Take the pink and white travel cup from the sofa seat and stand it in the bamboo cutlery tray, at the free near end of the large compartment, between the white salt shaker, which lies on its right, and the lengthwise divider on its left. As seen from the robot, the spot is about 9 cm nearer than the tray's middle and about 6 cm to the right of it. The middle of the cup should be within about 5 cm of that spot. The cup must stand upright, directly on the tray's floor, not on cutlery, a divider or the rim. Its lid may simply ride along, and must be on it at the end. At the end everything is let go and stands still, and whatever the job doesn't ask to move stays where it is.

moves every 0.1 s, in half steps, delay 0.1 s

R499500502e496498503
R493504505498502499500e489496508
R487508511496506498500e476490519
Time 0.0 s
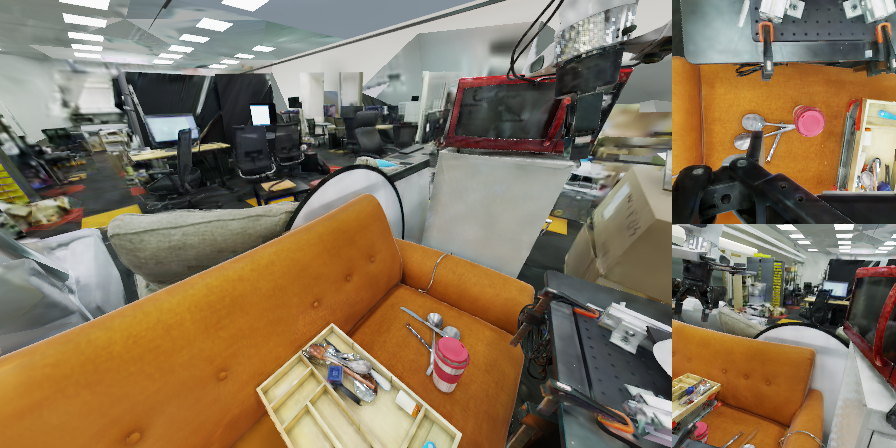C529 R617528354512596476436489424086e680444276

R476514519492510498500e459484532
R463518530490514497500e442478548
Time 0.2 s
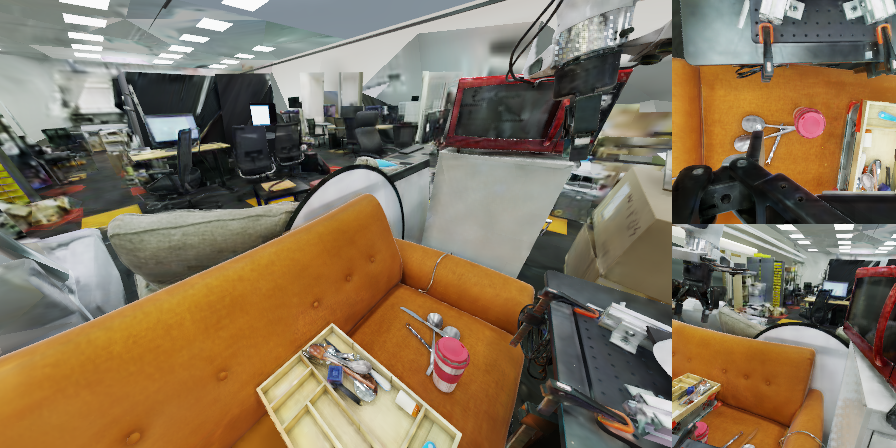C529 R617529354513596475436489424086e679443277

R449524543488520498500e421474566
R440534556486524497500e403472581
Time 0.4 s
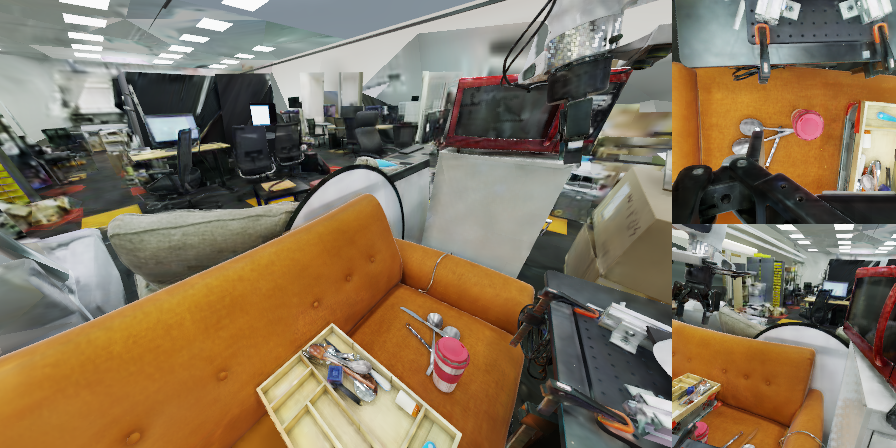C529 R615530355513595473434488426086e676442279

R434546566482528495500e387476598
R430560573481530494500e374482613
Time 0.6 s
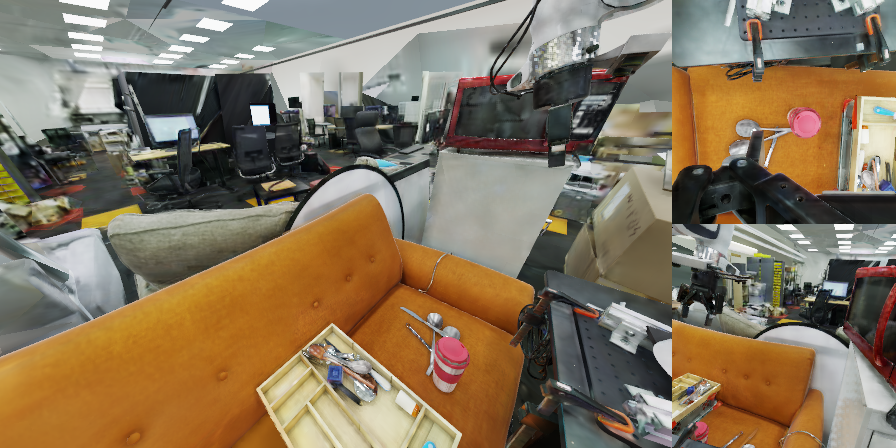C529 R611533357512594469430486430086e671441284

R424576579480532491500e366492627
R422592585478534490500e360508640
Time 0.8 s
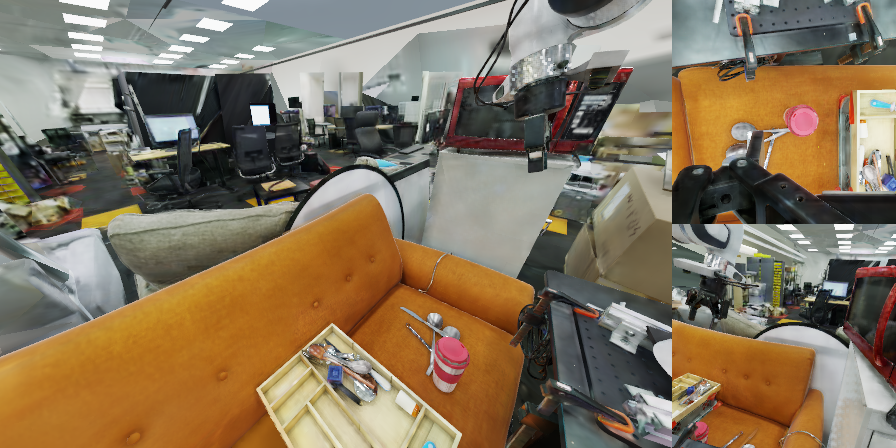C529 R607537361511593464426483435086e664439290

R418610587476536489500e356524651
R420628588474536488500e356544658
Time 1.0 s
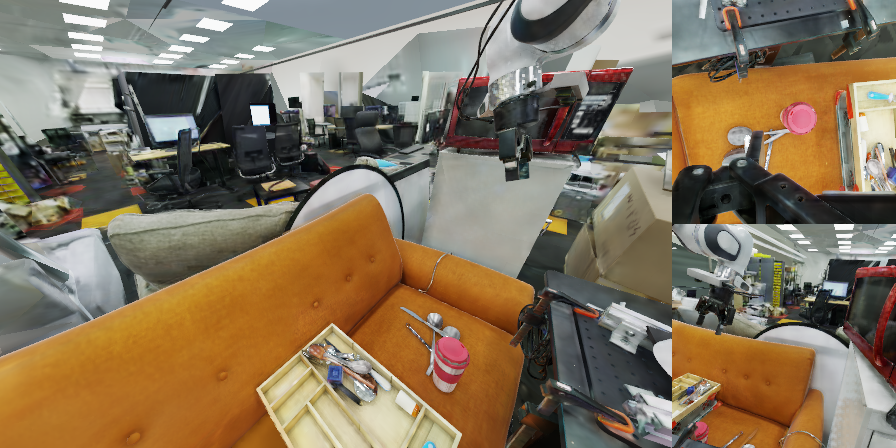C529 R603544366510590459420482442086e655439299

R422646587474538488500e361564666
R426666585474540488500e367586669
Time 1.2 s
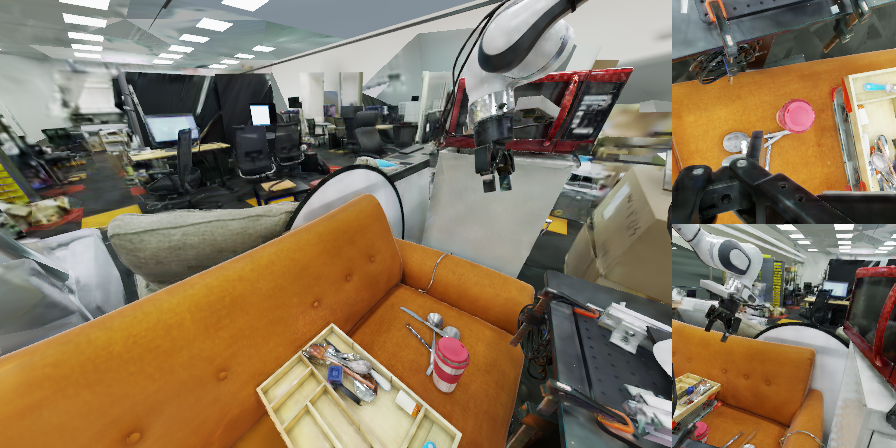C529 R598553370508587452415481450086e645441309

R431682581474542488500e376606667
R440696572473542487500e387626664
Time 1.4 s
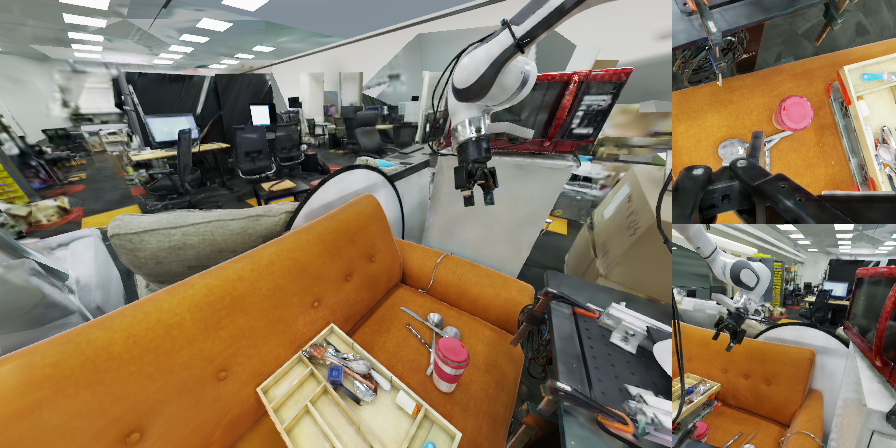C529 R593565375506584446411480459086e636447320

R449710563474542486500e401646660
R458720552474542486500e416662650
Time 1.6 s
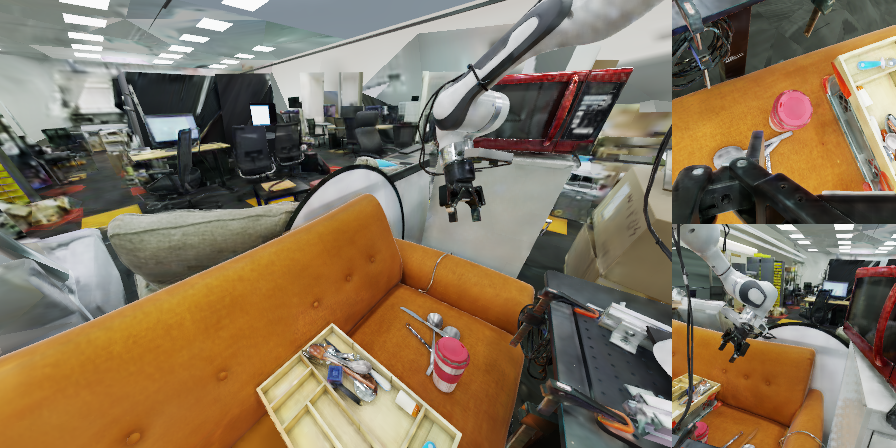C529 R590579378503580440407481470086e628454331

R465728538475542487500e431676638
R473732524475544487500e448684624
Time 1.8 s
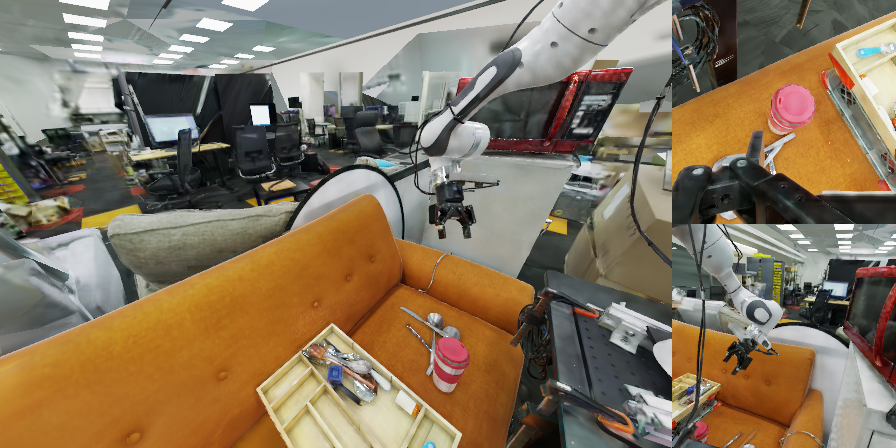C529 R588596380500576435403483480086e622465341

R481730510475544487500e463690610
R489726499477542488500e476694594
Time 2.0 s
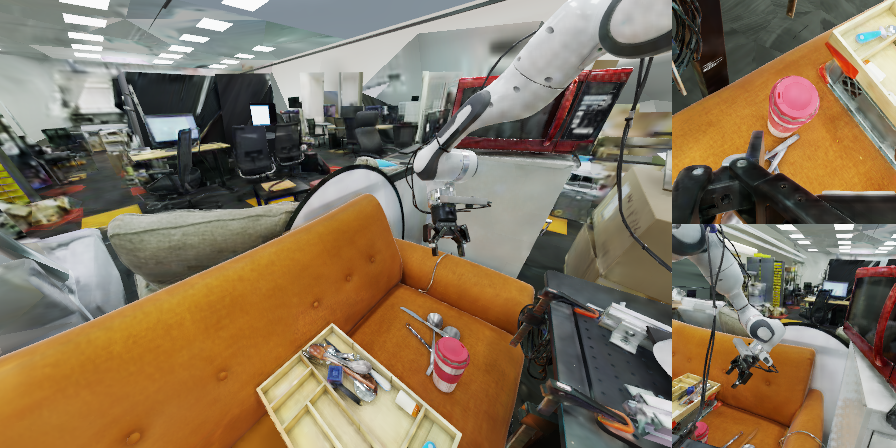C529 R588613380496572431401486491086e618477349

R496720486477540488500e489692578
R500710475479540488500e500688562
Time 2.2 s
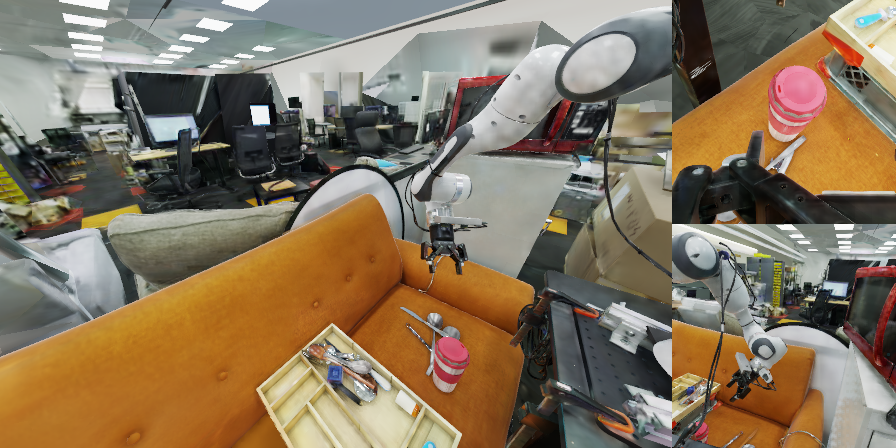C529 R589629378492568427401490501086e615490356

R504696468481538489500e510680549
R505680462482536490500e517668535
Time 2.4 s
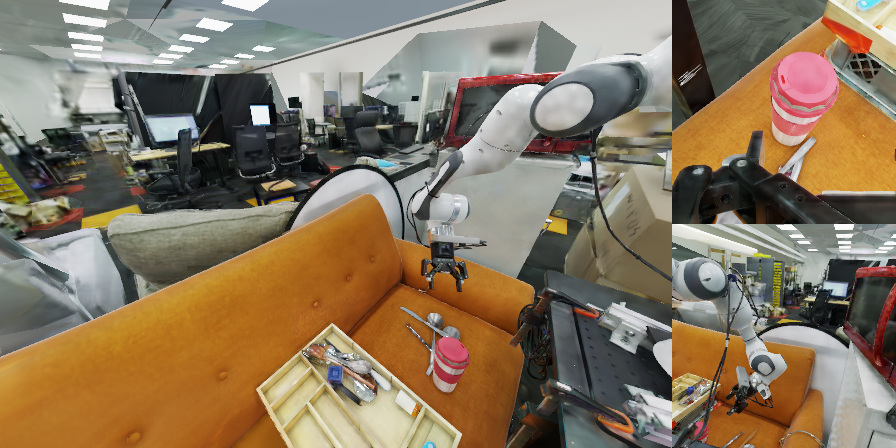C529 R591645375488564424401493510086e615503360

R505662462482534490500e522654523
R504642463484532491500e525636513
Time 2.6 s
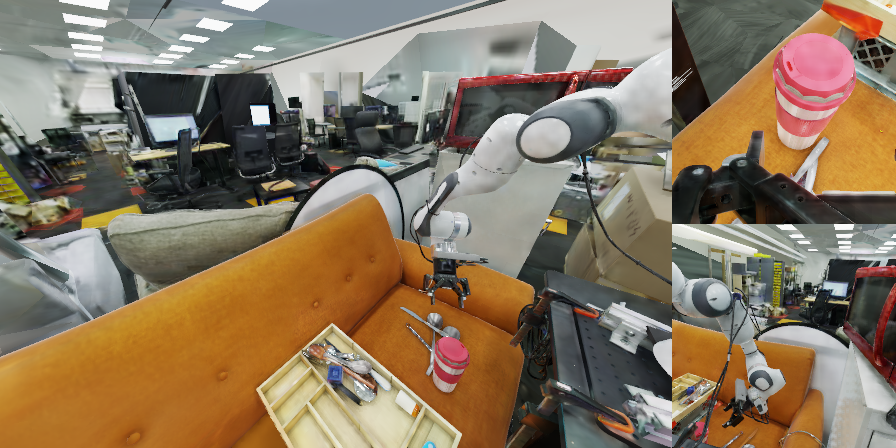C529 R593658370484560422402497518086e615514362

R504622468489528492500e526618507
R501600473490524492500e525596505
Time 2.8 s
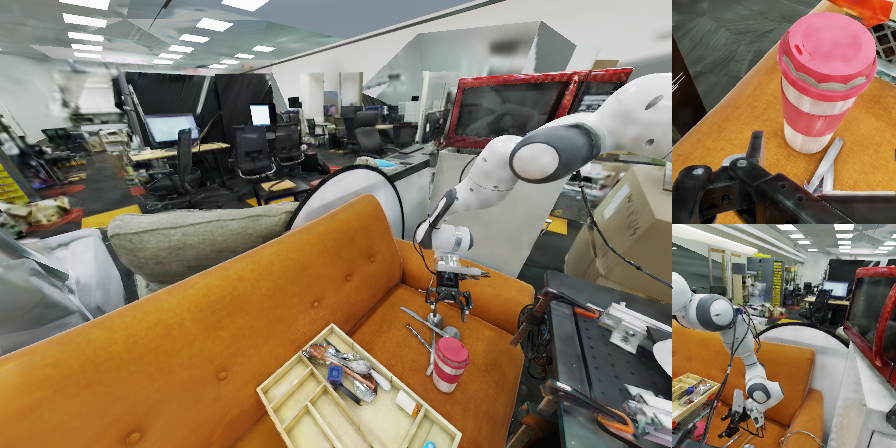C529 R595668365481557420403501524086e616524363

R495574484494520494500e522574501
R489548496496516498500e518550501
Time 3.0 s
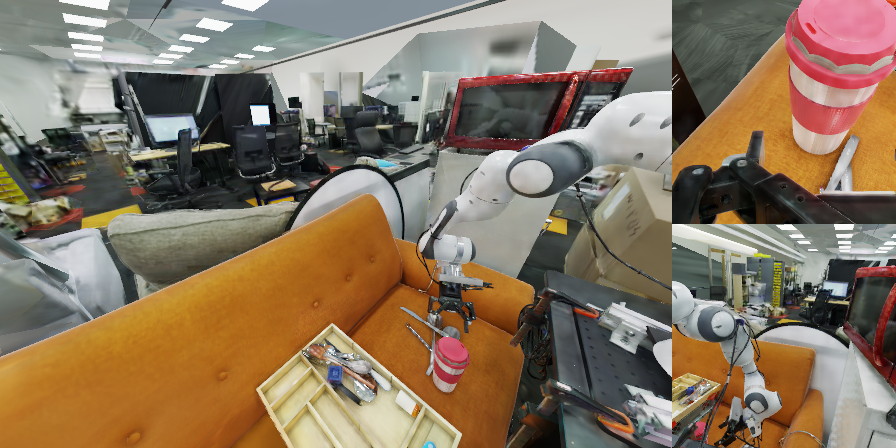C529 R597676361479556420404503528086e617530363

R484526509498512499500e514528503
R482512515500510500500
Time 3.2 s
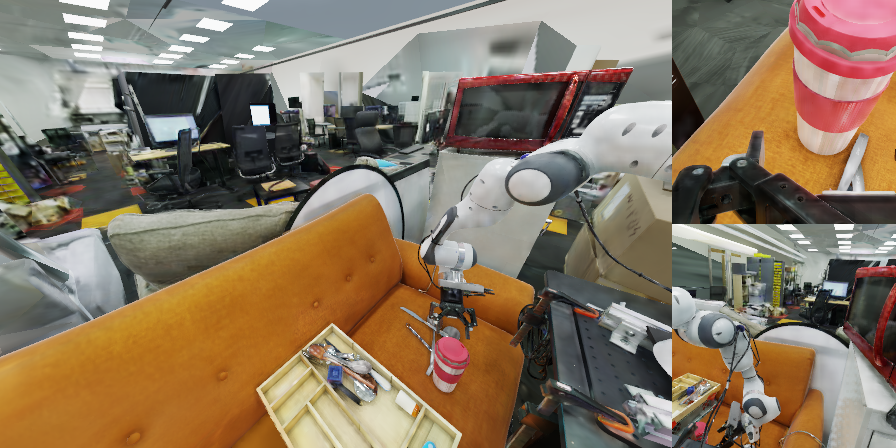C529 R597680359477555419405505530086e618534363

R483504518500510500500
R484500516500510500500
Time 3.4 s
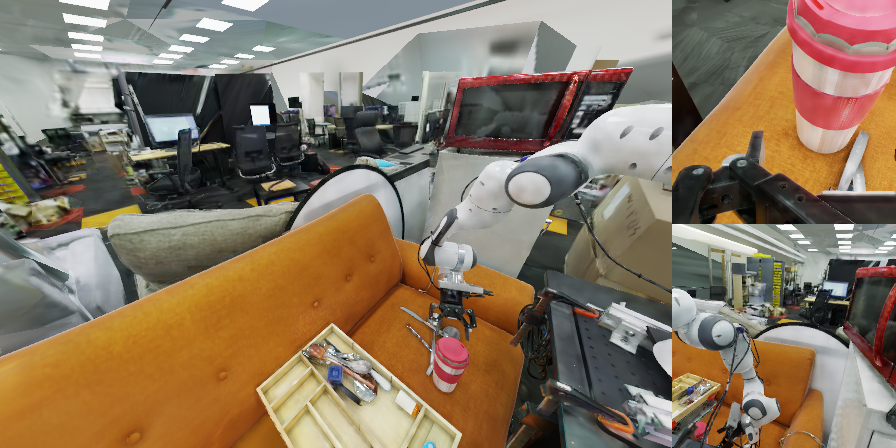C529 R597680360477555420405505530086e618535363

R485500515500508500500
R486500513500508500500
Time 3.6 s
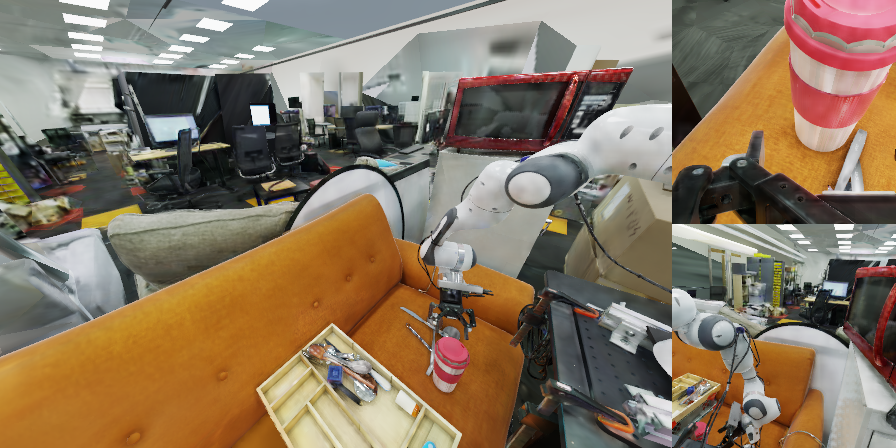C529 R597680360477555420405505531086e618535363

R490500510500506500500
R493502508
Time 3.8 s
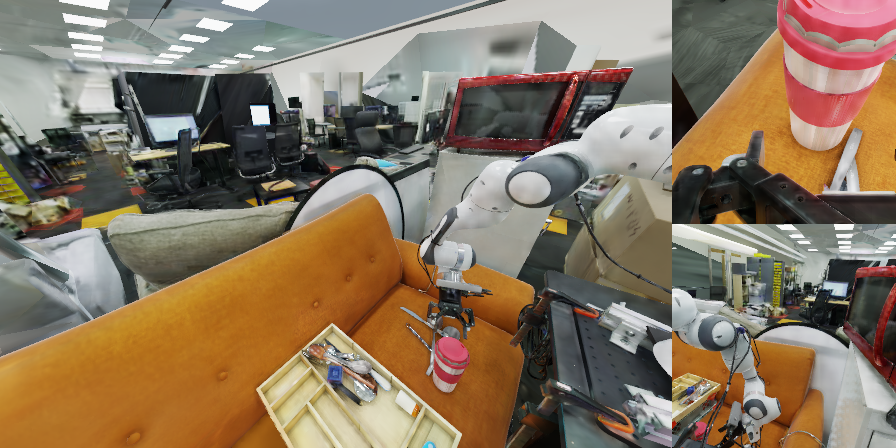C529 R596680361475555420406505532086e619535363

R496502503
hold
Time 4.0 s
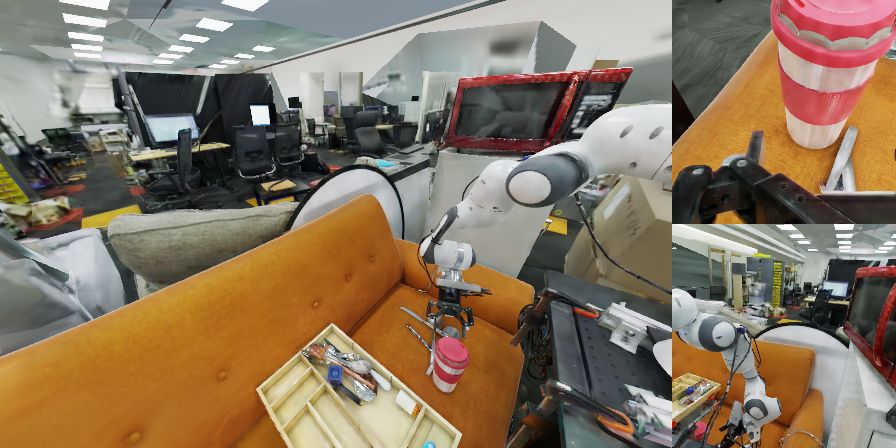C529 R595680362474555421406505534086e619535363

hold
hold
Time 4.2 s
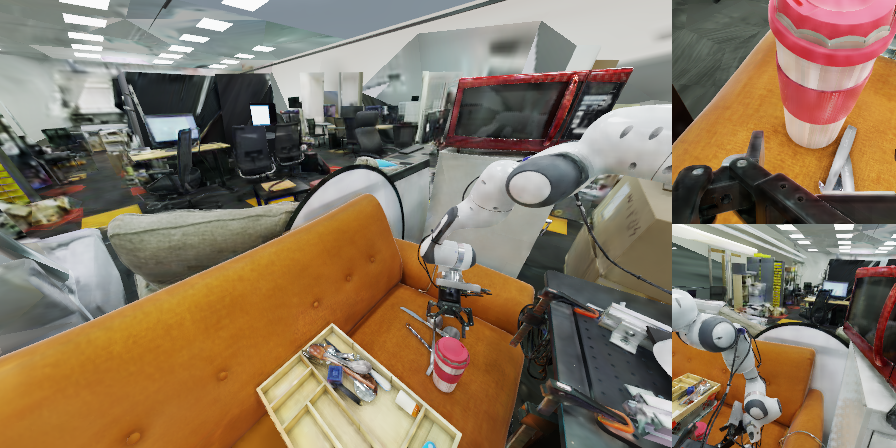C529 R595680362474555421406505534086e620536363

hold
hold
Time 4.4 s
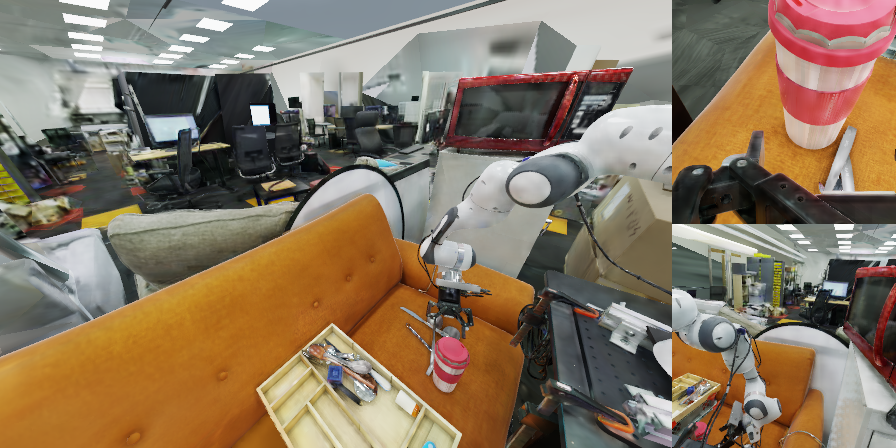C529 R595680362474555420406505534086e620536363

hold
R492514482
R481530464497500501500
R475542450
R473550442
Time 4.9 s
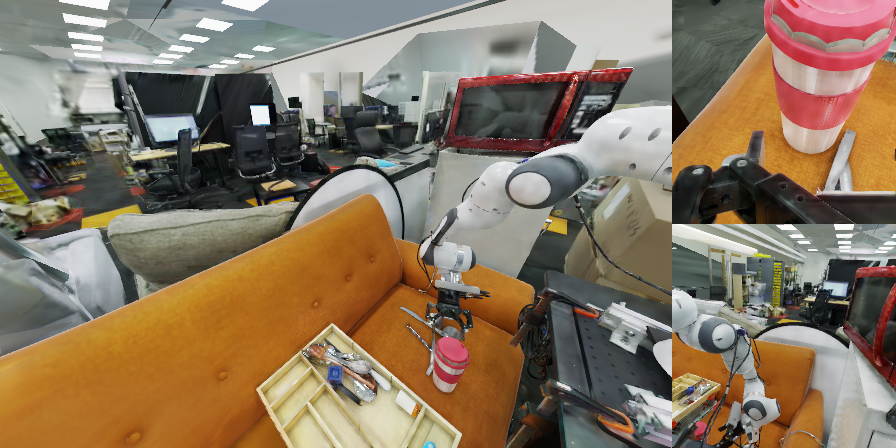C529 R593682359473554420406504535086e619537363

R476554436
R477552437
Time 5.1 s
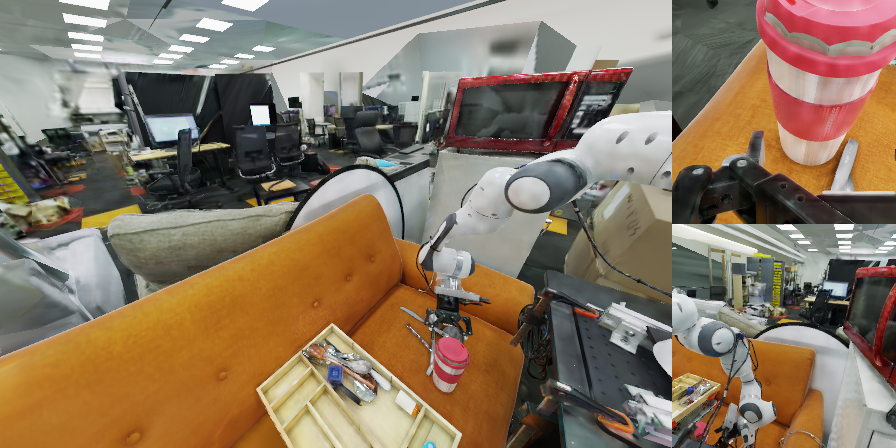C529 R591685355472553420406504535086e619540362

R481546444
R485538453
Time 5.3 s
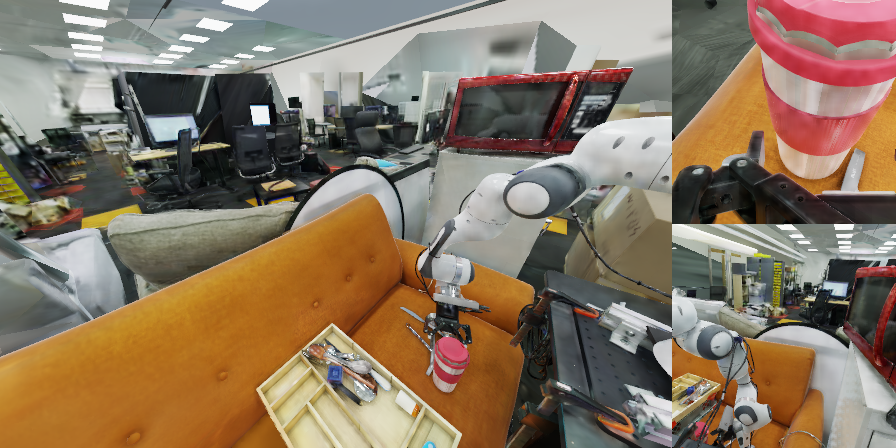C529 R589689350473553420406505535086e618542361

R490530465
R492524473e499516493
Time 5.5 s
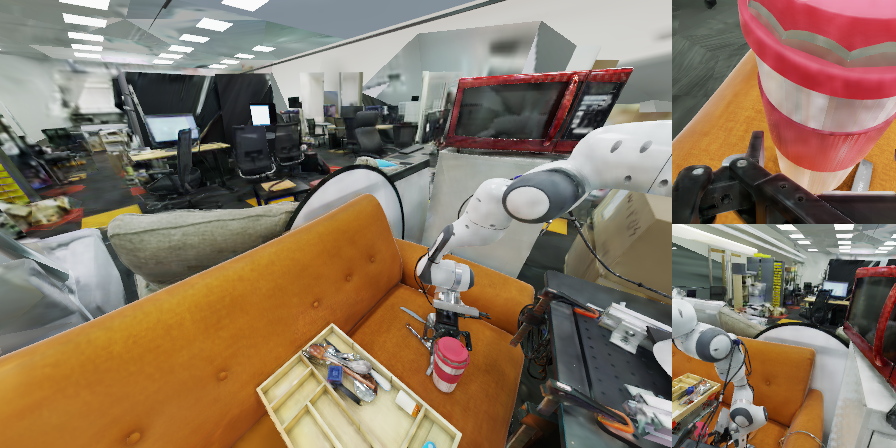C529 R588692346473553420406505535086e617544359

R494518478e502514496
R497514485
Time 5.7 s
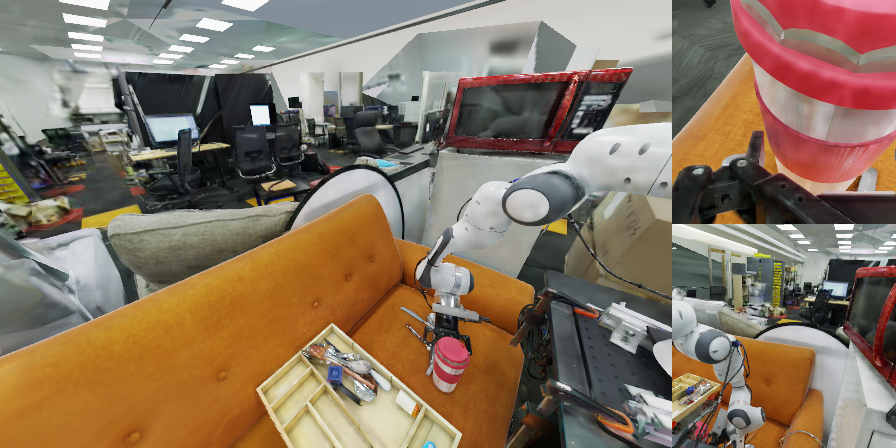C529 R587693344473553420406505535086e616545359

R501512487
R503510486
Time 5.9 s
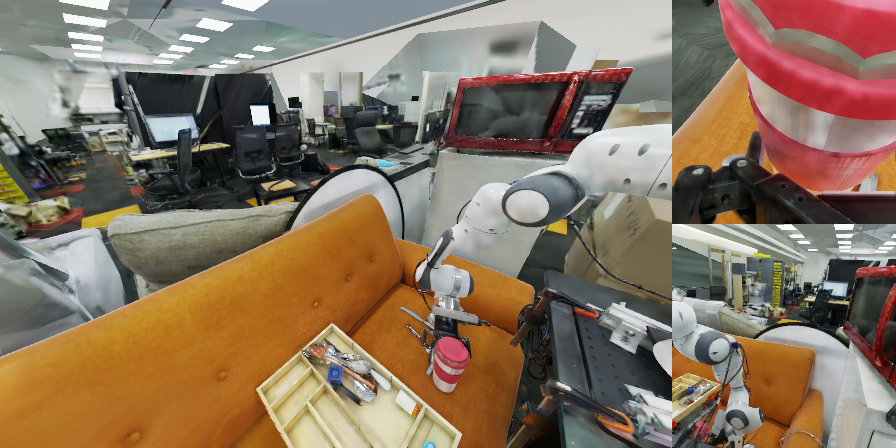C529 R586694342473553420407505535086e616546359

R503510486
R502512483
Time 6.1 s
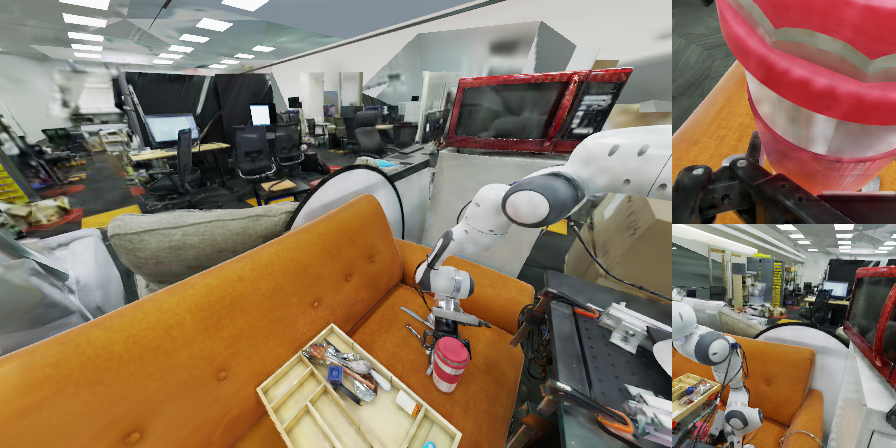C529 R586695342473553420407505535086e616546358

R501510485
R503508490
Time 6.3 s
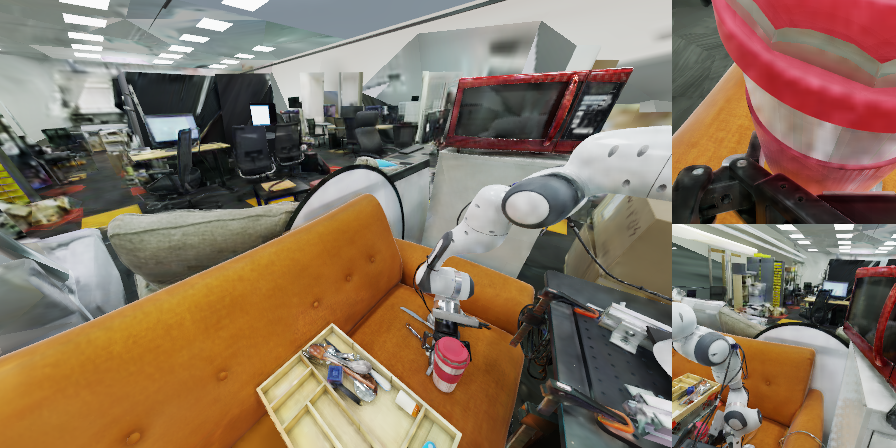C529 R586695340473553420407505535086e616547358

R505506496
R505504498
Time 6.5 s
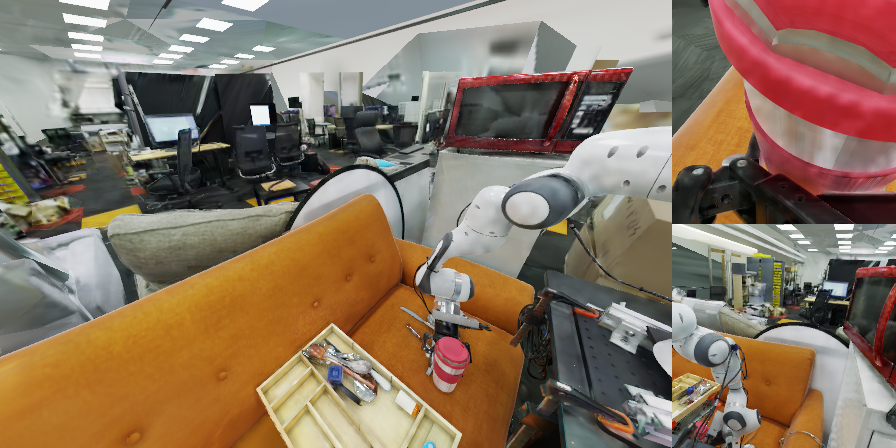C529 R585696340472553420407505535086e616547358

R505502498
R505502498
R505502498
R506502497
R506500497
R504500497
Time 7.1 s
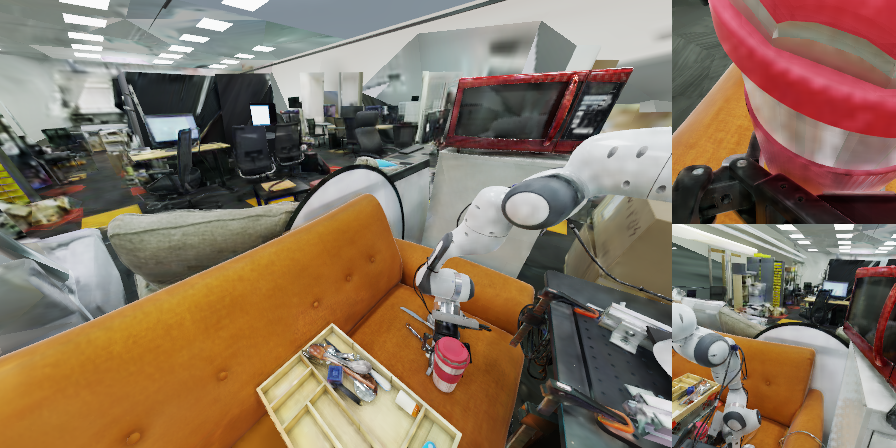C529 R586696340473554420407505535086e616547358

hold
hold
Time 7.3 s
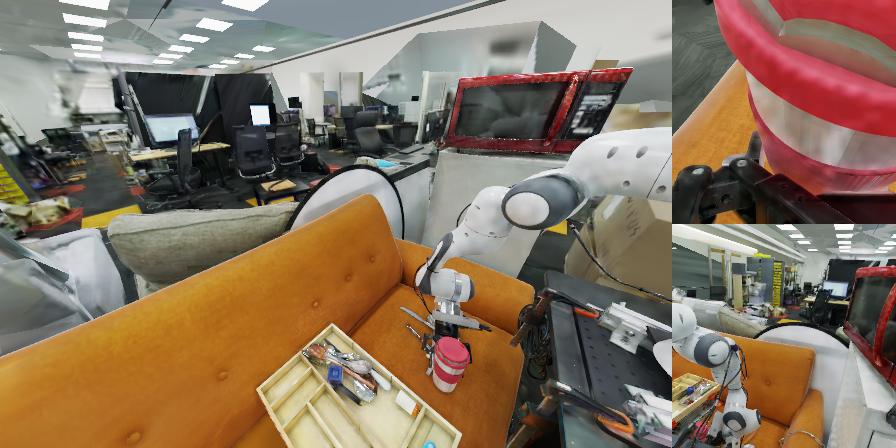C529 R586696340473554420406505535086e616547358

hold
hold
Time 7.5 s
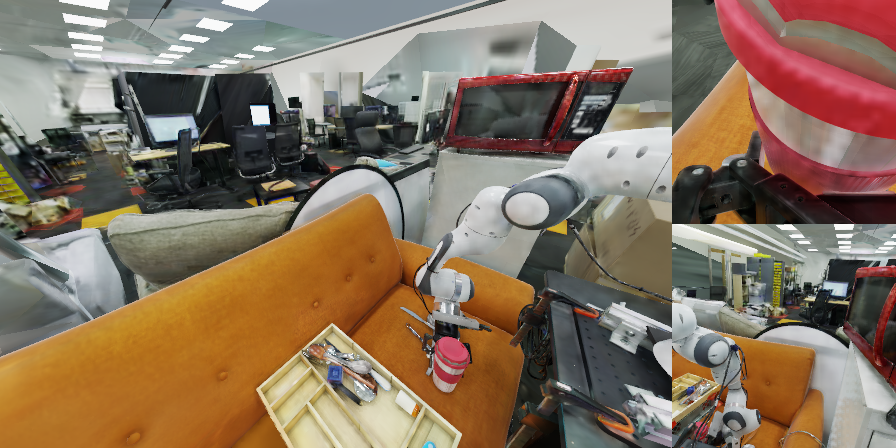C529 R586696339474554420406505534086e616547358

hold
R500498500499500502460
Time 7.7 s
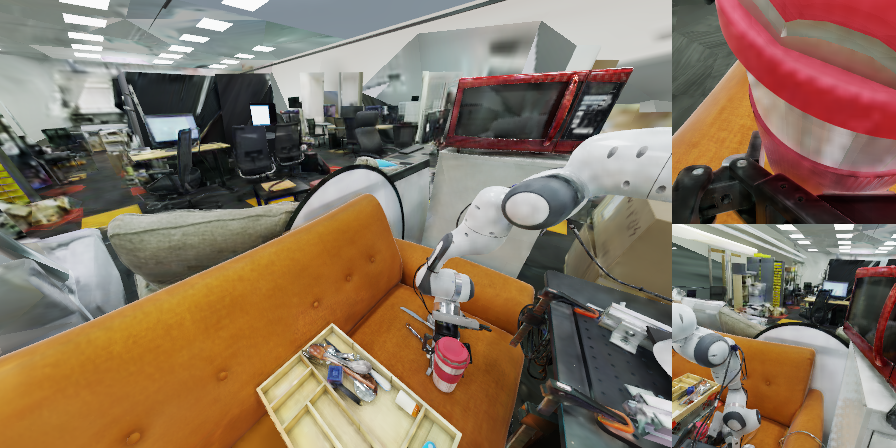C529 R586696339474554420406505534086e616547358

R500498500499500502460
R500498500499500502460
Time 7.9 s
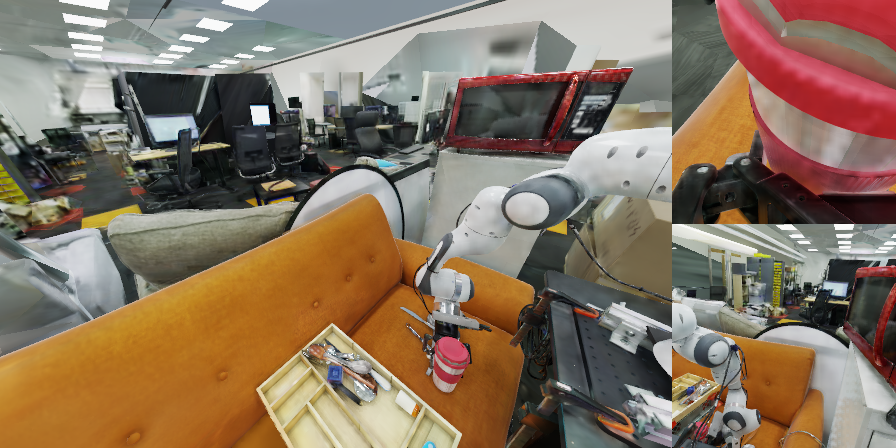C529 R586696339474554420406505534079e616547358

R500498500499500502460
R500498500499500502460
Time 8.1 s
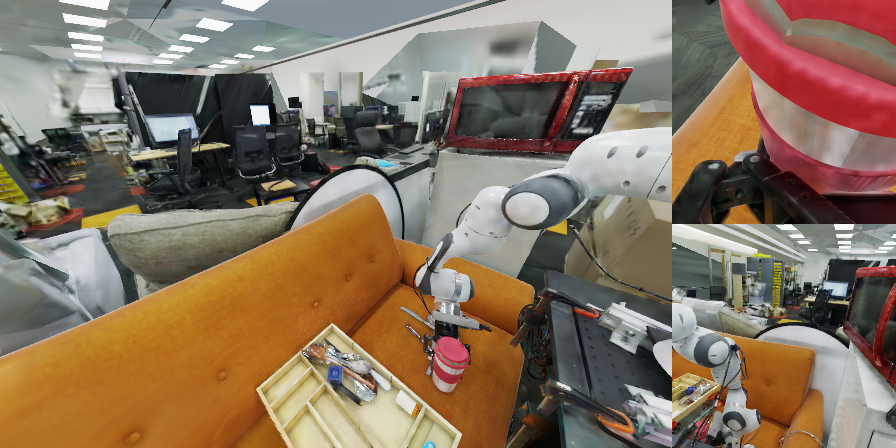C529 R586696339474554420406505534075e616547358

R500498500497500501460
hold
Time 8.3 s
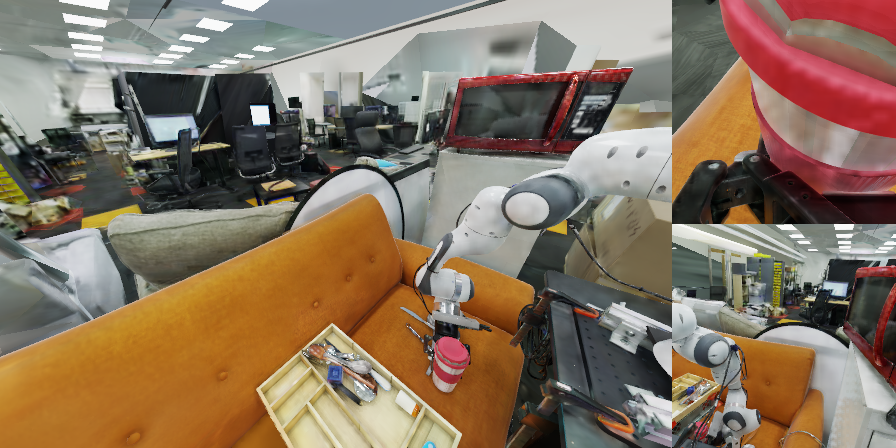C529 R586696339474554420406505534075e616547358

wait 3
R498464499
R497428496
R496394495
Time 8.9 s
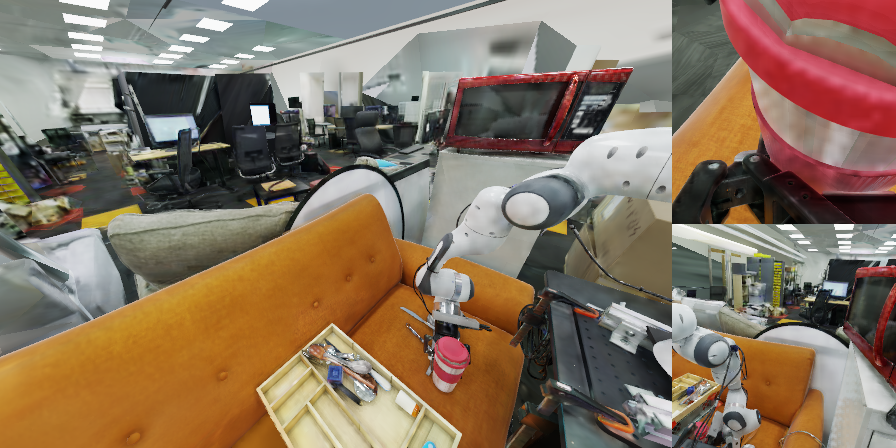C529 R586696340474553420406504534075e616547358

R493364492
R491344488
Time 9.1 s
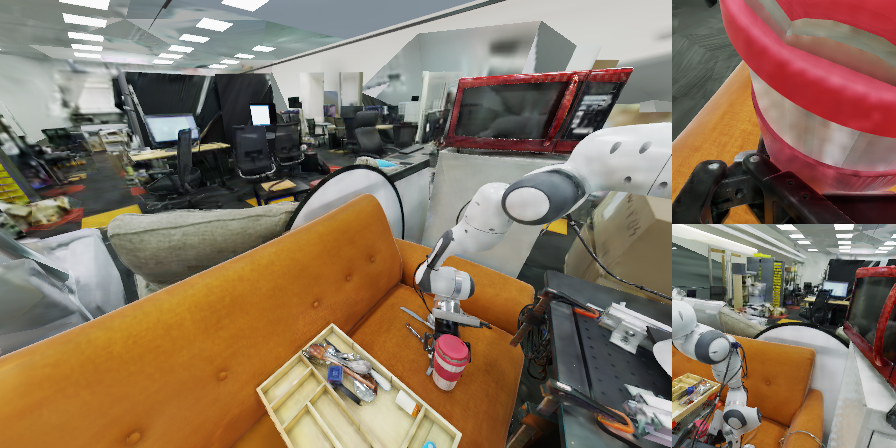C529 R585692340474553419406505534075e615543359

R490336481500498500490
R485328469
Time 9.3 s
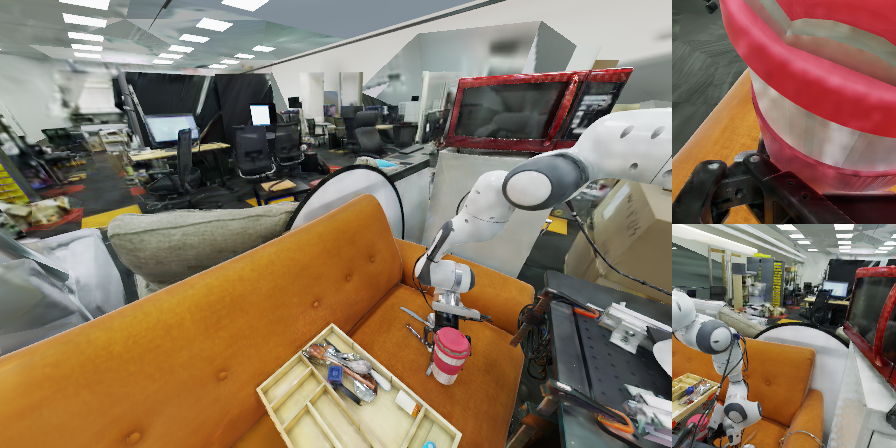C529 R584684341474553419406504534075e614535360

R478322461501496498490
R486362463
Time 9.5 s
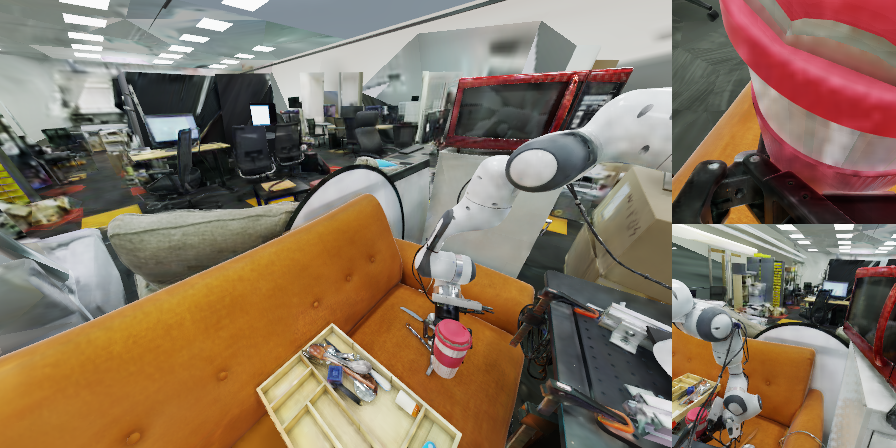C529 R582674341474552419406504533075e613526361

R470370451503496495490
R452378442503498495490
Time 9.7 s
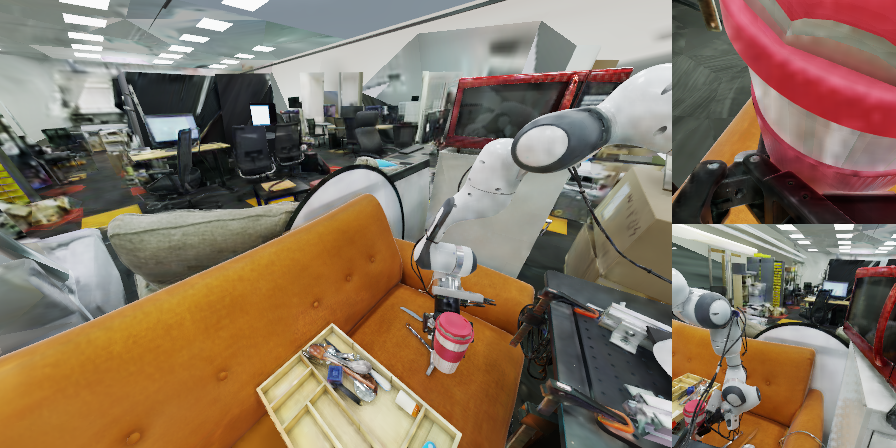C529 R580665339475552418405503531075e612517360

R436398433503500495490
R426418432504502493490
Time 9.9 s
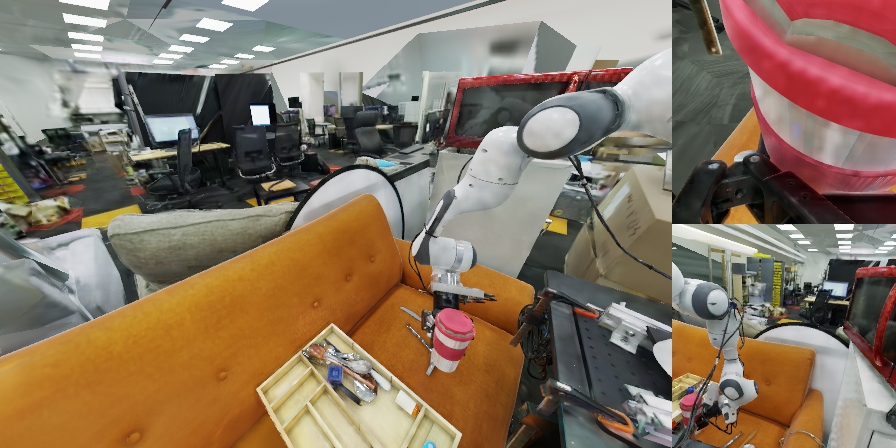C529 R576658336476551418404502529075e610511359

R424438435505502491490
R424458438506502489490
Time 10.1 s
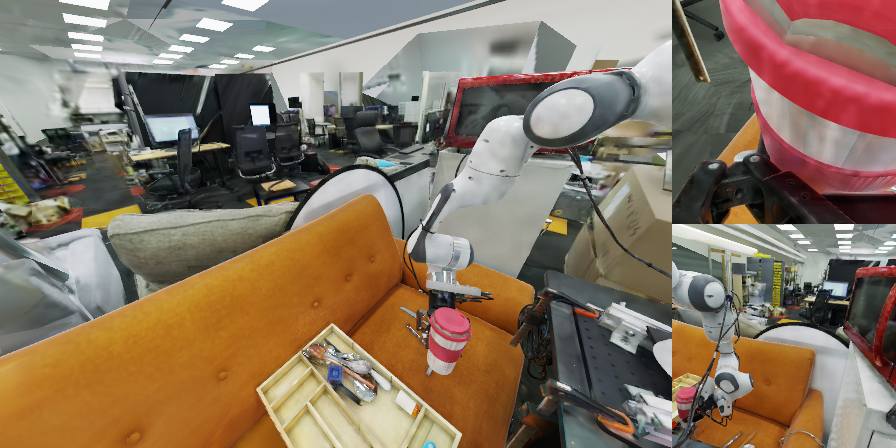C529 R570653332477551417404502528075e608506356

R424472440505502491490
R423480442507504492490
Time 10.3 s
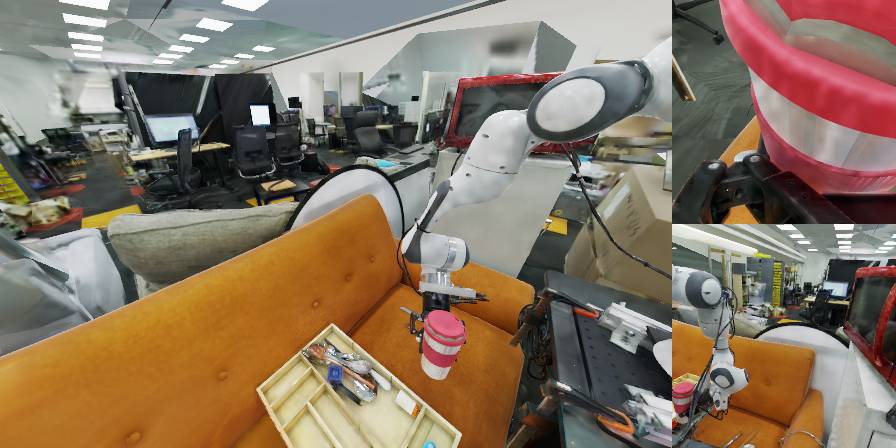C529 R564650327478551417404503527075e605504354

R419486444507504492490
R415488447507504492490
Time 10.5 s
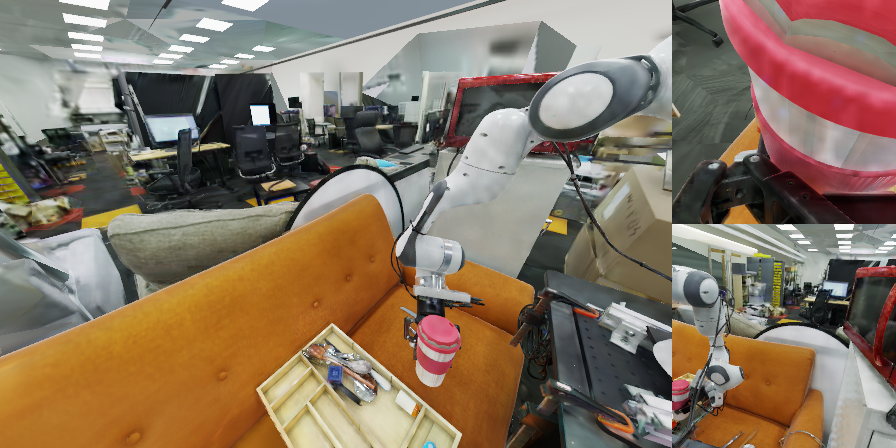C529 R558650323479551417404503526075e603504351

R412490449507504492490
R411500451506504494490
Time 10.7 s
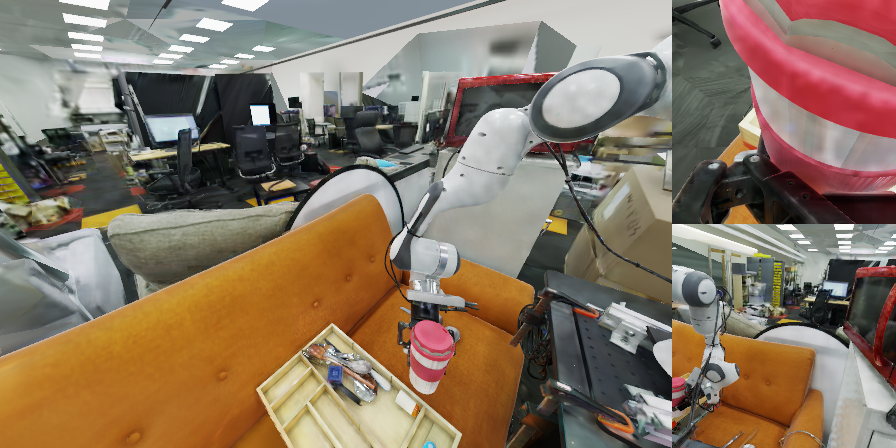C529 R552649319480551417403503525075e600504349

R409508450506504494490
R415516451504504493490
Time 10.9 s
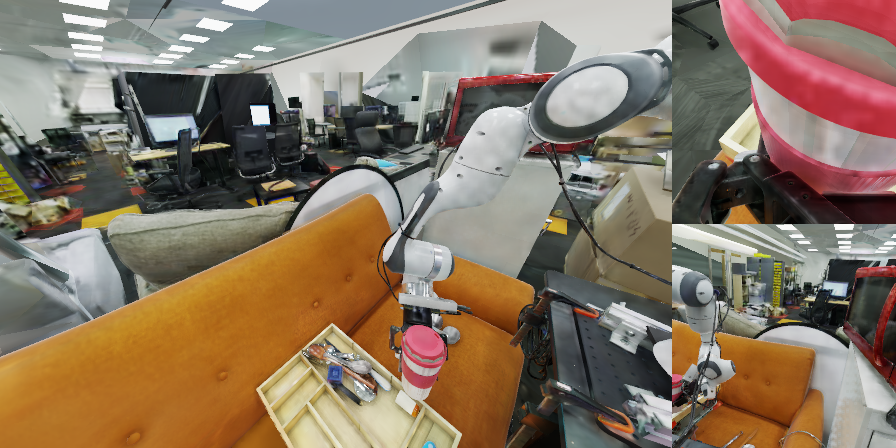C529 R546648316481552417403503525075e598504347

R434520462504506493490
R445528467504506493490
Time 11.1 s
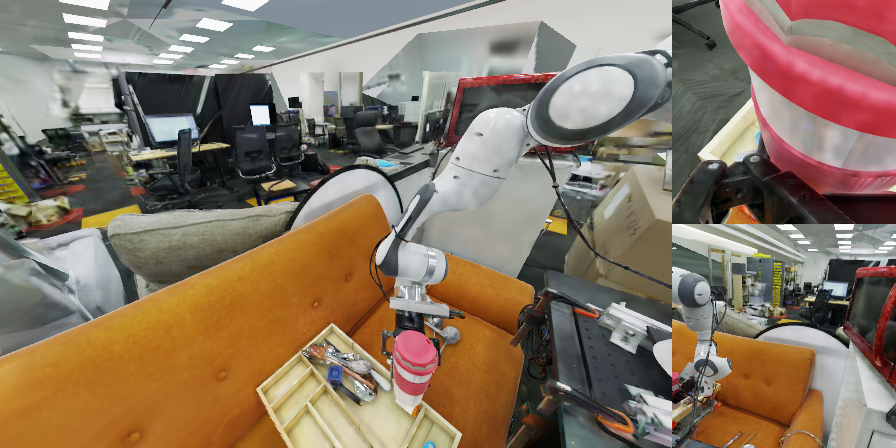C529 R540648312482552417403503524075e596505345

R453530474503506495490
R455528478503508495490
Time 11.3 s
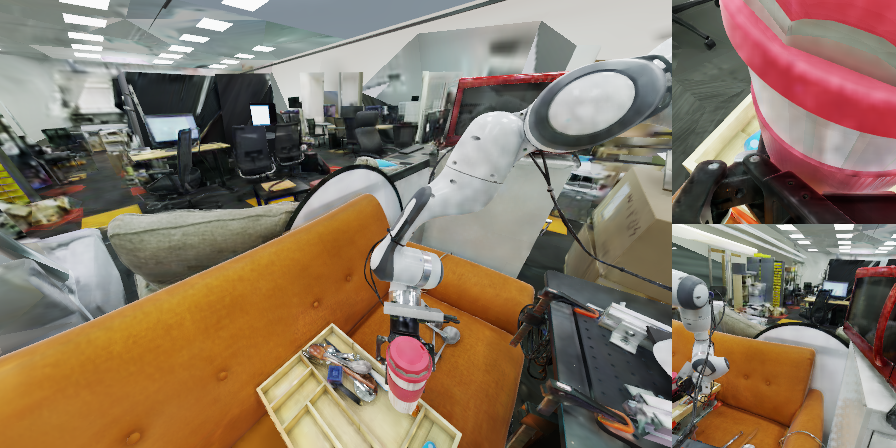C529 R537649310482553417403504523075e594507343

R457526479503508495490
R461524479503508495490
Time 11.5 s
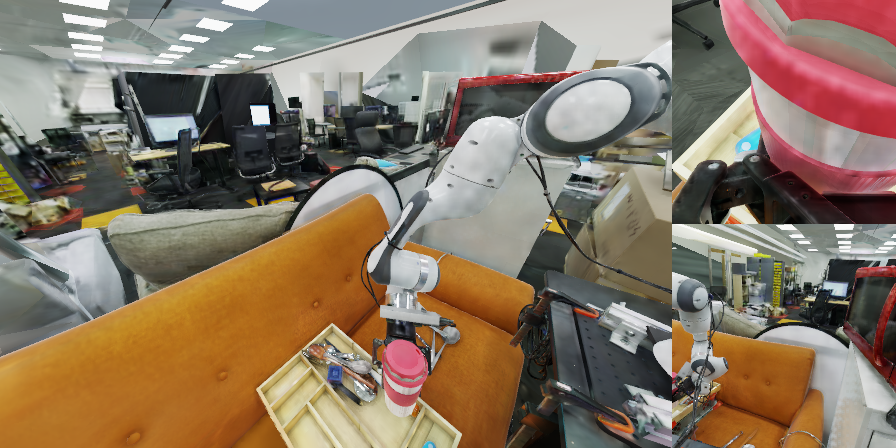C529 R535651309482552417403504523075e593509343

R466520479503506495490
R469518481503506495490
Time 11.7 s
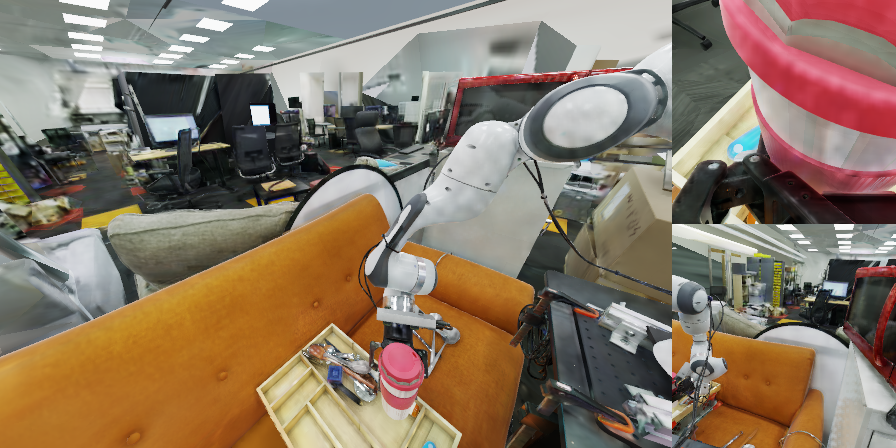C529 R533652308482552417403504523075e592510342

R471516482503506495490
R471514482503506495490
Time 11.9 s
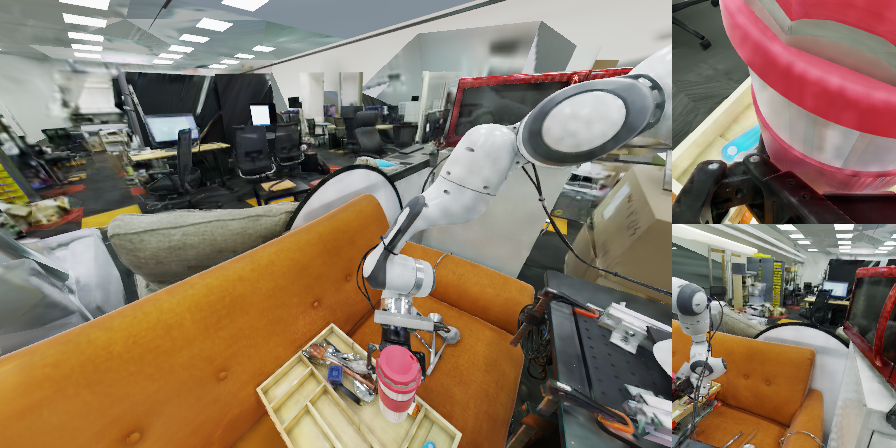C529 R531653307482552417403504523075e592512342

R473514483503506495490
R476512485503506495490
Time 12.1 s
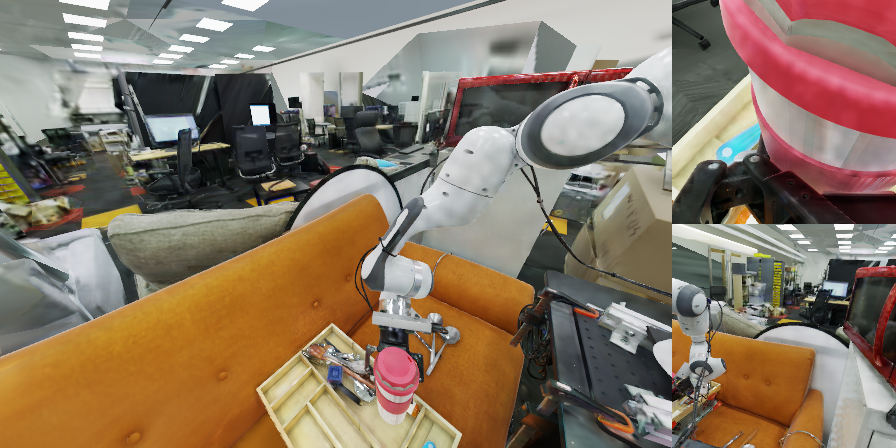C529 R530654307482552417403504523075e591513341

R483510486503506495490
R486508488503506495490
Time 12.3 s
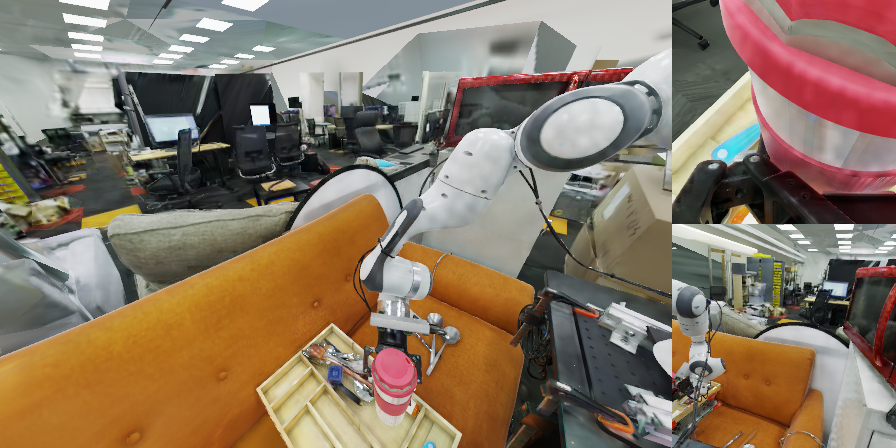C529 R529654306482552417403504523075e591513341

R490506490503506495490
R490506490503506495490
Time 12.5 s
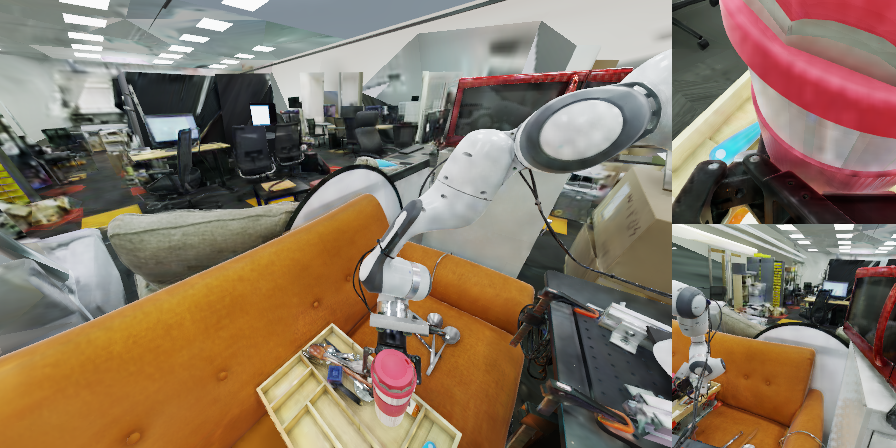C529 R529654306482552417403504523075e591514341

R490504490503506495490
R491504491503506495490
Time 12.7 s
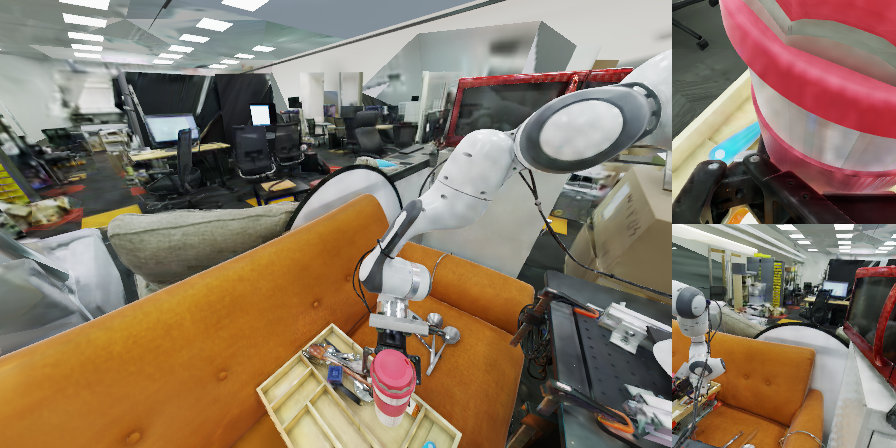C529 R529654306482553417403504524075e591514340

R495502493
R500502496
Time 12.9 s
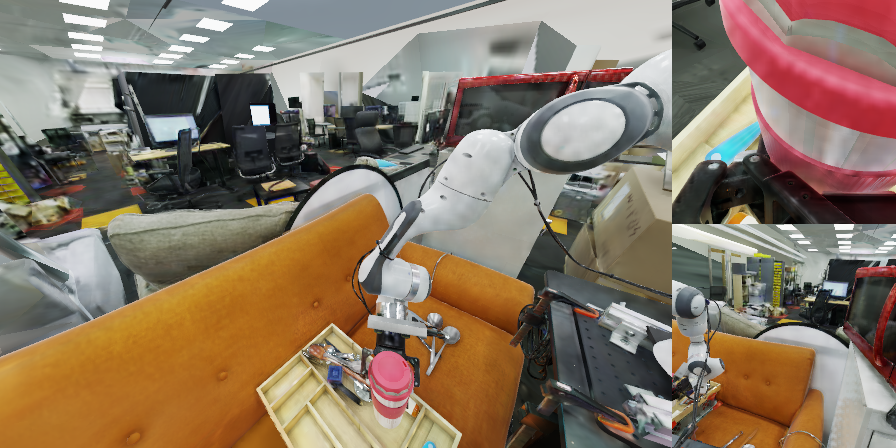C529 R527655305482553417403505525075e590514340

hold
R505498503
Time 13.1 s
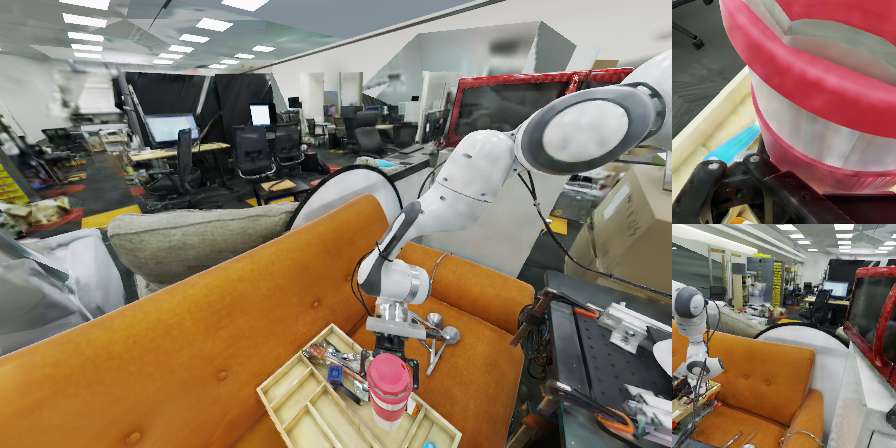C529 R527655304481554418404506526075e590514339

R507498504
R508498502
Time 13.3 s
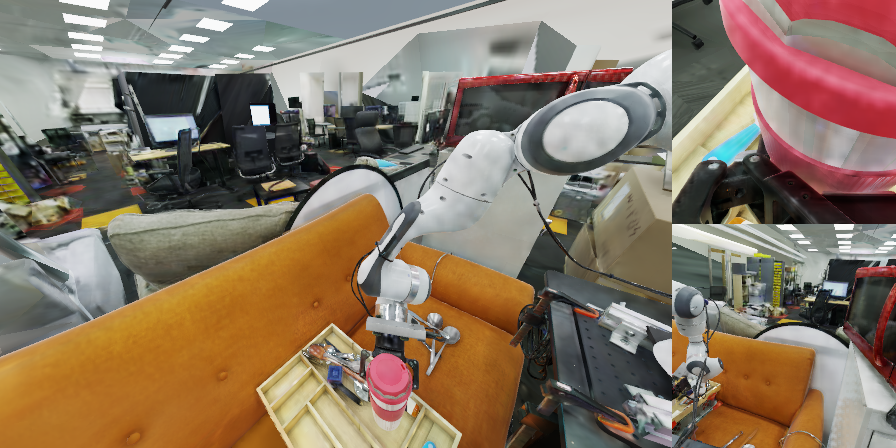C529 R527655305481554418404506526075e589514339

R506496501
R504496500
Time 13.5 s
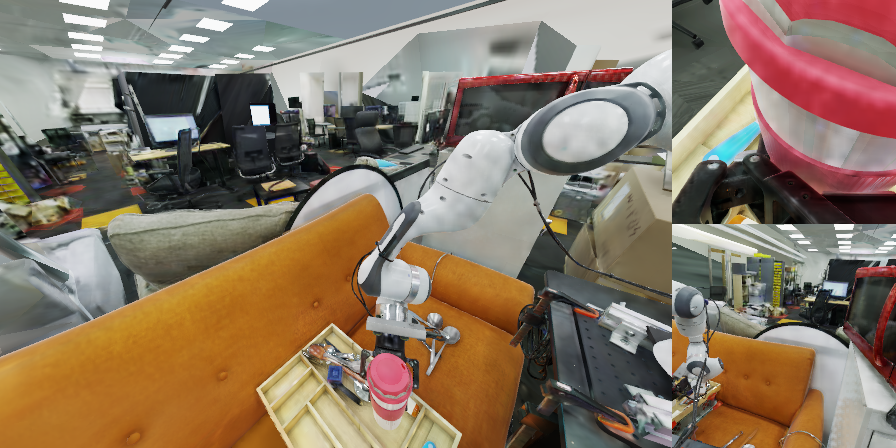C529 R527656305481554418404506526075e590514339

R503494499
R500494500
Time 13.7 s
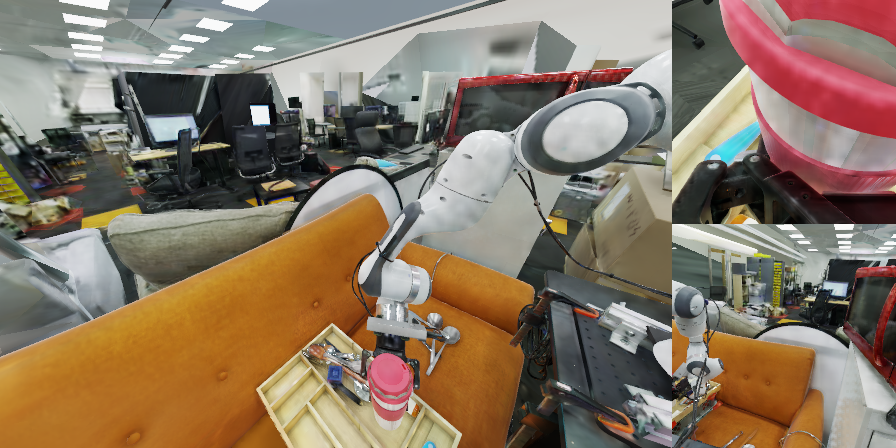C529 R528656305481554418404506526075e590514339

R500494500
R500494500
R500494500
R500494500
R500494500
R500494500
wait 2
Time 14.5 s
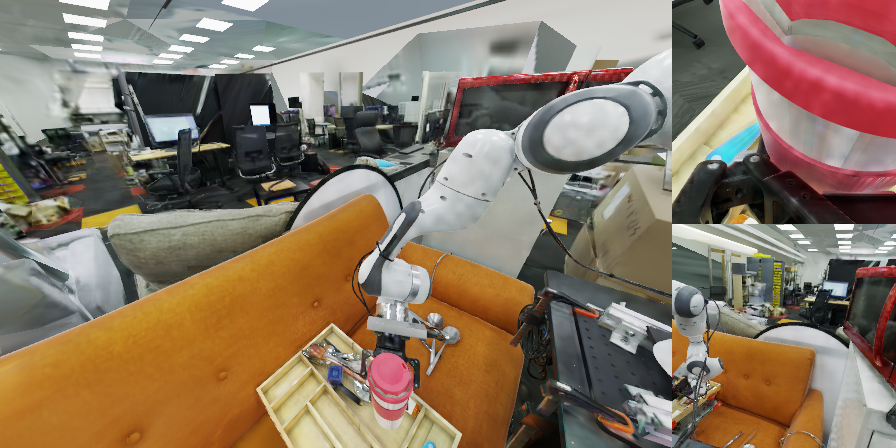C529 R528655305481554418404506526075e590513339

hold
hold
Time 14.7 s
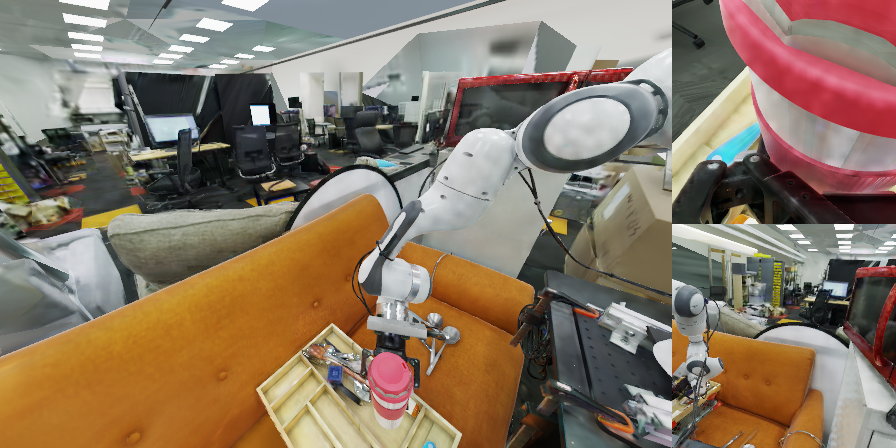C529 R528655305481554418404506526075e590513339

hold
R499506497
R499512497
R497518496
R497524496
R497528494
R497534494
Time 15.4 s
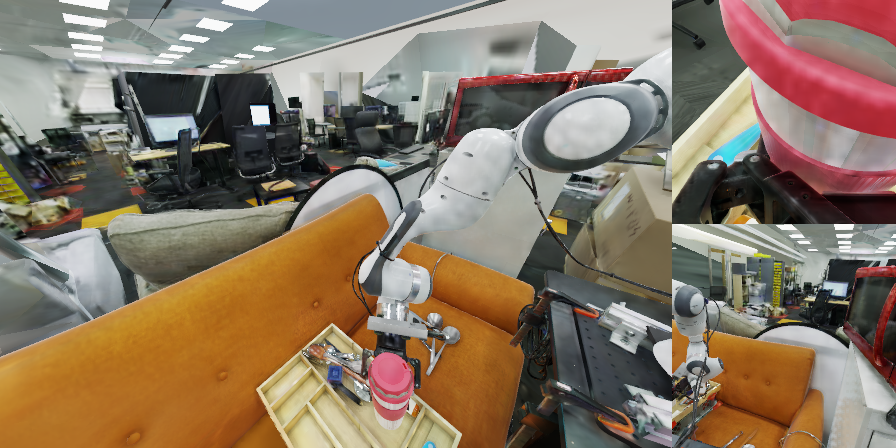C529 R528655305482554418404506526075e590513339

R496538495
R493542496
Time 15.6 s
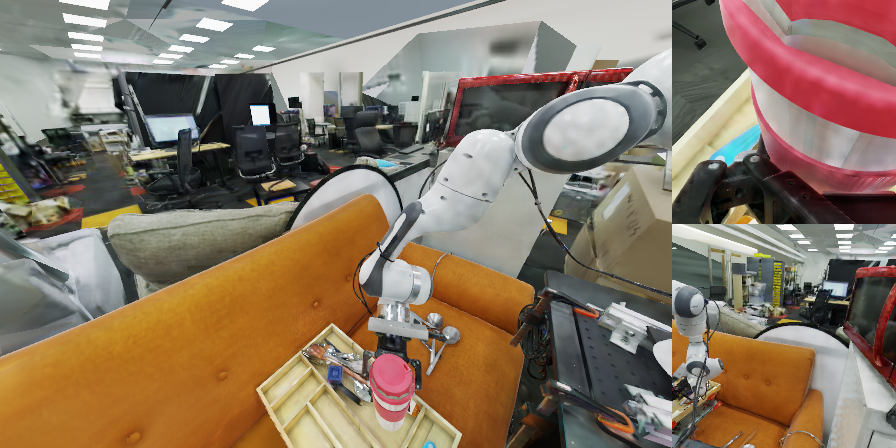C529 R529656304482554418404507526075e590514339

R489544499
R486544501
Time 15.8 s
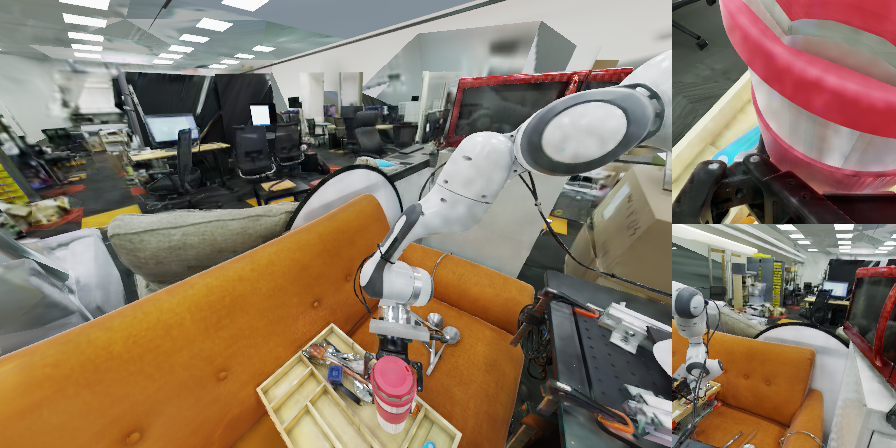C529 R529657304482554417404507525075e590515339

R485546503
R485546503
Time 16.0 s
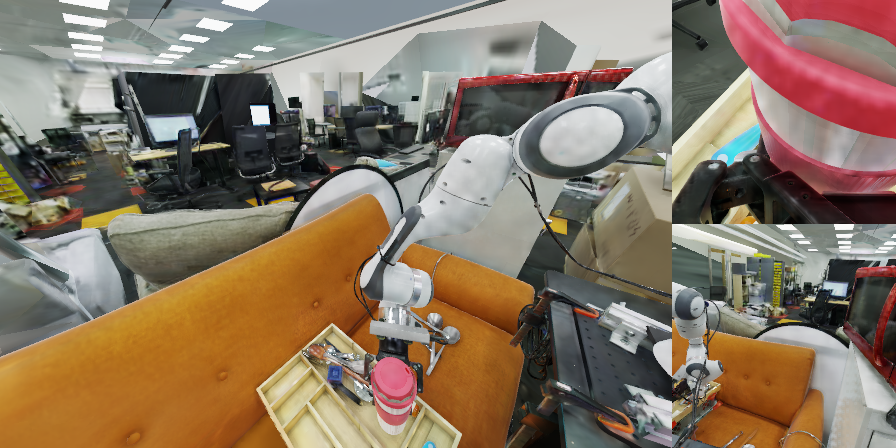C529 R529658303482553417404507526075e590516339

R486548501
R486548501
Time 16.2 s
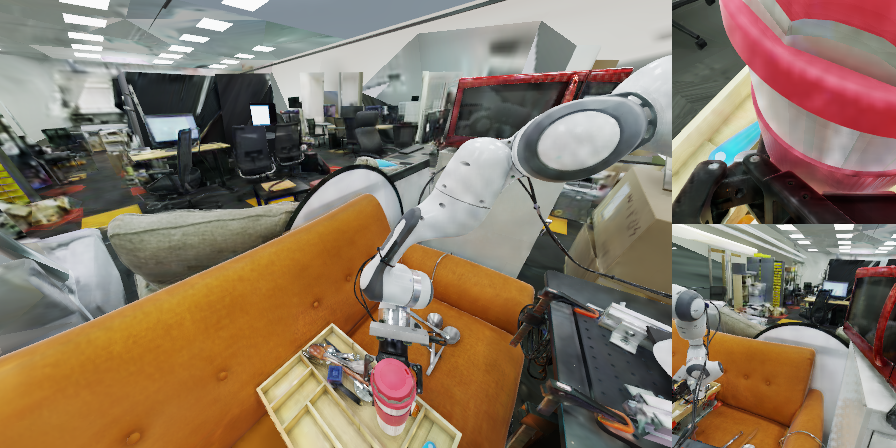C529 R529659304482553417404507526075e589517339

R487548502
R487548502
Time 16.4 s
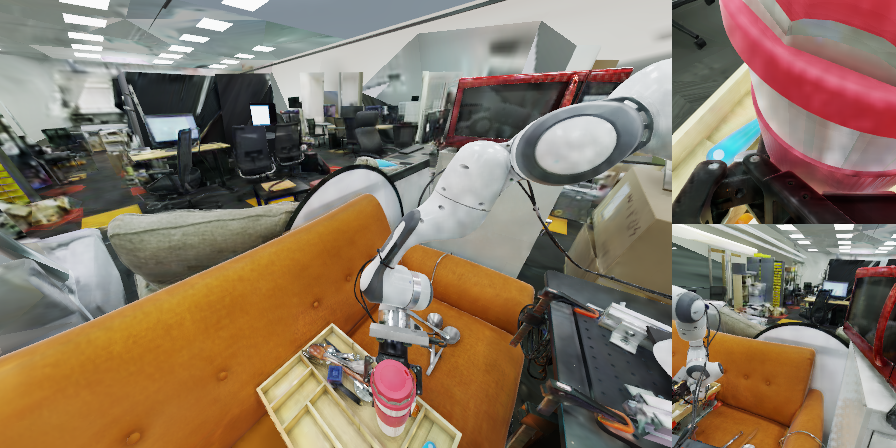C529 R529660303482553417404507526075e589518339

R488550500
R488544500
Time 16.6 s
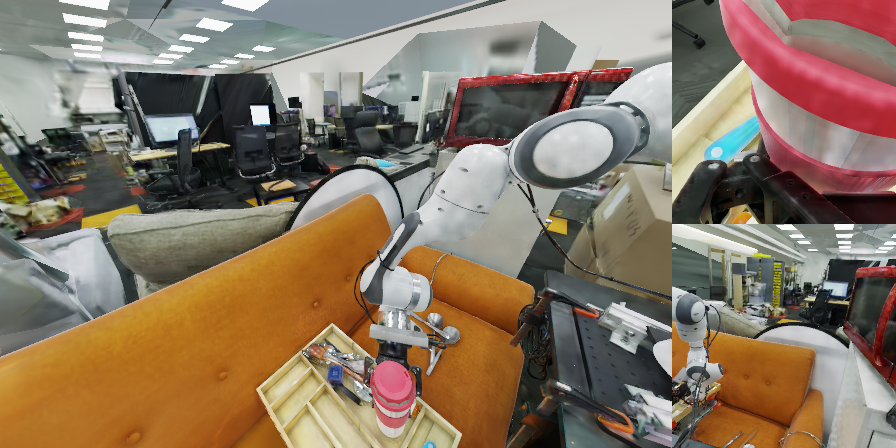C529 R529662303481553417404507526075e589520339

R488544500
R488544500
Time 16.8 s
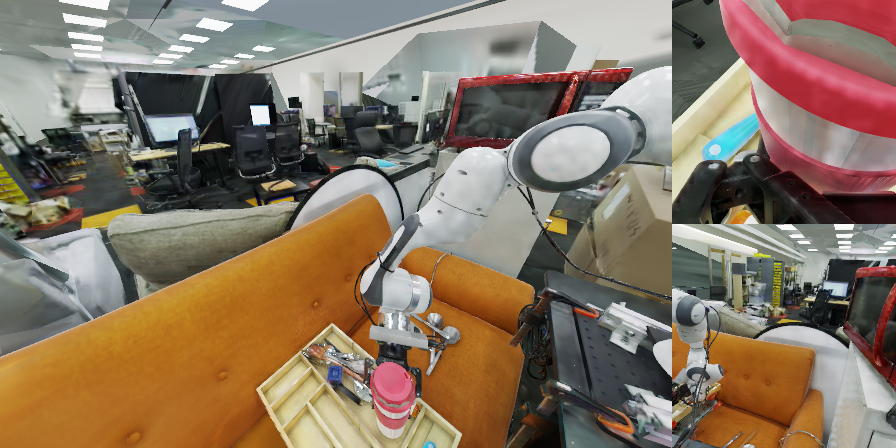C529 R529663303481553417404507526075e589521339

R488544500
R488546500
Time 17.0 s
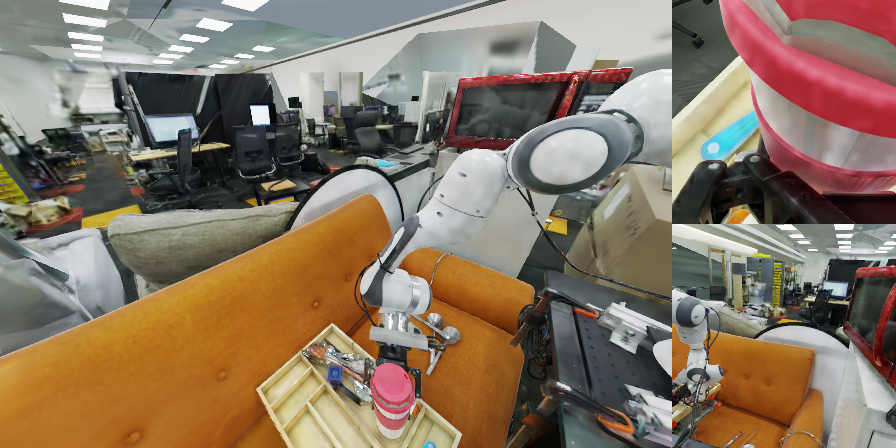C529 R529664303481553417404507526075e589522339

R489548499
R489548499
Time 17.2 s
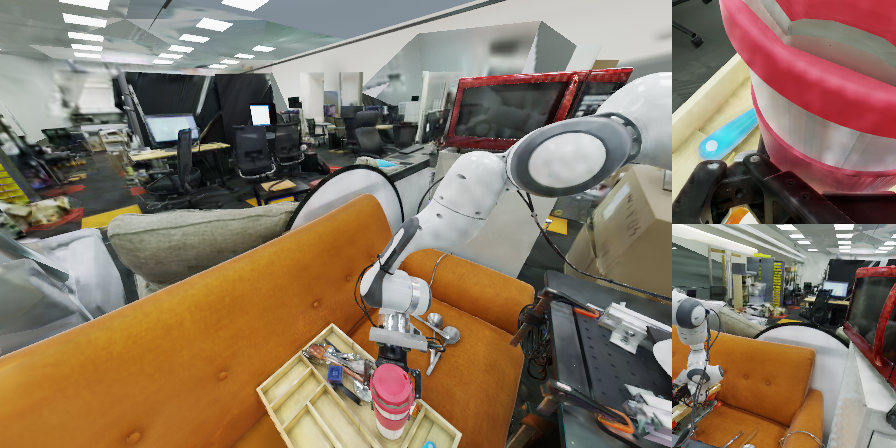C529 R529665304481553417404507527075e589523339

R490548497
R492548498
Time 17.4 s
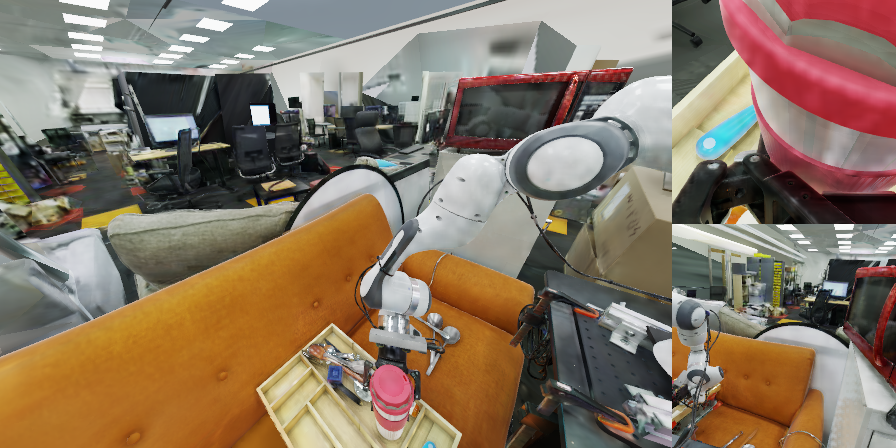C529 R529666303481553417404507527075e589524339

R491544500
R491540500
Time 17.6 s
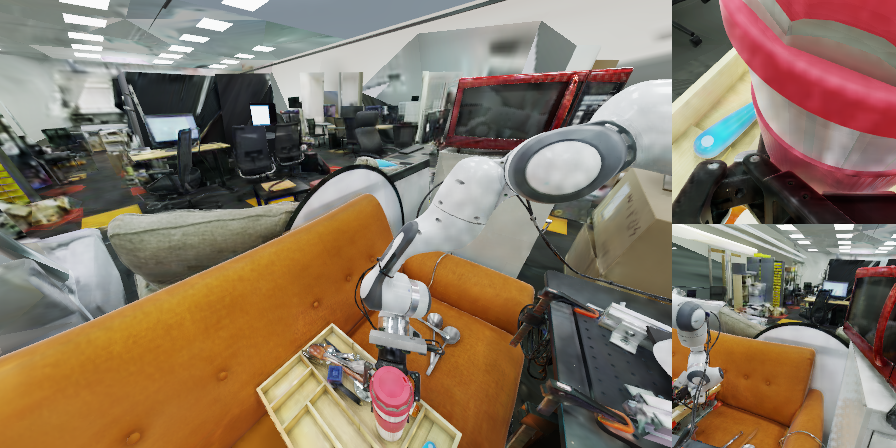C529 R529667303481553417404507527075e589525339

R491536500
R494536499
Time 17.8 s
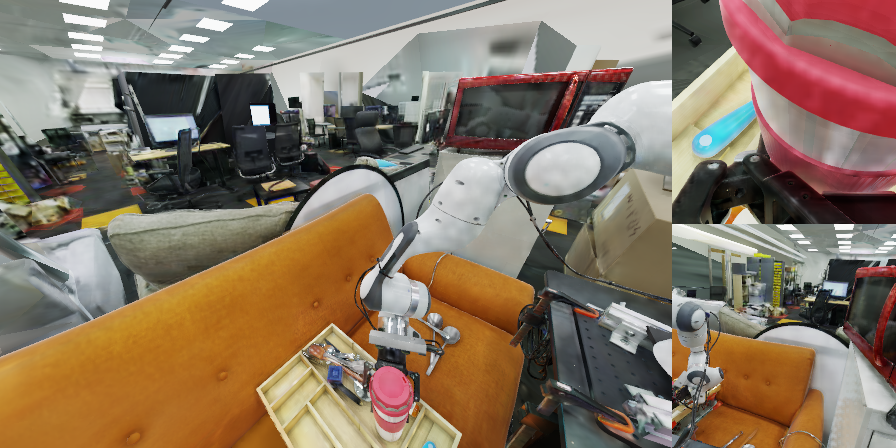C529 R529667303480553417404506527075e589525339

R494536499
R500500500500500500490
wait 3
R500500500500500500514
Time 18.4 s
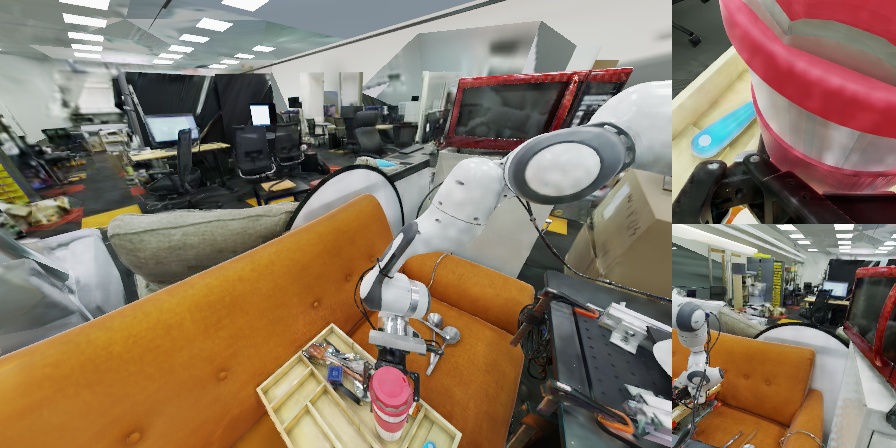C529 R529667303480553417404506527075e589525339

R500500500500500500511
R500500500500500500511
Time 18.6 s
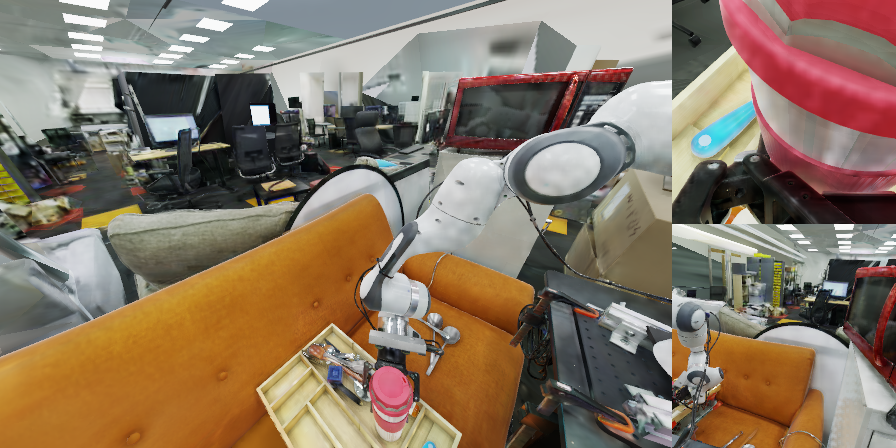C529 R529667303480553417404506527078e589525339

R500500500500500500505
hold
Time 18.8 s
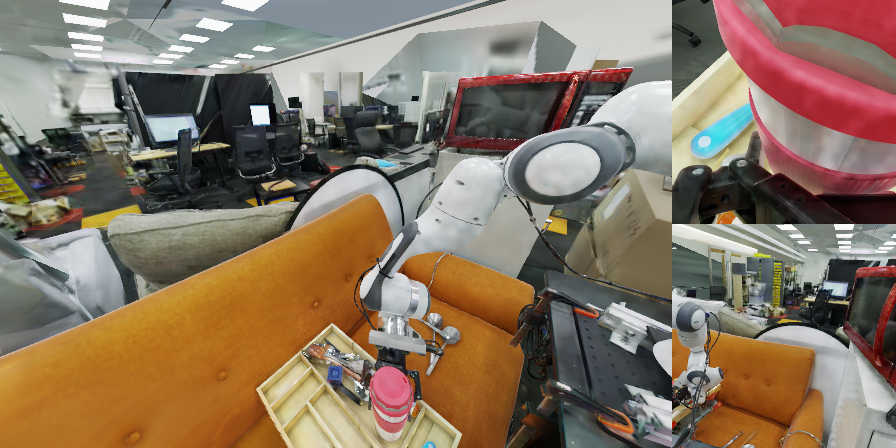C529 R529667303480552417404506527086e589525339

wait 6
R502498505
R501496510
R505484528
R510474544
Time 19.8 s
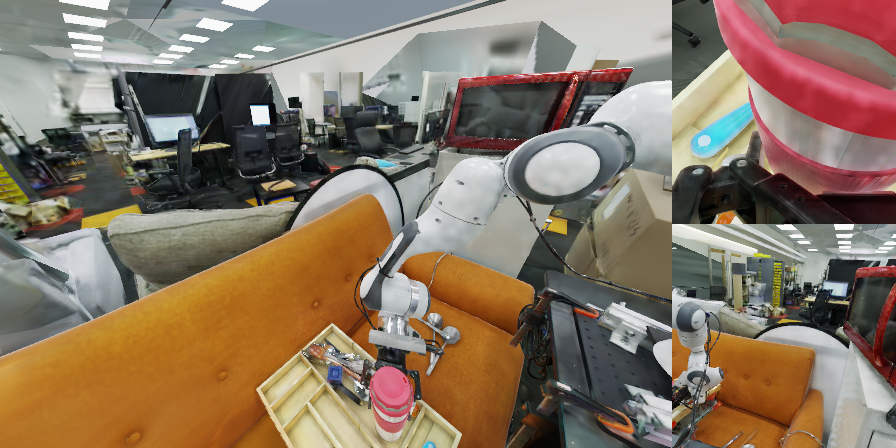C529 R529667304480552417404506527086e590525339

R516456566
R524440581
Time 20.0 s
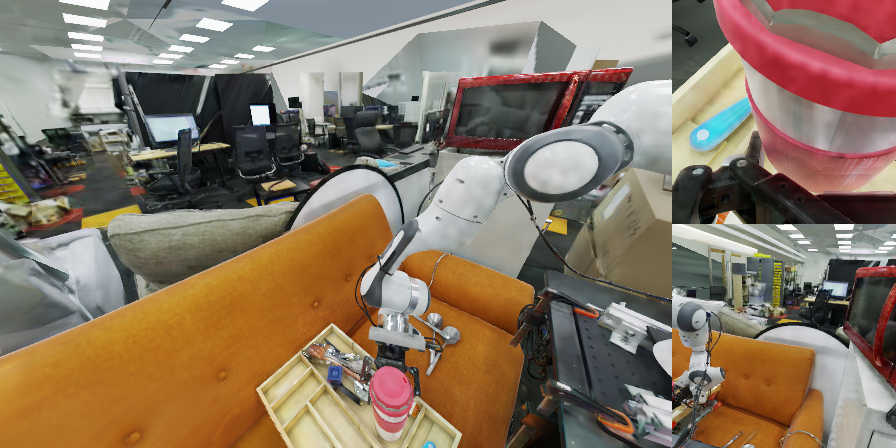C529 R528667307479553418404506529086e590525340

R529410584
R533388582496494498500
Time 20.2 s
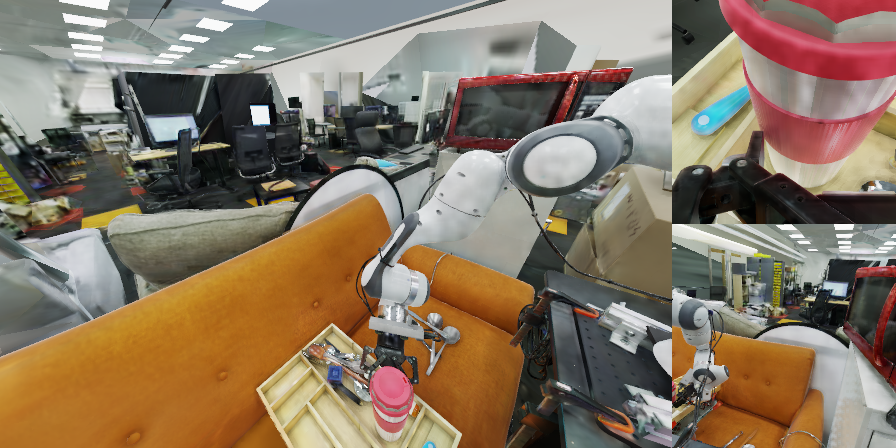C529 R529664313478553418405505529086e592522342

R531368567497494496500
R532356554498494495500
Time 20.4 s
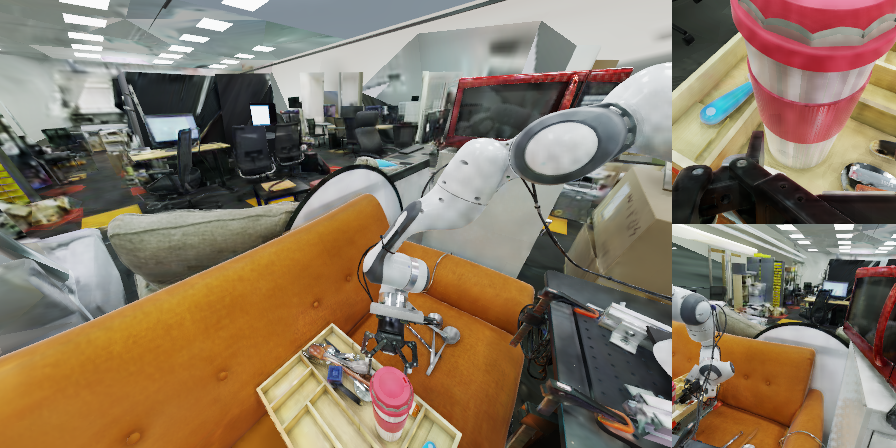C529 R530657320477552418404504529086e594517345

R529390527499494493500
R526426507499494493500
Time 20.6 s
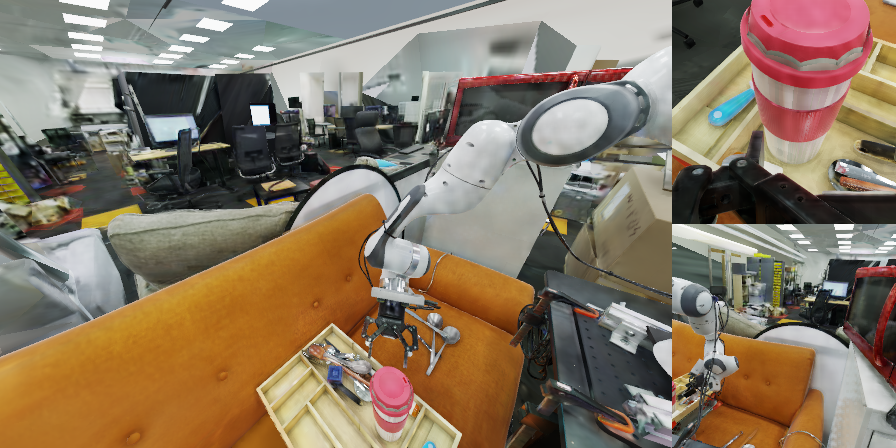C529 R530648325476552418404503529086e596511346

R524462493498494492500
R523484487498494492500
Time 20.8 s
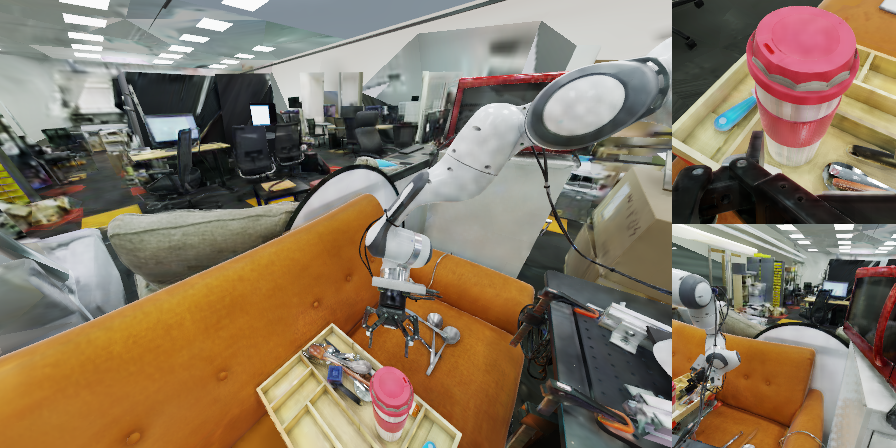C529 R531643327476553418404502529086e597505346

R520492488498494492500
R515492493498496492500
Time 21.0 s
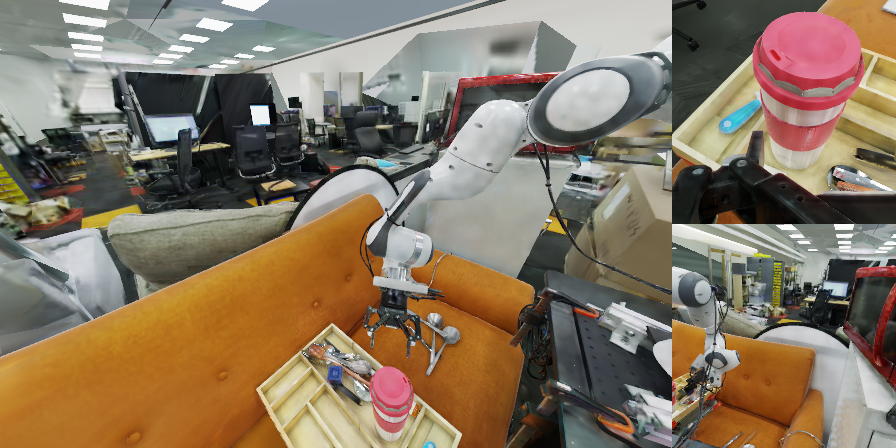C529 R532642326477553418404503529086e597504346

R508490498498496495500
R504490500
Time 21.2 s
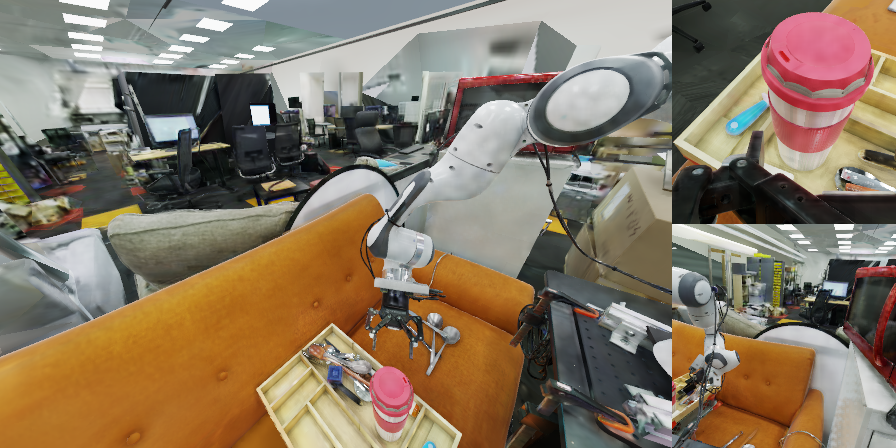C529 R533642325479552417404505528086e597504346

R501492503
R499496502
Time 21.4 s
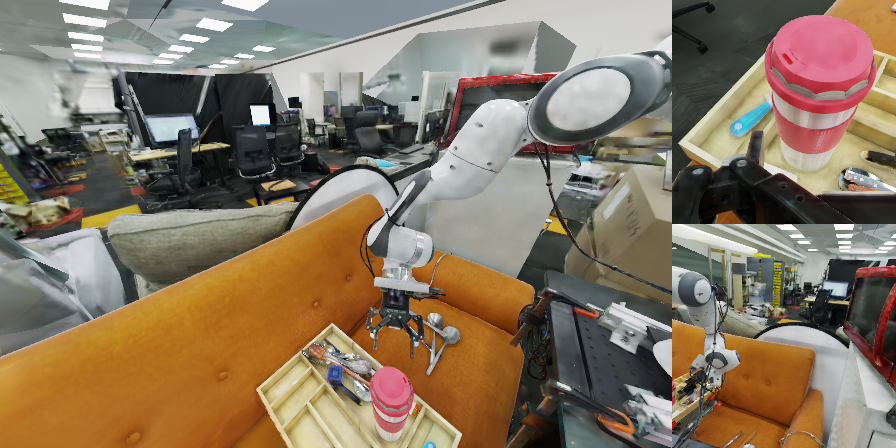C529 R534641325480552417404506527086e597504346

hold
hold
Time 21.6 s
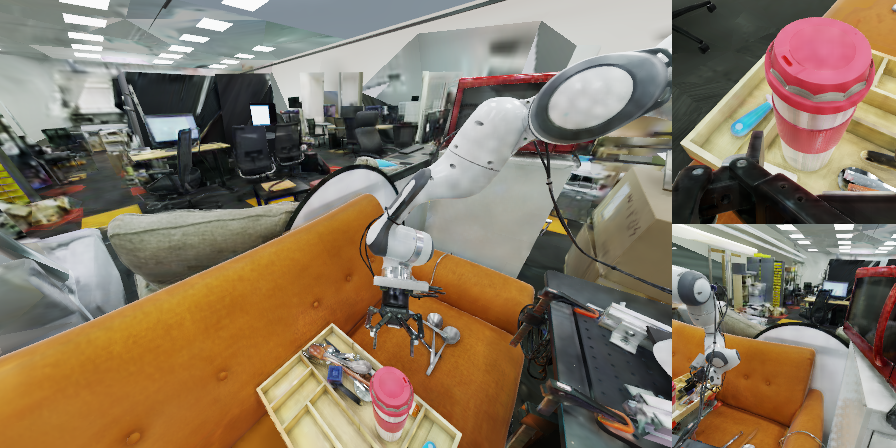C529 R534641325480552417404506527086e597503345

hold
hold
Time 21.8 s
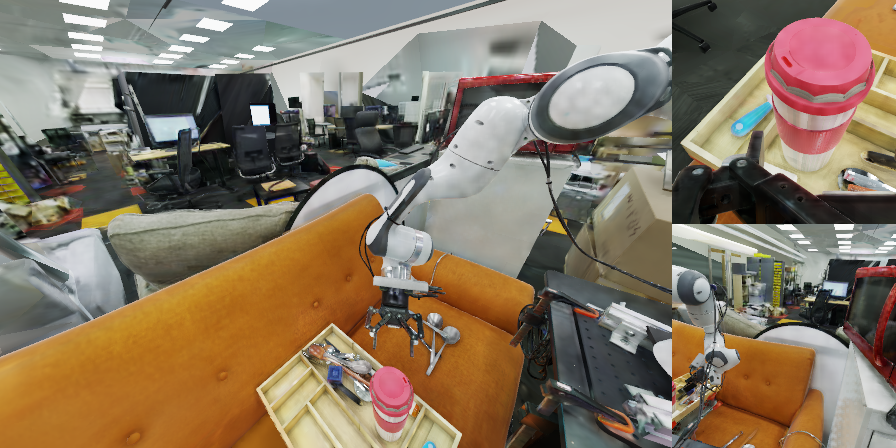C529 R534641325481553417404506526086e596503345

hold
hold
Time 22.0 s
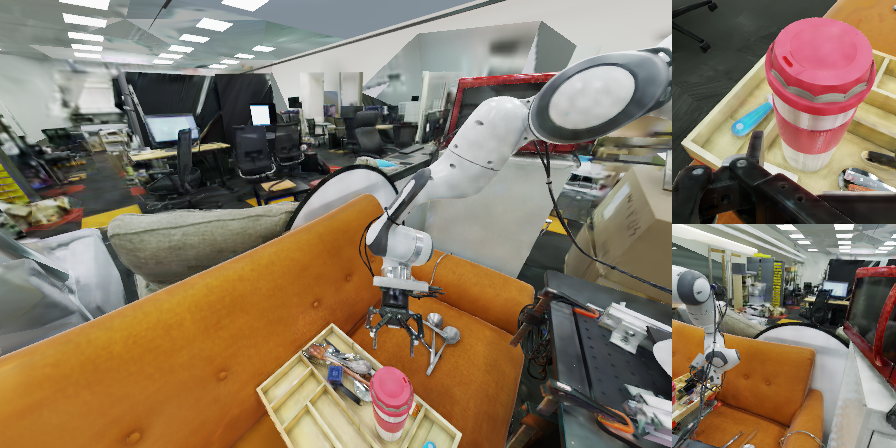C529 R534641325481553417404506526086e596503345

hold
hold
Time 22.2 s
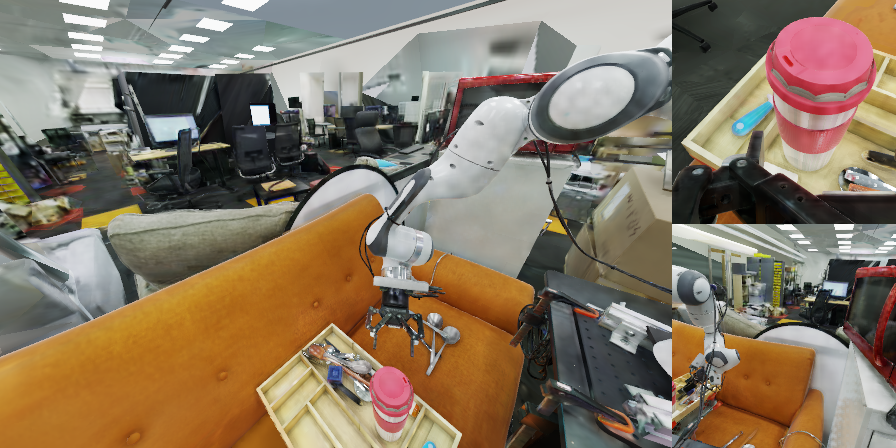C529 R534641325481553417404506526086e596503345

hold
hold
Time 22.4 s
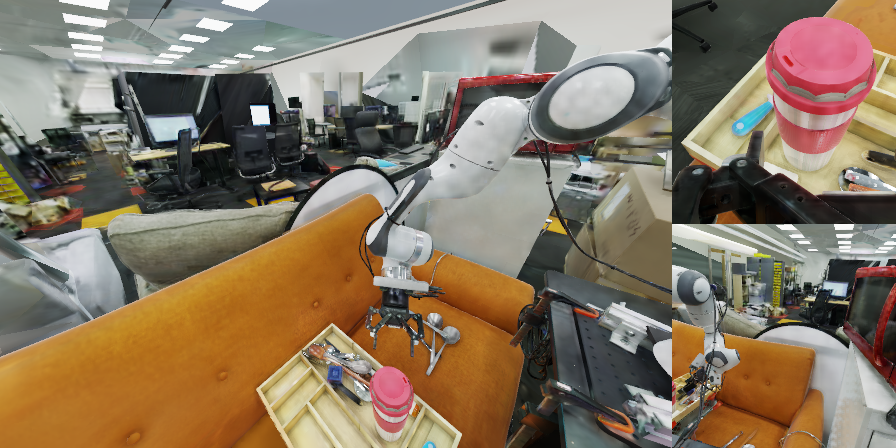C529 R534641325481553417404506526086e596503345

hold
hold
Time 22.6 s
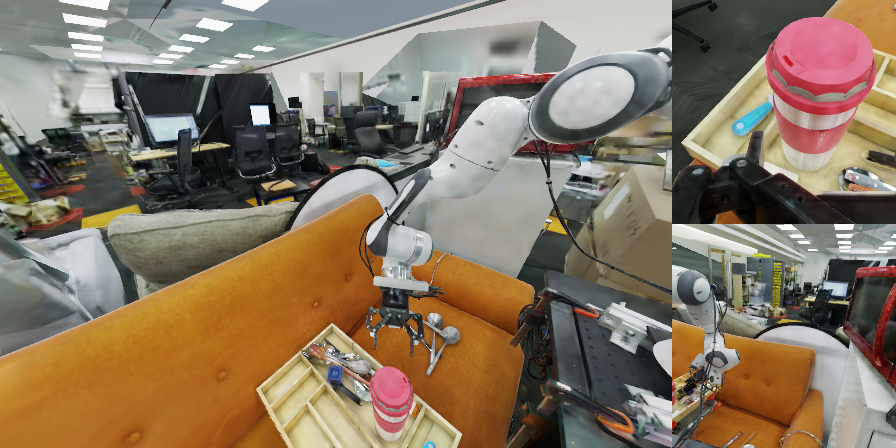C529 R534641325481553417404506526086e596503345

hold
hold
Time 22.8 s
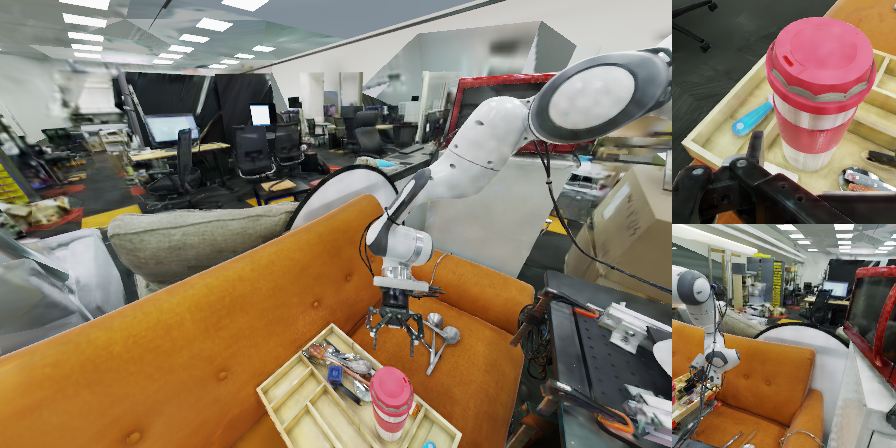C529 R534641325481553417404506526086e596503345

hold
hold
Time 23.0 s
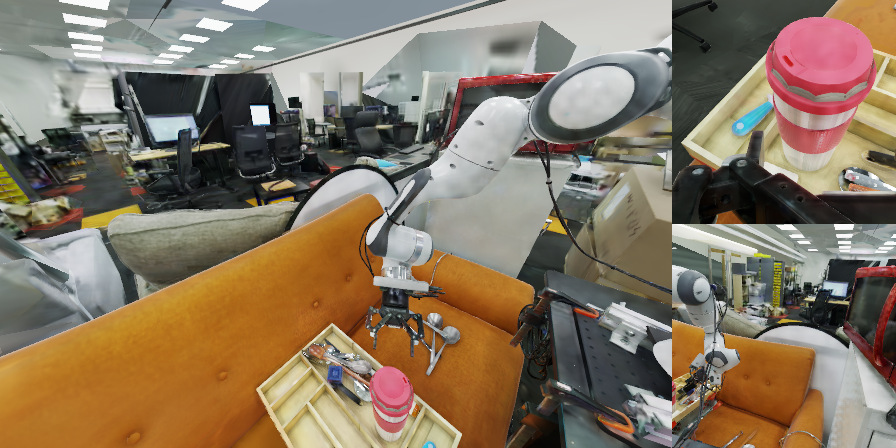C529 R534641325481553417404506526086e596503345

done
